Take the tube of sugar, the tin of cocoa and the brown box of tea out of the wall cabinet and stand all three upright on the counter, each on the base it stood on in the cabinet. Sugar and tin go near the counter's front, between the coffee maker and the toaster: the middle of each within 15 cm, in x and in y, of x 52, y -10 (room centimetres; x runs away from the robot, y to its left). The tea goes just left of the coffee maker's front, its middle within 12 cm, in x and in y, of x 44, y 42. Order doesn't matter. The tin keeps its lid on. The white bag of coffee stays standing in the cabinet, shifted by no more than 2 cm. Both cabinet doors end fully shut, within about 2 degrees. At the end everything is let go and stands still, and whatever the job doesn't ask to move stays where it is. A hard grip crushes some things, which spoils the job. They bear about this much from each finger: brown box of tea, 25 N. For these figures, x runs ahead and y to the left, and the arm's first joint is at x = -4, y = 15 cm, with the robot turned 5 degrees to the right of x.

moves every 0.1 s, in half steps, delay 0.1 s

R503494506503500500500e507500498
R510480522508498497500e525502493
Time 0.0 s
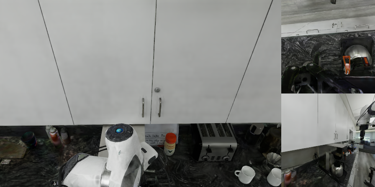C539 R501686337513599503401513510089e461608219

R521458549520496493500e555502488
R533430579532494491500e591506483
R540408604542494492500e625508484
R545396625549494496500e654514491
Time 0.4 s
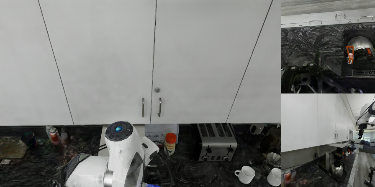C539 R504681344517598513402516509089e467608218

R548392641554494500500e673518506
R547398651555494505500e684524524
R546412658554494509500e687530544
R539432660552496512500e681534562
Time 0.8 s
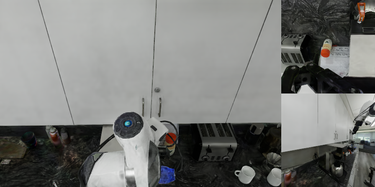C539 R511666365517590539402515509089e490610220

R531454659546496515500e669536578
R523476650539494517500e651538589
R512494638532494516500e632538593
R506506621526494513500e607536587
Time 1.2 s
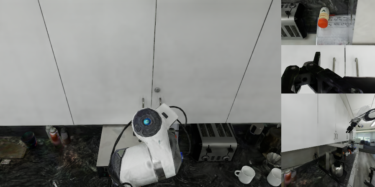C539 R516661387511580559401507509089e514614230

R500510598522496512500e581532574
R500506568516498509500e556526551
R502496540512498505500e534518528
R505490521507500504500
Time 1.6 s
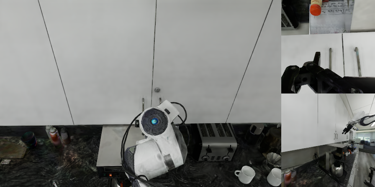C539 R516664401506575565400501507089e525618241

R508486512506500503500
R506488511
R505490510
R503492508
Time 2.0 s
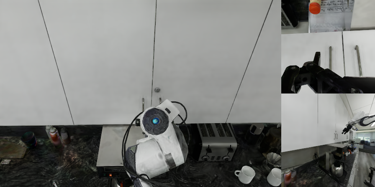C539 R516664402505575566400500507089e527618242

R503492508
R502496507
R499498504
R499498501
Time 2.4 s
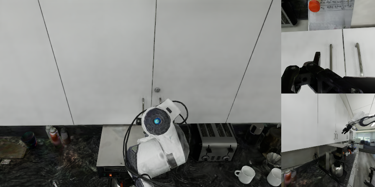C539 R516663403505574567400500507089e528619242

hold
hold
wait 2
R489512512500500497491
R479522526500500497491
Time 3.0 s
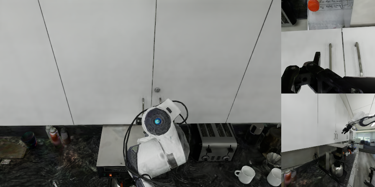C539 R516663403504573568400499507088e528619243

R453546557499500499474
R434568581499500499482
R437568599497502497474
R451560610497504494484
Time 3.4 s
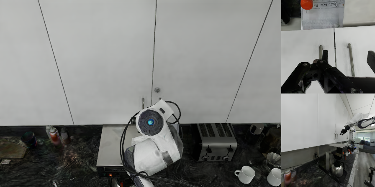C539 R508669410501573569400497505063e529617251

R479534606497506492492
R503514600500506492500
R518498587500506492500
R523494575501506493500
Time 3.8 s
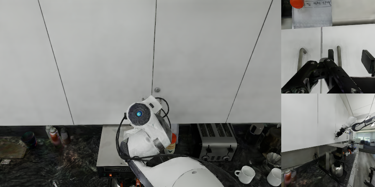C539 R502676424502574568400497505050e526611268

R521492549501504496500
R515494528
R512494514
R512496505
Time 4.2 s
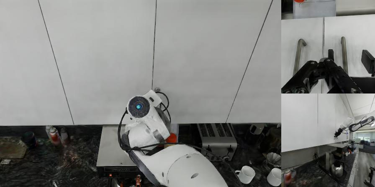C539 R503675431503573568400499506050e525610276

R509496502
R507498504
R506498503499502499460
R504498501499502499460
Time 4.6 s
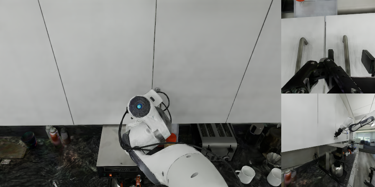C539 R504675431504573568400499507049e524610276

R501500501499502499460
R500500500499500499463
R500500500499500499472
R500500500500500500482
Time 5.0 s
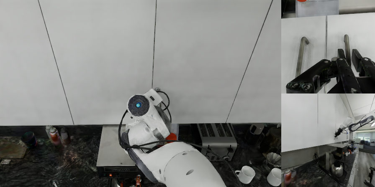C539 R504675432505573568400500508009e522608276

R501500499500498500491
R501500499500498500492
R501500499500498500492
hold
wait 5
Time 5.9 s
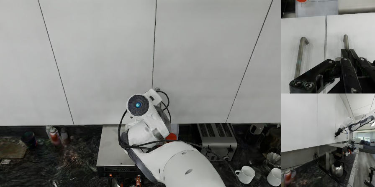C539 R504675432505573568400500507008e522608276

hold
hold
hold
hold
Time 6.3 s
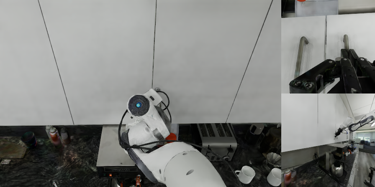C539 R504675432504573568400500506008e523608276

R501500482499504501492
R497500465499506501492
R493500431497510500492
R488500400497514500492
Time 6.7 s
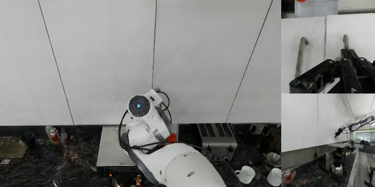C539 R504675429504573568400500507008e522608272

R477500374494516500492
R469500358496518499492
R459500355496518499492
R449500354497518500492
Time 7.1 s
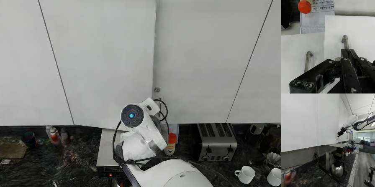C539 R502675414508575565401500513008e520607260

R438500357499518501492
R430502357499516501492
R418502361499516501492
R410502364499516501492
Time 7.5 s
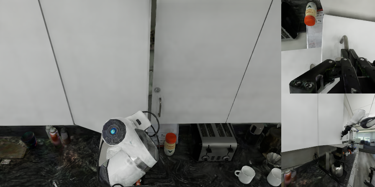C539 R494675395514577562402501521008e517610243

R400502369499514504492
R392502375499514504492
R384502384499514504492
R379502390500514503492
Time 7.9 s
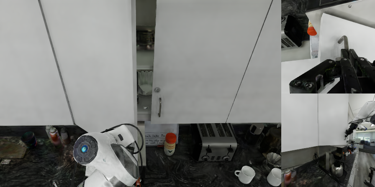C539 R482675377518578559404501528008e516616230

R374502401500514503492
R370502408500512503492e519512506
R366502421500512503492e519490533
R362504429499512504492
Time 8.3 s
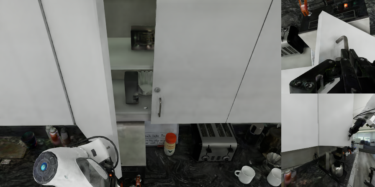C539 R465674363521580557406501533008e517620225

R368504442499512504492
R377504453499512501492
R407504469499514499492
R430504482497514497492
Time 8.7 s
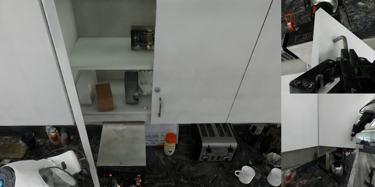C539 R446674353519580557406498535008e519618231

R460504493497514494492
R480504498497512494492
R492504503498510496492
R496504504498510496492
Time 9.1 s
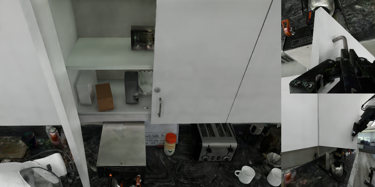C539 R440674351521581555407498537008e516613235

R499504504500508497492
R499504504500508497492
R499504504500508497492
R499504504500508497492
R499504504500508497492
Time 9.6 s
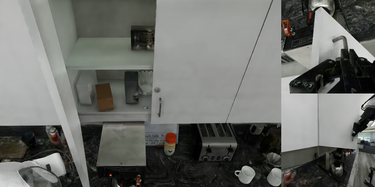C539 R440674351521581555407499538008e516612235

R499504504500508497492
R499504504500508497492
R501502501500508497492
R503500500500508497492
R503500500500508497516
R503500500500508497516
R503500500500508497515
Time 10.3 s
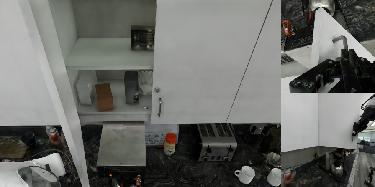C539 R439674351521581555407499538013e515612235

R506508497500508497506
R504512496498506496500
R504512496
R503508497
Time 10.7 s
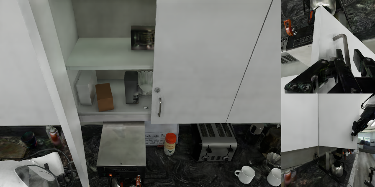C539 R440674351523581554408499540024e514611236

R501504499
hold
hold
hold
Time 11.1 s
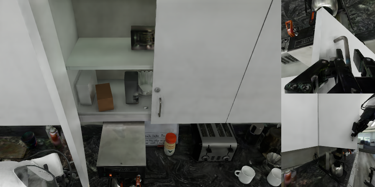C539 R440675351525581554409500541024e514610236

R492498479501500501505
R483498460501500501505
R483500433497498503516
R489502414492494506512
R525504395478488512512
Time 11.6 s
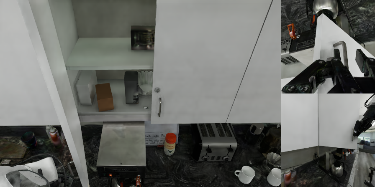C539 R437674344525582552409502542041e517613236

R558508383464480519500
R589512373454472523505e648696478
R603516369447468528500e640722476
R610520397452464529500
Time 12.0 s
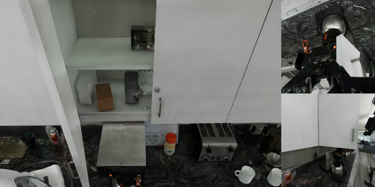C539 R446674329521591537408506538046e527625234

R611522431459464527500
R613522498474468522500
R614520553488472516500e511586464
R611514607500478508500e491530468
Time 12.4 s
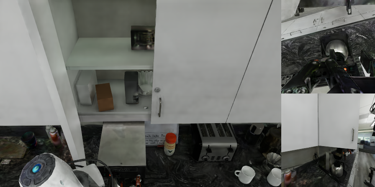C539 R464675320507598519403502524047e540648231

R607508635509484502500
R596504656517488499500
R588502667518488498500e488438516
R583502673520488496500e491426530
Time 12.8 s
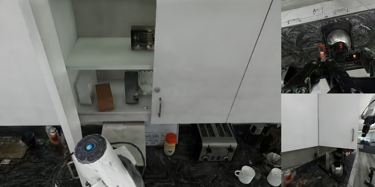C539 R481676338504597523402499518047e540651229

R585502677520490496500
R590502677520490493500
R590502680520490493500
R586500681521490495500
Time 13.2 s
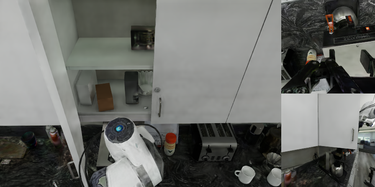C539 R494676362504594533401498515047e540645235

R582500683521488495500
R579500683521488495500
R582500683521488495500e516466604
R582498683524488495500e513472607
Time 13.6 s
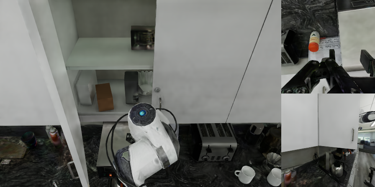C539 R508675386504591542401498513047e543640247

R585498683524488495500
R572498671520490493500
R558498659517490494500
R535498640514492494500
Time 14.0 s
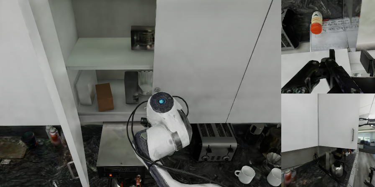C539 R521675409503586550401498511047e545639261

R520498624511492494500
R511500604508492494500
R507500590505494494500
R504500566505494494500
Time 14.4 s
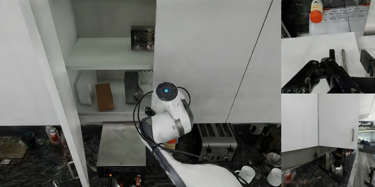C539 R524675425503585552400497509047e546639274

R505502545505494494500
R503504530505494494500
R504506520505494494500
R501506517505494494500
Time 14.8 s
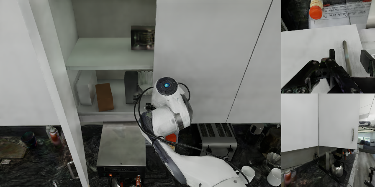C539 R525674430503585552400497509047e545638279

R499508516505494494500
R498506514505496494460
R496506510504496496460
R495502506501498499460
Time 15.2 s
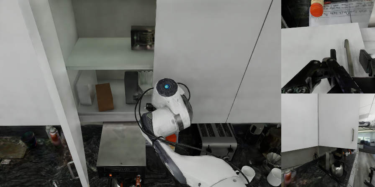C539 R525675431503584554400499508039e545638279

R496500502500498500466
R499500499500500500476
R500500497500500500486
R503500497500500500492
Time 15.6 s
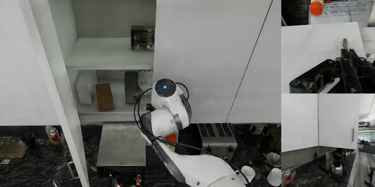C539 R524675432504584555400500506008e545637280

R501500499500500500492
R503500497500500500492
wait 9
R503500481500496500492
R504500466500492500492
R511500434499482501492
R517500407497476503492
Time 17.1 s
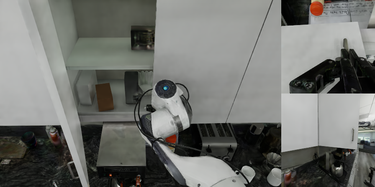C539 R525675430503584555400501504008e545638277

R527500381497470503492
R536500365497466503492
R546500358497464503492
R554500357496464504492
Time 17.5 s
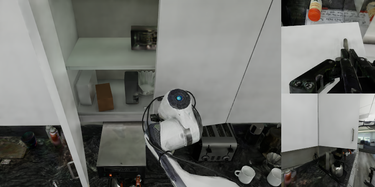C539 R528675415495584554401502489008e547642263

R563500363496464504492
R568500369496462504492e492564398
R575500379497462503492e487552413
R581500384497462503492
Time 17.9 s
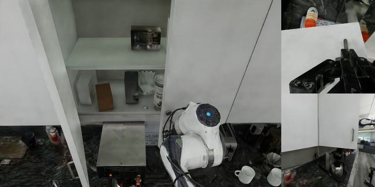C539 R537675395485585551405501470008e546650245

R586500391496464502492
R590502398496462502492e487520458
R595502408494462503492e490508475
R597502415494460503492
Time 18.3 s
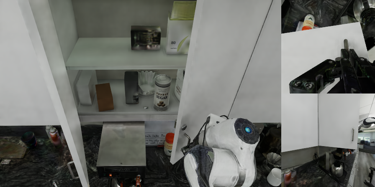C539 R553675375477586546413502451008e543654234

R600502423494460503492
R602502430494460503492
R605502439495458506492e515480540
R606502446495458506492e521474557
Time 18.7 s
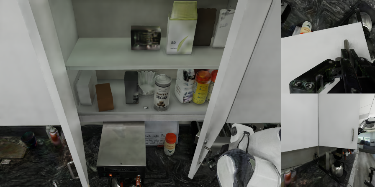C539 R568675364472587541421503438009e542654232

R600502456493460505492
R596504463492462503492
R574504475492468503492
R559504483492472503492
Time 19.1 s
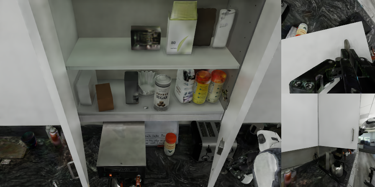C539 R585675357465586536433504426009e544652238

R532504491492480503492
R513504498492486503492
R499504501492490503492
R492504503492492503492
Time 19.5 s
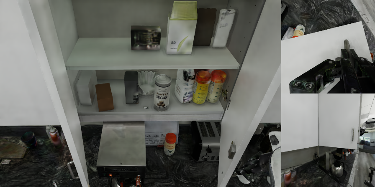C539 R592675355463587533438503422009e546651244

R489504503492492503492
R487504505494492503492
R487504505494494503492
R489504503496496504492
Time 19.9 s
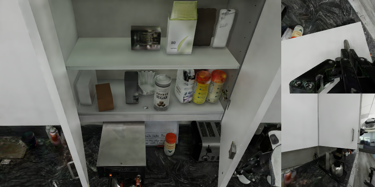C539 R592675354462587531439502421008e546650245

R492504503
R497504503
R499504501
R500504503
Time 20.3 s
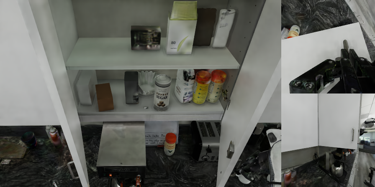C539 R590675355460587529441499420008e546648247

R500504503
R500504503
R500502500
R501500499
R501500499500500500516
R501500499500500500516
R500500500500500500515
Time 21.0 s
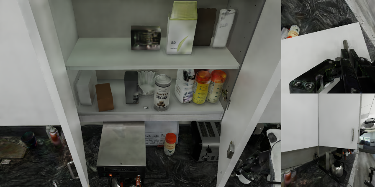C539 R590675355460587528441499419013e546648247

R500496500503502500506
R501490499
R503488497
R503490497
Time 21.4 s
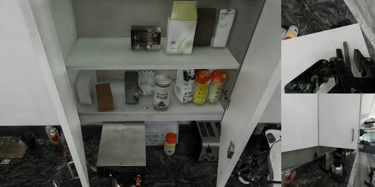C539 R590676355460587527442499419024e546648247

R501490499
R500494500
hold
R497500503
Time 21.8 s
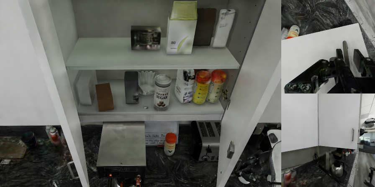C539 R591675354460587529441500419024e546648247

R514502491
R530502479
R549502461500502500514
R564502447500500500514
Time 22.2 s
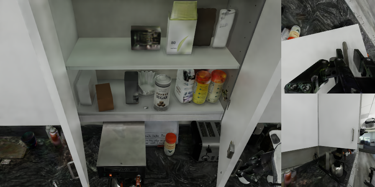C539 R593674353461587530440500420025e546648246

R541496432497502497515
R515490424494506495506
R473476402488512489506
R439460382484518485500
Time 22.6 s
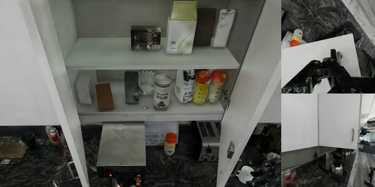C539 R598673344462587531437501422042e544648242

R410450367481524482505
R396450359481526482500
R377450385482530487508
R364452414485530492500
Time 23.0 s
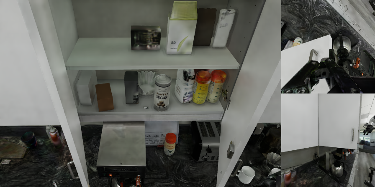C539 R588663326472591530429502429048e534645225

R355456478494530500509
R353458531502528507506
R362464586513526512509
R372468616519524515505
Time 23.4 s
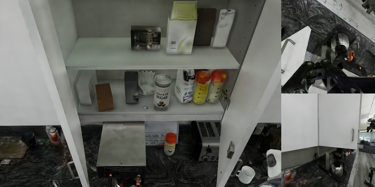C539 R567653321477592532420500440059e522642213

R382472633525522517508
R386472640526520519505
R388468641529518518509
R386466643531516520505
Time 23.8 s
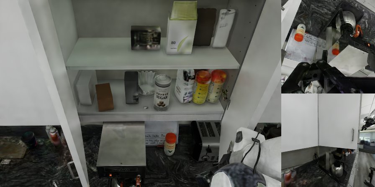C539 R548648343475586545413501450069e523642213

R385464641531516520509
R385462638531516520505e528504526
R385462636532514518510e527496530
R389462634531514517505
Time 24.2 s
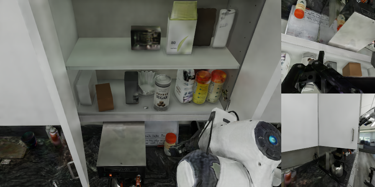C539 R534643362473577558410501457078e526641217

R402468622528514514507
R415474614522516512500
R435482598517514508505
R449488586514512505500
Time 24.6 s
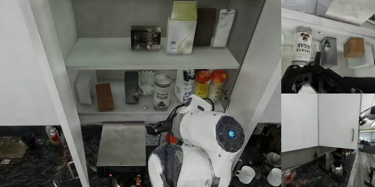C539 R518636380471565570408499462086e530639223

R474496558509510502500
R492502536506508500500
R505504518503506500500
R509504511
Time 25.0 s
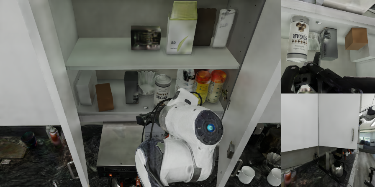C539 R512635388472561574406499465089e530634227

R509506508
R509506508
R507506507
R502504504
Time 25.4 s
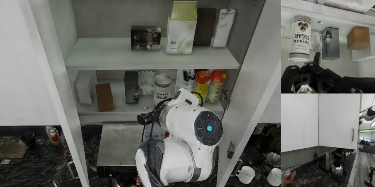C539 R513635389473561575406500466089e530634227

hold
hold
hold
hold
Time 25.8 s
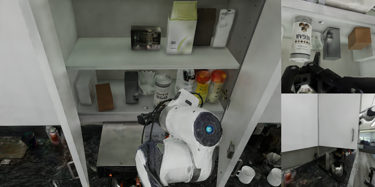C539 R513635389473561575406500467089e531634228

hold
R506498511e508500510
R525498541503506503500e526502534
R549502583506512505500e547506570
R570510631509518508500e568508613
R579524672509520508500e576510651
R574542698507522507500e572510676
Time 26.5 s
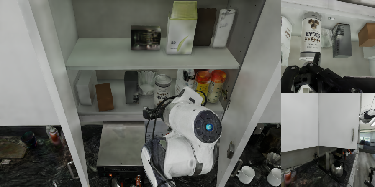C539 R521638403479556580403499475089e537636239

R563554704507522504500e558508686
R548558690506520500500e538506675
R537552658504518496500e518502646
R534532612501514496500e505496602
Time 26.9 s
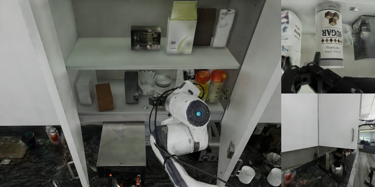C539 R526648428484554583402498482089e545639260

R533508562501512496500e495488555
R535492527501510496500
R534488507501508496500
R531490501500508497500
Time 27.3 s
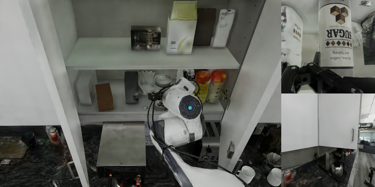C539 R526652439486553584401499485089e547640271

R527494500500506497500
R524496500497506497500
R520498499
R511500499
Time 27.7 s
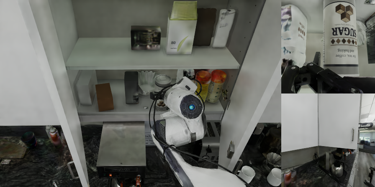C539 R529651439488552584401499487089e546639271

R506502500
R500502500
hold
hold
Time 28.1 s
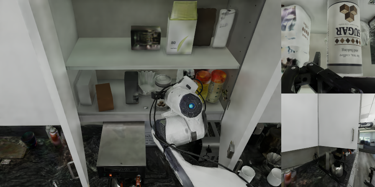C539 R530650439490553584401501488089e546638271

hold
hold
hold
hold
R494504513
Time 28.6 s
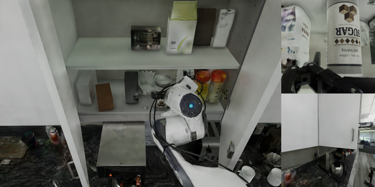C539 R530650439490553584401500488089e545637271

R489508527
R488508540
R487504547
R490500550
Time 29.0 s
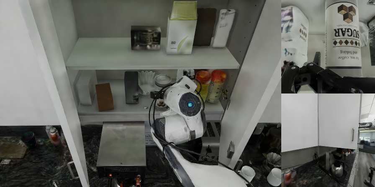C539 R529652441489554584401499488089e545638274

R494498548
R499496548
R501496550
R500496551
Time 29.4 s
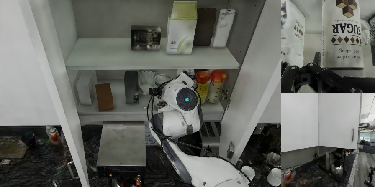C539 R527652448489554583401499487089e545638281

R498498552
R498498552
R500498551
R500498538
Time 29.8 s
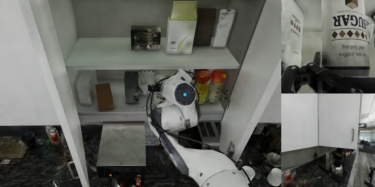C539 R526652454488554584401498487089e544638286

R503500524
R505500513
R506502508
R506504505
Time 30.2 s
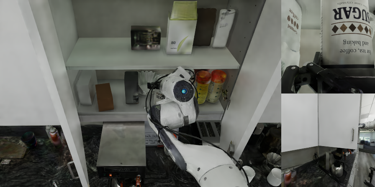C539 R526651457488553584401498488089e543638289

R503504506
R502504504501500496460
R502502504501500496460
R502500504501500499460
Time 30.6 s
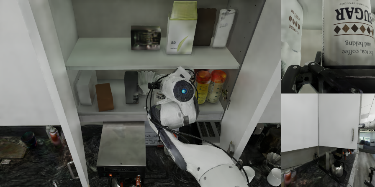C539 R527652457489554584401499488081e543638290

R499500501501500499460
R499504501500500500460
R499504501500500500460
R500504500500500500460
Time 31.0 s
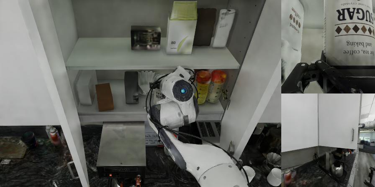C539 R527651458490553584401500488071e543638290

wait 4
R501488496
R501474493
R501474493
R501474493
R501474493
R501474493
R501474493
R501474493
R500478494
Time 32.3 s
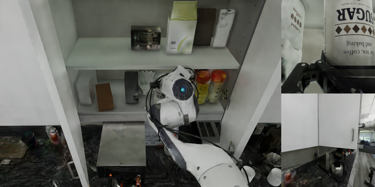C539 R527650457490554584401500488070e543638290

R498486496
R497494497
hold
R497502500
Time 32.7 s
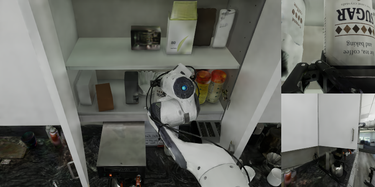C539 R527648457490554584401500488070e543637289

R497502500
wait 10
R502500480
R505500459
R510496417
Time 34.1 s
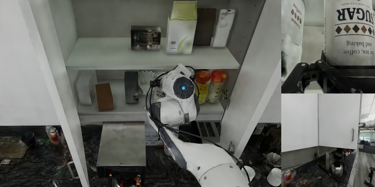C539 R527648456490554584401500488070e543637287

R514492383
R505502355503502503490
R493518342503504503490
R472546364502506504490
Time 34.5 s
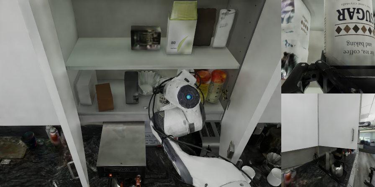C539 R530648442492555583401502489070e544636275

R458568392504508504490
R462602435504506504490
R472630469504506504490
R491652498504504504490
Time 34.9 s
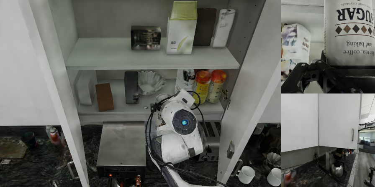C539 R526662425494555583400501492070e544636259

R508660515504502504490
R517658529507500504490
R522654539507498504490
R525648550509498505490
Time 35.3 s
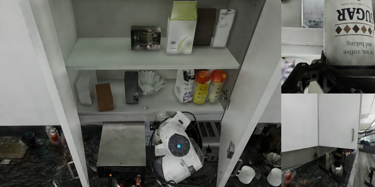C539 R528686425495556582400502493070e546640261

R525648555510496507490
R524650557510496507490
R522654556510496509490
R518658549510494509490
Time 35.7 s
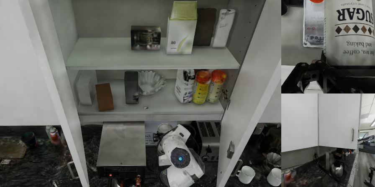C539 R533711429495557582400503492070e550652270

R513660542512492508490
R504662525513486506490
R495664512512482505490e496606558
R479658484512476505490e493576553
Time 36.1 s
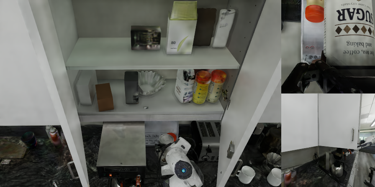C539 R536737432491557582401500488070e553669277

R468650460509472502490
R458632440510468501490
R451620426507466501490
R458606440507472501490
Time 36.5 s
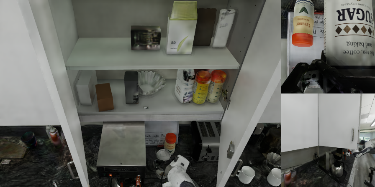C539 R532762424479555581403499475070e552677283

R467598453504478501490
R479578481504486498490
R484566499506492500490
R485550508506494503490
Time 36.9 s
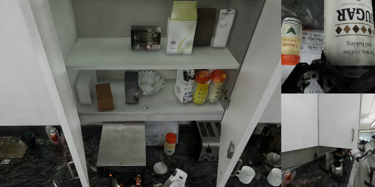C539 R529777416472556578406500466070e550681289

R485542508507496504490
R487526505507496504490
R489514503507496504490
R489508501507496504490
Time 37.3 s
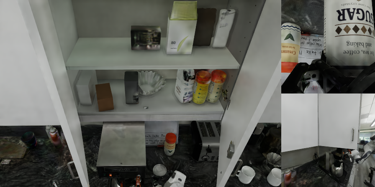C539 R528783417472556578406501465070e549686291

R487508499504496504490
R486508498504496504490
R486506498
R486506498
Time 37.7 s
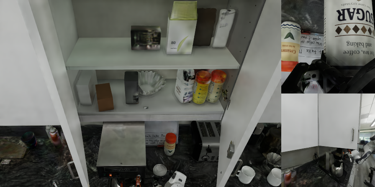C539 R529783417471554579406501465070e548687292

R489506498
R491506498500500503519
R494506497499500501519
R496506496497500500519
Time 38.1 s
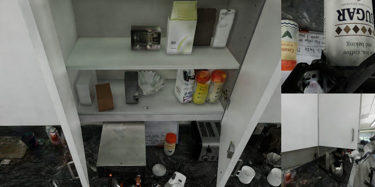C539 R527783417469552580407500464074e548688293

R498506496497500500512
R501504496
R504504496
R506504497
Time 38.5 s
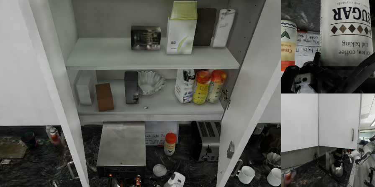C539 R526783417469552579407499464089e548688293

R506504497
R506504497
R506502497
R504502498
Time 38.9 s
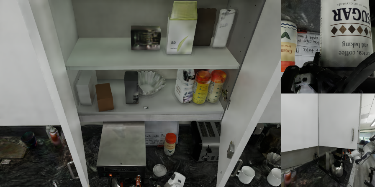C539 R527784417469552579407499464089e548688293

R504502498
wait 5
R504482487
R509464476
R515432454
R520404437
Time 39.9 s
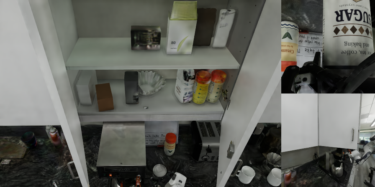C539 R528782415469553579407500464089e549686291

R518370435500504500500
R513346439501508501500
R503328449501512501500
R494320456503514503500
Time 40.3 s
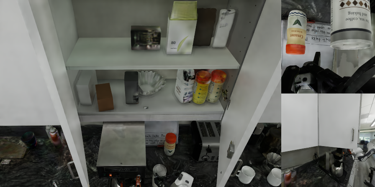C539 R535762408473551582405500469089e552673277

R487318464503516503500
R484318467503516503500
R480320471501518501500
R479320475499520501500
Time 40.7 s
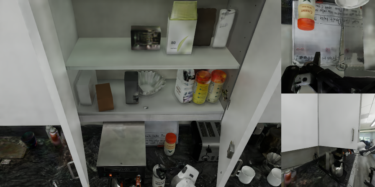C539 R537738406480548585403500477089e552663261

R471322484496524502500
R463324490493526499500e465446408
R441334508492522500500
R423344525492518500500
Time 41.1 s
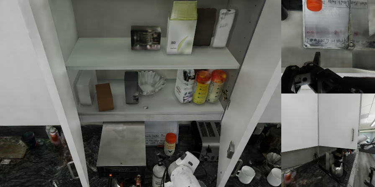C539 R535711405492549587400500490089e548655247

R407360545492512500500
R397372560492508500500
R390382573492504500500
R386388580493500502500
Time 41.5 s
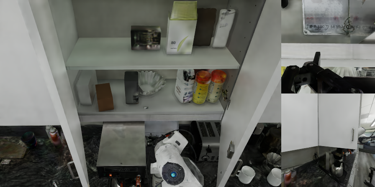C539 R523689412498551586400500498089e546647249

R386392586494498500500
R394390590
R398392594
R401394597496500499500
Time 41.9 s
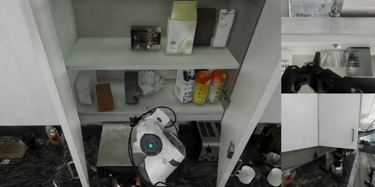C539 R505674425497553585400499497089e545638263

R420414597
R437432596
R464462584
R485484573
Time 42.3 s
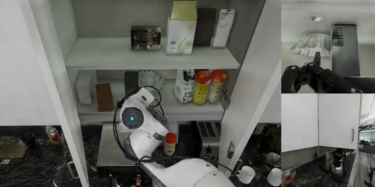C539 R491660440498554584400500497089e541631279

R499500548
R507504528
R505502513
R502500507
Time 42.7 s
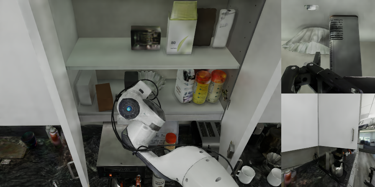C539 R492661446499554584400500498089e540630286

R497498503
R497500503
R494500503
R494500503
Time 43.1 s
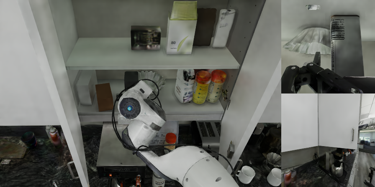C539 R492661446499554584400500499089e540630286

R496500502
hold
hold
hold
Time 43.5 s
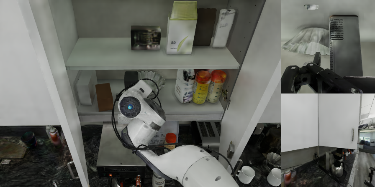C539 R492661446498555584400500498089e540630287

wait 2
R495498517
R492500533
R489500544
R487500553
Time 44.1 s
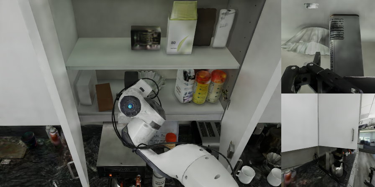C539 R491661448498555584400500498089e539631289

R490498550
R496498545
R500498541
R503498538
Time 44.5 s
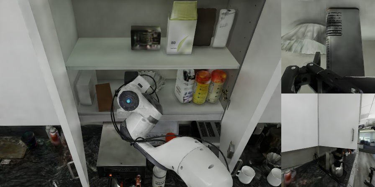C539 R490661455498555584400500497089e537631295

R502498540
R500500541
R499500543
R499500543
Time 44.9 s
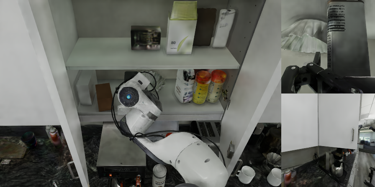C539 R490661460498555584400501497089e536632300

R499500531
R499500518
R500502508
R502504504
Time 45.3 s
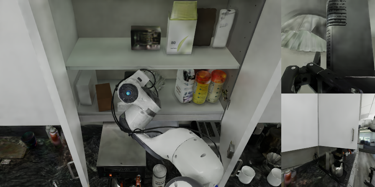C539 R489661465498555584400501497089e534633304

R503504503
R500504503
R500504503500498503460
R499502501499498501460
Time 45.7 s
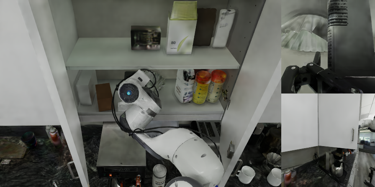C539 R490661465498555584400501497087e535633304

R499500501499498501460
R497498500500500500460
R499496499500500500460
R499496499500500500460
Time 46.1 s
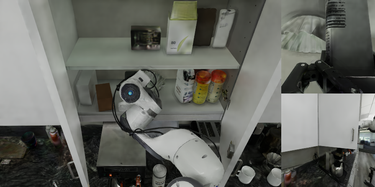C539 R490662465497555584400500496071e535634304

R499496499500500500460
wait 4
R498488496
R500478494
R501470493
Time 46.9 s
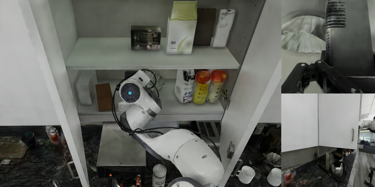C539 R490661465497555583400500496071e535635304

R502464491
R507470493
R510478495
R511486497
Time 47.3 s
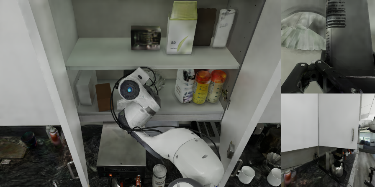C539 R488658464496555583400499496071e535634304

R511488497
R510488495
R510488495
R508490497
R506492497
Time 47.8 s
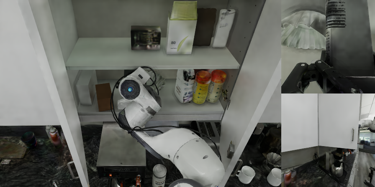C539 R489658464496555583400499496071e535634304

R503496497
hold
hold
hold
hold
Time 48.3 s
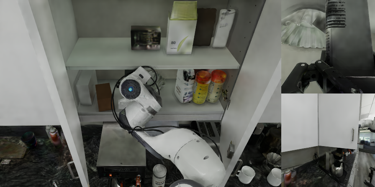C539 R490657464497555584400500496071e535634303

hold
hold
hold
hold
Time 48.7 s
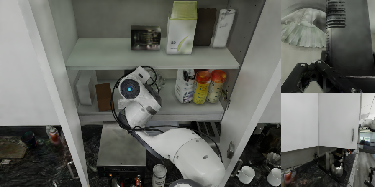C539 R490656464497555584400500496071e535633303

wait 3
R499500480
R501500457
R502498418
R503492384
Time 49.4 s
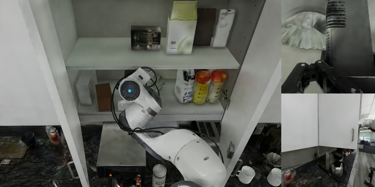C539 R490658461497555583400500496071e536632300

R505488355
R504490341
R505492340
R507494344
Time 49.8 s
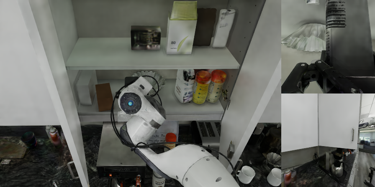C539 R492657442497555583400500497071e539629283

R534498377501494501490
R559500408503490503490
R595512440506484503490
R617520461507482504490
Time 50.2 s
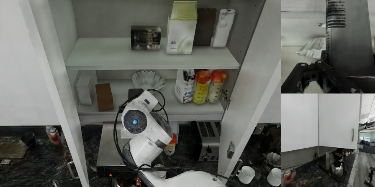C539 R499660424498558582400501497071e540628264

R619546462509486505490
R613570457510490507490
R592590446512496505490
R579600440511500502490
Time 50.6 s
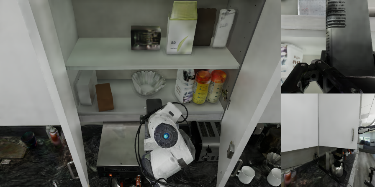C539 R520671418497559581400501496071e543637253

R566604436511504502490
R559604435511506502490
R557606441513508504490
R554608447513510504490
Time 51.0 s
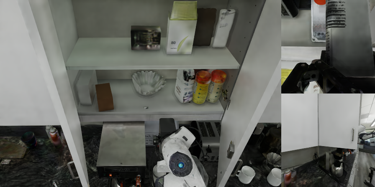C539 R534692406502560580400502501071e544646243

R552614461513508504490
R550618475514506505490
R547624496514502505490
R547628513516498504490
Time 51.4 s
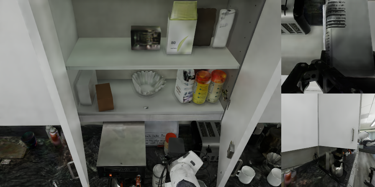C539 R545715396507560579400502507071e544656236

R543632536516494504490e530624544
R539636555517490502490e534620569
R533642573516484501490
R531646588513482501490
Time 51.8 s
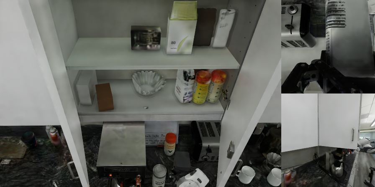C539 R554737394506559580400500508071e547668239

R527650595513480498490
R524652598513480498490
R521656595511480499490e515588676
R521658592511480499490e501578701
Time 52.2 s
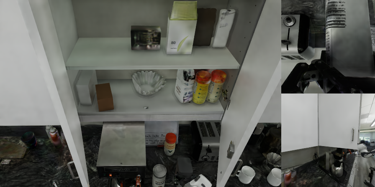C539 R561760401500558581400499501071e551678255

R514648580510482498490
R506634571508486500490
R493612556507490501490
R482602540507494504490e465584595
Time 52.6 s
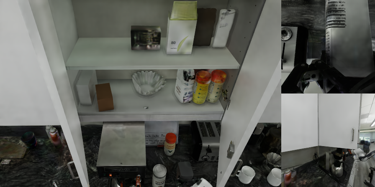C539 R567782409495558582400501493071e551686279

R477584528507496504490
R475572521509496502490
R473550518507496501490
R474536517507496501490
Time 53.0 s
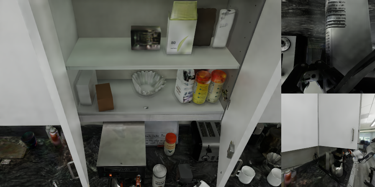C539 R567790410494557582400500493071e548692287

R471526517506496500490
R470522516504496501490
R467522516504496501490
R465522517504496501490
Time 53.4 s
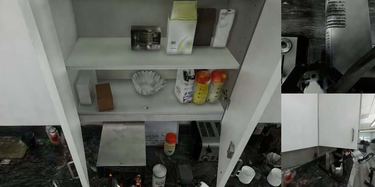C539 R568791411495556583400500494071e548694288

R468520514
R478514512
R490508508503500500518e495510509
R500506503500500500517
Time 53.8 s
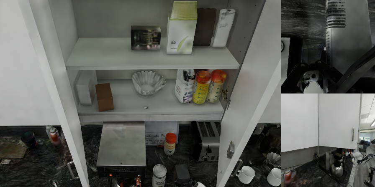C539 R564793412493554584400500492071e547697289

R501506499497500500518
R498508493496498499511e501492501
R504506490
R504506487
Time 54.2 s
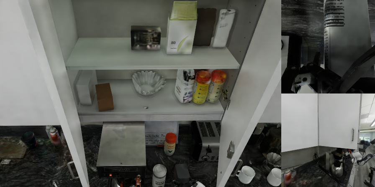C539 R563793414493553585400500492089e546698290

R502506489
R500502492
R500500494
hold
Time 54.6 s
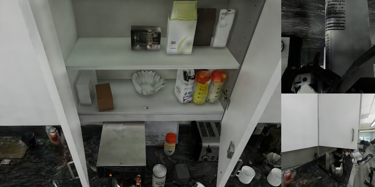C539 R564794413493554584400500491089e546698290

hold
hold
hold
R497502500
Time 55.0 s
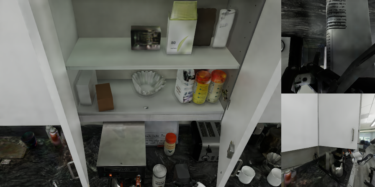C539 R564793413493554584400500491089e546697290

R497502500
R497502500
hold
hold
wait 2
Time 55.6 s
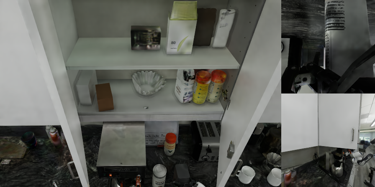C539 R564794412493555583400500491089e546697289

hold
R502482489
R503466476
R502434453
R501404436
R484370440499504499500
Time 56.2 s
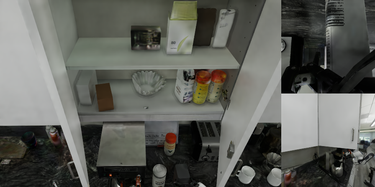C539 R565790409493555583400499492089e548693284

R465346449497506497500
R440326465494506497500
R424316474496506499500
R420316478496506499500
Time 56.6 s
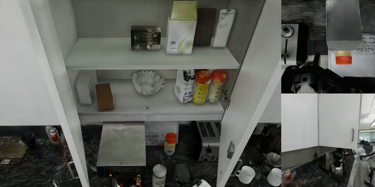C539 R563769403498557582400499498089e552683262

R423320481496508499500
R430324482493510499500
R437326480493512499500e482378443
R444326476491512498500e475358453
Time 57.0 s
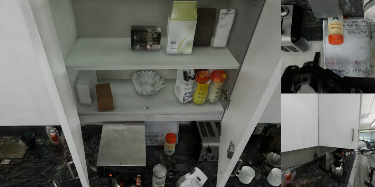C539 R552743402501559581400499502089e549673247

R451328471489512498500
R461330456487510499500
R468332443486510498500
R482340424486506498500
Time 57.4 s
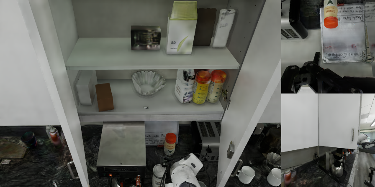C539 R544716399504561579400498507089e545654240

R494348408484504496500
R508358391484498494500
R518364379487494494500
R528370371490490493500
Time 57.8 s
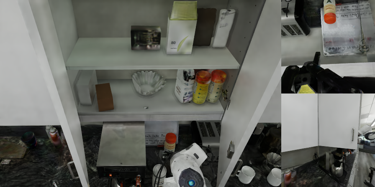C539 R542694387505567574400498509089e530634228

R532366367496486496500
R535358367503480500500
R535350367506476503500
R539346368510474504500
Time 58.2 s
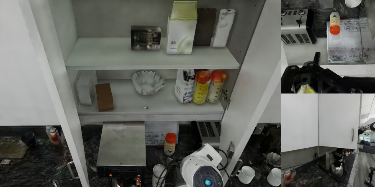C539 R547681367505576565400501507089e515635211

R548344370513472504500
R561344377517470502500e477586454
R571346381520466502500e487560472
R591356397526462502500
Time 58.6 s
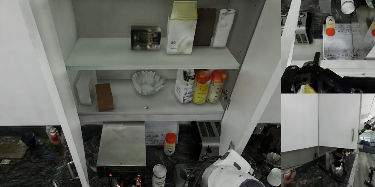C539 R554664347497577564400499496089e509647201

R608364411531458501500
R607386457533460503500
R600402500534464504500e582506550
R580430551529472504500e585488561
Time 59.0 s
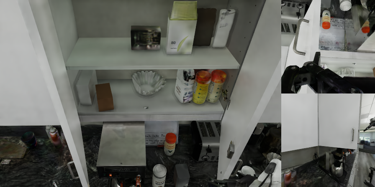C539 R567649335486572568402499481089e511651201

R567450580521480503500
R555460582513488501500
R550460576513494498500
R532460551511498497500
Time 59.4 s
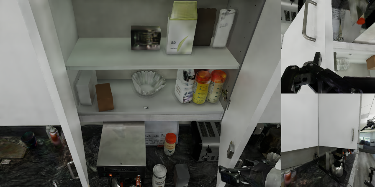C539 R573647347476567570405497470089e523649210

R516462530513500495500
R499464516514502497500
R489464512513504498500
R475464515514504499500
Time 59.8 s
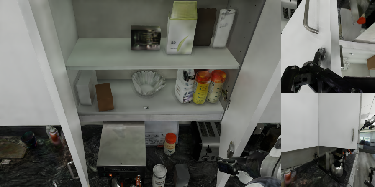C539 R572647352476568569405498469089e525647213

R464464519514504499500
R450464525514504499500
R443464530514504499500
R434464537514504499500
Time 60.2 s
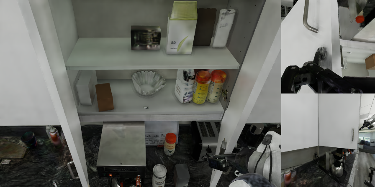C539 R565647355476568569405498469089e524646213

R428464543514504499500
R423462555514504499500
R419462562514504499500
R421462572514506499500
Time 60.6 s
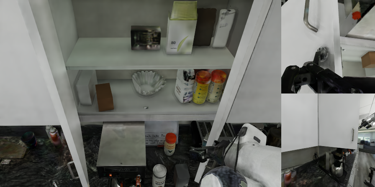C539 R550647363476567570405498469089e524644213

R422462580514506499500
R428462588514504499500
R434460594514504499500
R444460600514506499500
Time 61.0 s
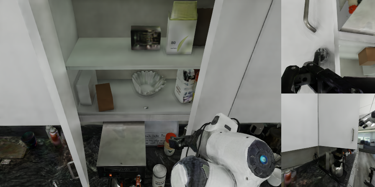C539 R537647373475567570405497469089e524639217

R451458604515508498500
R458458608514512497500
R464460614514516497500
R473462619513518498500
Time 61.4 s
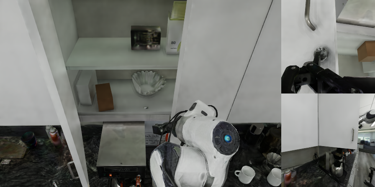C539 R525646388477565572404497471089e527631226

R479464624513520498500
R488462629514522497500
R496458635514522497500
R503454636514522497500e476422619
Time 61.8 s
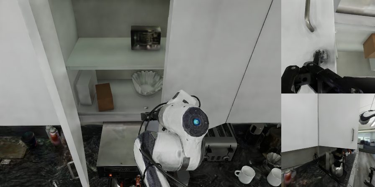C539 R517648403482565574402497479089e525619239

R508450637514520497500e470430622
R513446625514518497500
R517444615514516497500
R518444603514516497500
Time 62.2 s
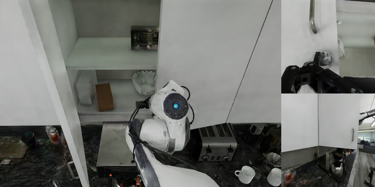C539 R513649420488564576401498487089e521609255

R519444595515514498500
R518444581515512498500
R518444573514510499500
R520444561514508499500
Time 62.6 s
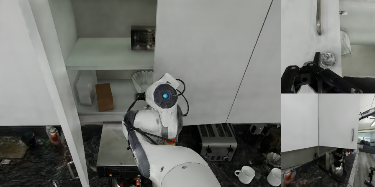C539 R513649431494564577400500492089e516604266

R518444554514506502500
R516446550514506502500
R515448549514506502500
R515448540513504504500
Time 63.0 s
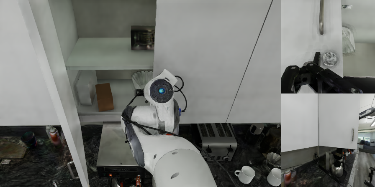C539 R513648436497564577400501495089e513602271

R514448532513502504500e505504515
R514446523513502504500
R514448521513502504500
R514450491513500504500
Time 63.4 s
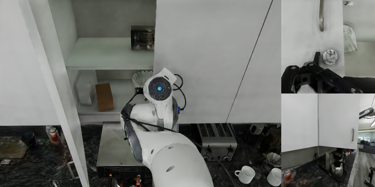C539 R513648438498563577400501496089e512601273

R515452462513500504500
R514458434511500502500
R506466413510498504500
R498470431510496504500
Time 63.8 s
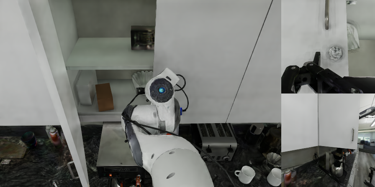C539 R516645434500562578400502498089e512601270

R494470454509496505500
R490470475509494505500
R491470486509496502500
R492470490509496502500
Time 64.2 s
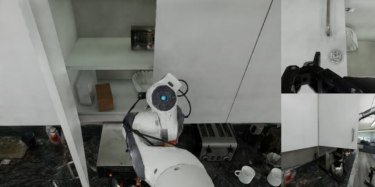C539 R516646428499562579400501498089e513602262

R494468492509496502500e519514479
R497472492507498501500
R500480494506498503500
R501492496
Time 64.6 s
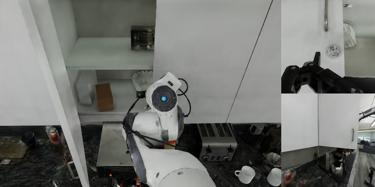C539 R515642427498559581400500497089e514603261

hold
hold
R499504501
hold
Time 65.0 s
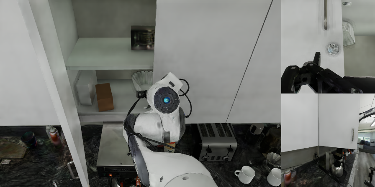C539 R515642426496559581400499496089e515604260

hold
R502500504
R502500504
R502500504
R502500504
R502500504
R502498504
R503498503
R503498503
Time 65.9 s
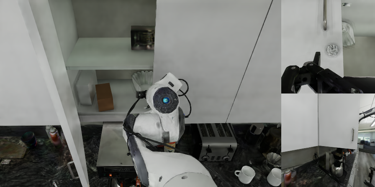C539 R515642426497559581400500496089e515603260

R503498503
R504498501
R497498503500498500500e504502501
R478500504497494500500e519512503
R448504504494488500500e540526507
R417510505493480502500e566546514
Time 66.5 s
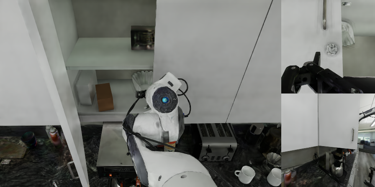C539 R514642427497559581400501495089e516604261

R393520505489476503500e595572524
R383530504487472505500e619596538
R379542506489472506500e632622558
R380558513488474508500e635644580
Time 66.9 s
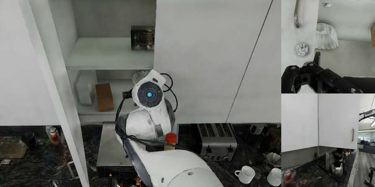C539 R498644429491562578401504485089e524609265

R381574521489478509500e628662603
R381586530489482509500e613676625
R381594538491486510500e591682637
R384598541491490510500e568682643
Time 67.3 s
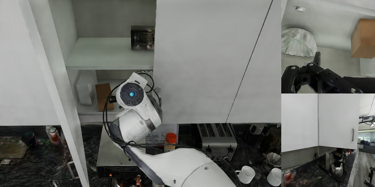C539 R481654432486566573403506476089e537625278

R392598542492494512500e543676637
R403590538492496512500e524660622
R422576532492498512500e510636599
R449554521493500510500e505606569
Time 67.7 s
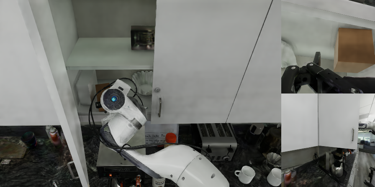C539 R464668438483569571404504473089e543644296

R474530511495500509500e503574538
R493514505497500506500
R503506500
R504504498
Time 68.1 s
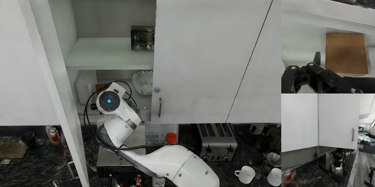C539 R459673440481569570404501473089e543653303

R503504497
R501504496
R501502496
R498500496
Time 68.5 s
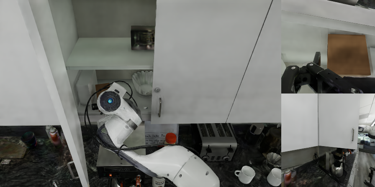C539 R460674441481569569404501473089e544655303

R496498496
R493500496
R494500497
R497500497
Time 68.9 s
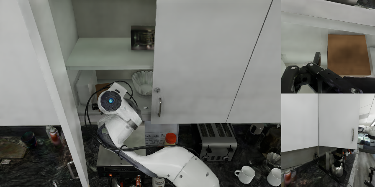C539 R460673440481569569404499473089e544656304

hold
hold
hold
hold
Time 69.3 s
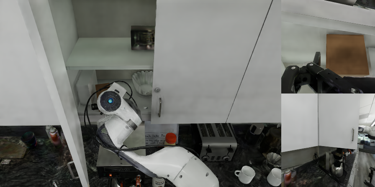C539 R459673440480569569404500473089e544656304

hold
R495504512500502500500
R487506526500504500500
R485506538
R484506547e472470537
R486508554499506501500e471466538
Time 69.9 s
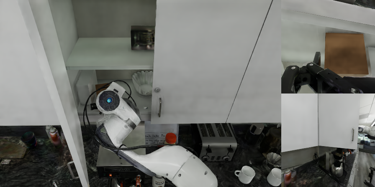C539 R458673442480569569404501472089e543656306

R488506557499506501500
R490500559
R490496561
R492494563
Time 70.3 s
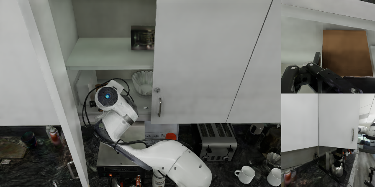C539 R456675447480570568404500473089e540656311

R492494563
R495492550
R498490538
R503490527
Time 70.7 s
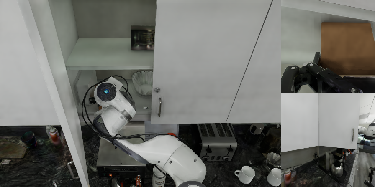C539 R454676453480571568403498474089e537656315

R505490521
R505492518
R504492517
R503492514504502498483
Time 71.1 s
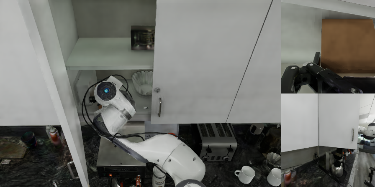C539 R454675454481570568403499474089e536656316

R502492510503502497483
R499494504501502499486
hold
R496502499
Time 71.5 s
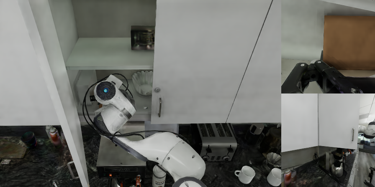C539 R455674456482569570403502474072e535653316

R496502499
R497502497
hold
hold
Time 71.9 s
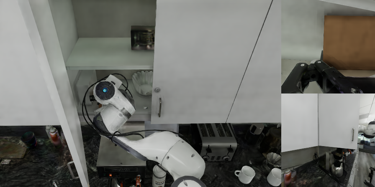C539 R455674456483569570403501475072e535652316

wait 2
R500486494
R500472492
R501472493
R504474493
R507482495
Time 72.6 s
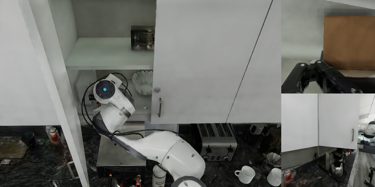C539 R454672455481569570403499475072e535652316

R508488494
R510490495
R510490495
R510492495
R508494494
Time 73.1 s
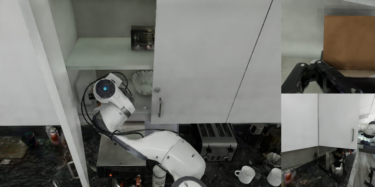C539 R454671455481569570403499475072e535651316

R507500495
R504502496
R500504497
R500502497
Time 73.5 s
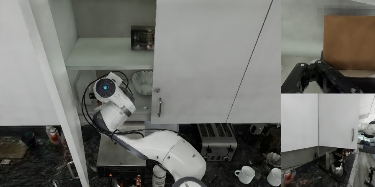C539 R455670455482569570403500475072e535651316

hold
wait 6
R512500478
R522500458499502501500
R543498420499506501500
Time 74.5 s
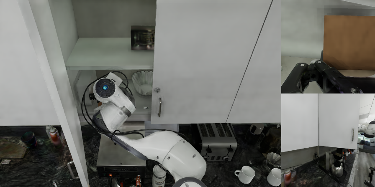C539 R455671454482570570403500475072e536651314

R560498390499508501500
R570498366500510503500
R574498354500512503500
R572500347502514504500
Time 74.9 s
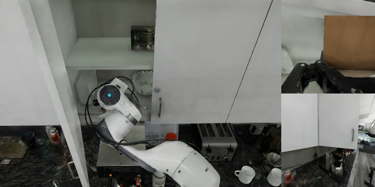C539 R464670440485570570403502478072e543650301

R568498345502516504500
R563492341497526506500e525494333
R565486337495536506500e509486333
R566480333492550506500
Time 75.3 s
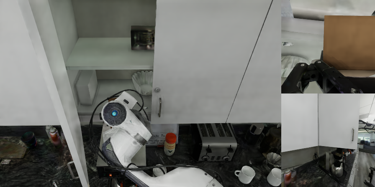C539 R476669417493572569401502487072e549648277

R569478330490558505500
R569478330490564505500
R570478331490566505500
R561482329489568506500
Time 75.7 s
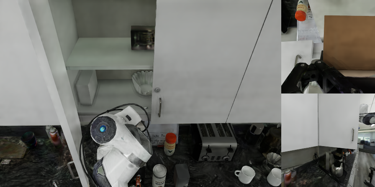C539 R487667391511577563401502515072e546644254

R550484326489568509500
R527490325491568510500
R509496324492568515500e450506398
R481506328494566516500e453506412
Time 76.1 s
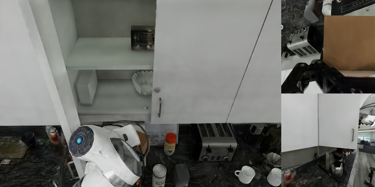C539 R493666364529583548412504548072e539640236

R461514332494564516500
R437522343495560517500
R422528354497558519500
R408540370497558519500
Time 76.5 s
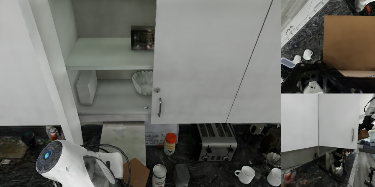C539 R486670337536588530431504572072e531638226

R398550383499558518500
R388568412499560516500
R381582435501560514500e464422527
R377598477502560513500e447382552
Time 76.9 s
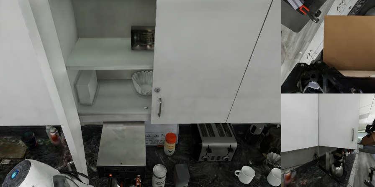C539 R469680318534593516453503588072e527634224

R372610510503556511500
R373618541502552507500
R377622561502550504500
R382624579501546501500
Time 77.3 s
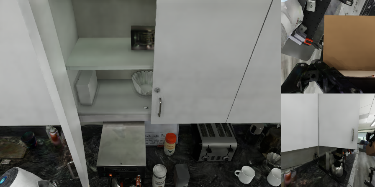C539 R452698316531595507478500597072e517617232

R385628590501544499500
R393628603500536494500
R396628614498530493500e265408716
R404632626499520489500
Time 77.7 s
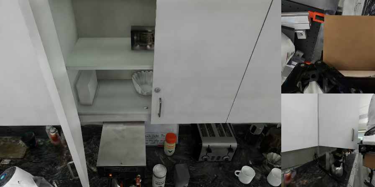C539 R438718325532595501496500600072e493596253

R410636637502512486500
R423640649503500481500
R431642656506490478500
R442642664509478476500
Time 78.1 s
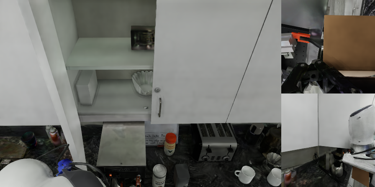C539 R428738338539592497500504600072e462592281

R448640669510470474500
R454638672513464474500
R456636673514460472500e339642600
R454634675516456474500e348654578
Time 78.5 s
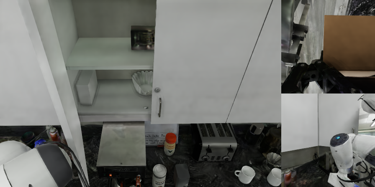C539 R425759357552586503487505599072e437606302

R451632675517452472500
R449630675519450474500
R450630676520450475500
R453622655518456481500
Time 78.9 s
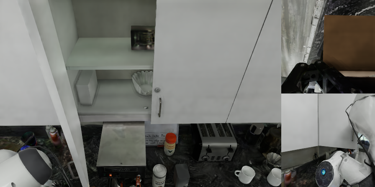C539 R422782378563575520465504594072e417631314

R457616634516462485500
R458598600512472492500e449634508
R458580576511480499500e462608500
R457552559510486501500
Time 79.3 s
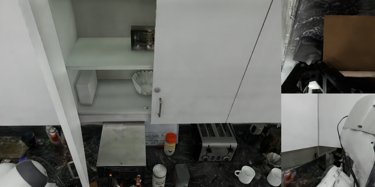C539 R422799388566570529456504589072e409650317

R457532547507490504500
R457508544507492507500
R459494542507492507500
R459488539506494508500
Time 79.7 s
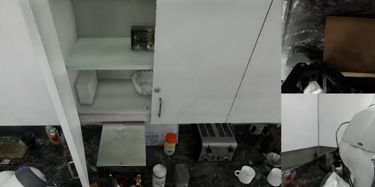C539 R422807390566568532453504588072e407659317

R459488536506494508500
R462488533505494507500
R463488531505494507500
R470488527505494507500
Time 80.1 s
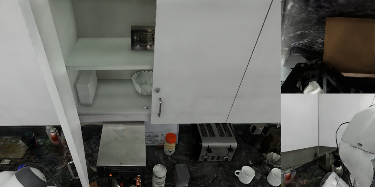C539 R419806392565569533452502588072e407659317

R481490518
R493492507501498501517
R500496500500500500517
R503498497499500499514
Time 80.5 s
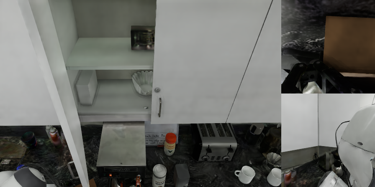C539 R417806395563569536451500587079e406659317

R503498497499500499505
R503498497
R503498497
R503498497
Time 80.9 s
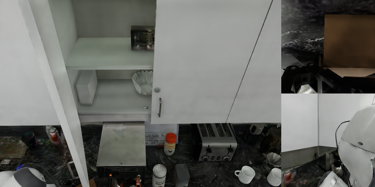C539 R417805395563569536450500587089e406659317

R503498497
R503498497
R503498497
R503498497
R503498497
R503498497
R503498497
R503498497
R503498497
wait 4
R491478495
R487456491
R477416487
R469384480499502501500
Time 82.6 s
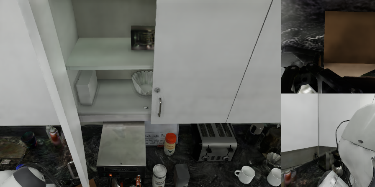C539 R416803395563569535451500587089e407657317

R477350487495508509500
R491328495492512515500
R509316505490518520500
R523312513487520523500
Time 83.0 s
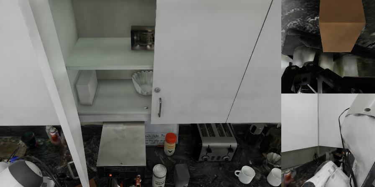C539 R412783395562571533454500589089e410642314

R529312510488520525500
R529314504488518525500
R523318486491516522500
R519320474491514519500e597382435
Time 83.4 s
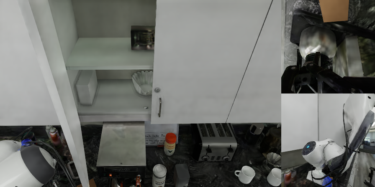C539 R416755400557579523463500593089e424621311

R515322457494510516500
R517324448496506513500
R521326438498504509500
R524328430499502507500
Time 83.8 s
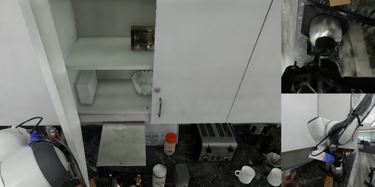C539 R419728396553583517469501595089e438605302

R523332421
R523334418
R525338422503498503500
R526340427504496501500
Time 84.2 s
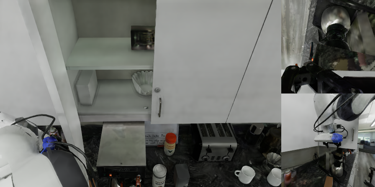C539 R422702385552585514470503595089e453595289

R533368446506496500500
R538394464507496498500
R546438491507496498500
R552470512508496497500
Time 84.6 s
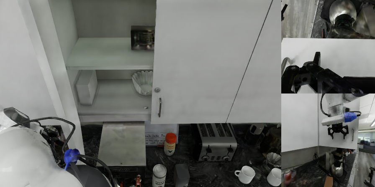C539 R426682375551585514469503595089e467591280

R549490523508496494500
R547498526507498493500
R541500529507498493500
R535498530508496494500
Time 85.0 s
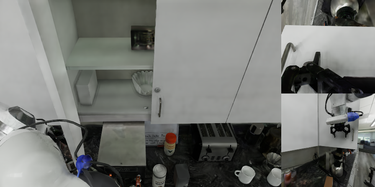C539 R433680375553583515468503595089e472590277

R535496532510494492500
R535494532510494492500
R541494538511492488500
R549494542513490482500
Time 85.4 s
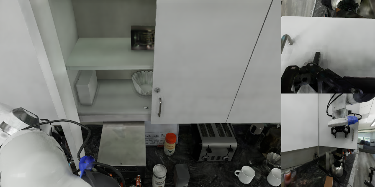C539 R439680377557581517467503594089e473590277

R562494551516486477500e514500505
R571494556520484472500e513502506
R574494562521484471500
R569494563523482469500
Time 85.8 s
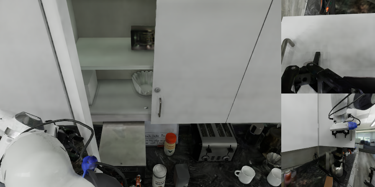C539 R448680381566571525461504592089e474590277

R564496566524482471500
R558498569526482472500
R553500575526480472500
R550504581526478475500
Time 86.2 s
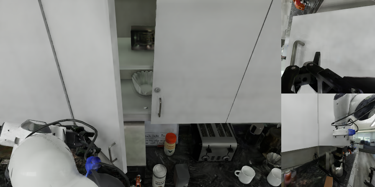C539 R460678388575556536455504589089e475590277

R545506587520472483500
R540508590515468492500
R537508593511462499500
R534504593509460502500
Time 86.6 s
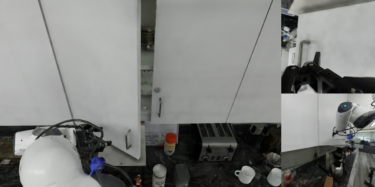C539 R468678399575544549444503583089e475591278

R531502591504456504500
R527500587500456506500
R521498587500454506500
R518496587500454506500
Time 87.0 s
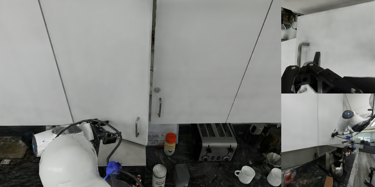C539 R474679411564543563429502571089e478591278

R512496582499458504500
R507494579500462503500
R501492576500466500500
R498494577500468500500
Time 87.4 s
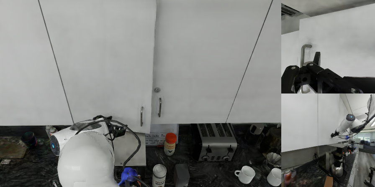C539 R478679421549545575416500555089e481591278

R496500570500474500500
R497502565499478499500
R496502558501482499500
R493502553501484499500
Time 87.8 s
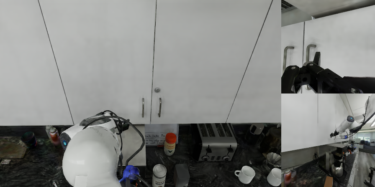C539 R479679427542546578412500547089e480591280

R494502548501486501500
R494502546501486501500
R495502538501490501500
R496502531501492501500
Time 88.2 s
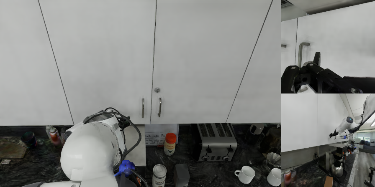C539 R479679430539545580410501543089e477591283

R493504526501494501500
R493502523500494503500
R494502522500494503500
R494502522500494503500
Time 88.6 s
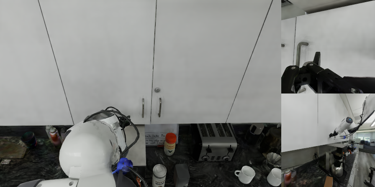C539 R479679432538545581409501542089e476592285

R497502519
R496502513
R496502507
R497500503
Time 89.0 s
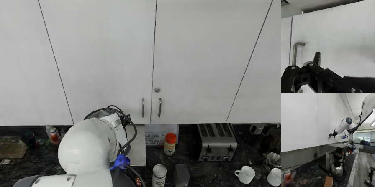C539 R478679434536546581408501540089e475592286

hold
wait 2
R499496477
R501496452
R500496408
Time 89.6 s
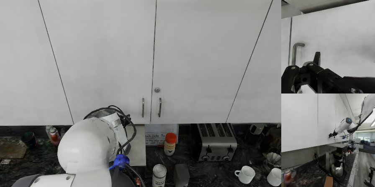C539 R478679434535546581408501540089e475592286

R502496367
R502494356
R503490360
R505488394
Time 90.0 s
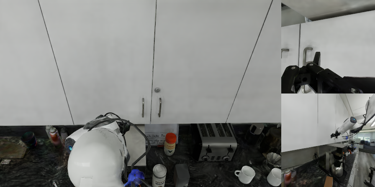C539 R478680423535546581408499540089e483591278

R506488425
R506492449
R505496464501500493500
R506498470501502493500
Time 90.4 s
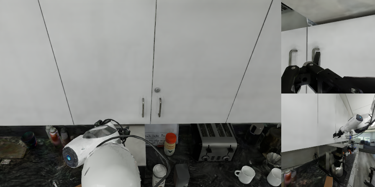C539 R478679415534547582408497539089e490592269

R506498473501502493500
R503498476
R503496481
R505496488
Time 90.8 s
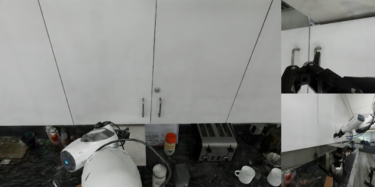C539 R478679412536545582408500540089e492593266

R504498496
hold
hold
R499504504
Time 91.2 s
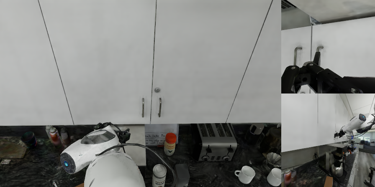C539 R479679411536545582408500540089e493593265

R499504504
R499504504
R499504504
R499504504
R499502504
R499502504
R499500504
R499498504
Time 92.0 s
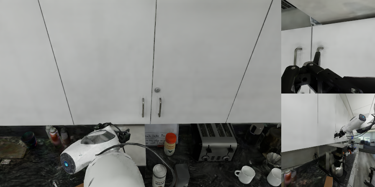C539 R479679411536545582408501540089e493593265

R499498504
R499498504
R499498504
hold
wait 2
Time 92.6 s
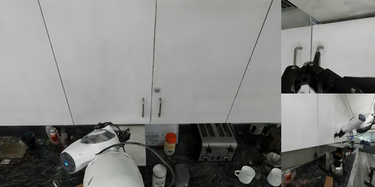C539 R479679411536545582408501540089e493593265

hold
hold
hold
hold
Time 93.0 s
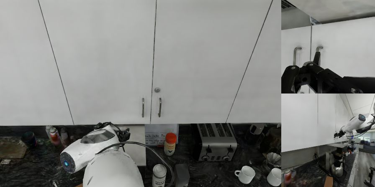C539 R479679412536545582408500540089e493593265

hold
hold
hold
hold
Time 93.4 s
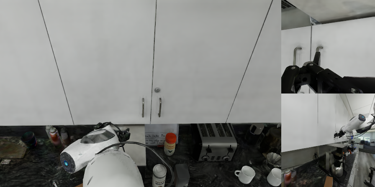C539 R479679412536545582408500540089e493593265

hold
hold
hold
hold
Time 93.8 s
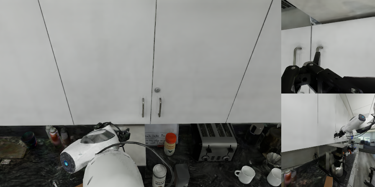C539 R479679412536545582408500540089e493593265

hold
hold
hold
hold
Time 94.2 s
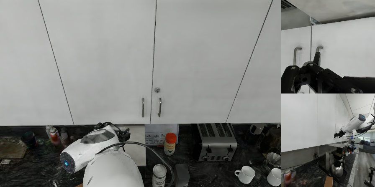C539 R479679412536545582408500540089e493593265

done
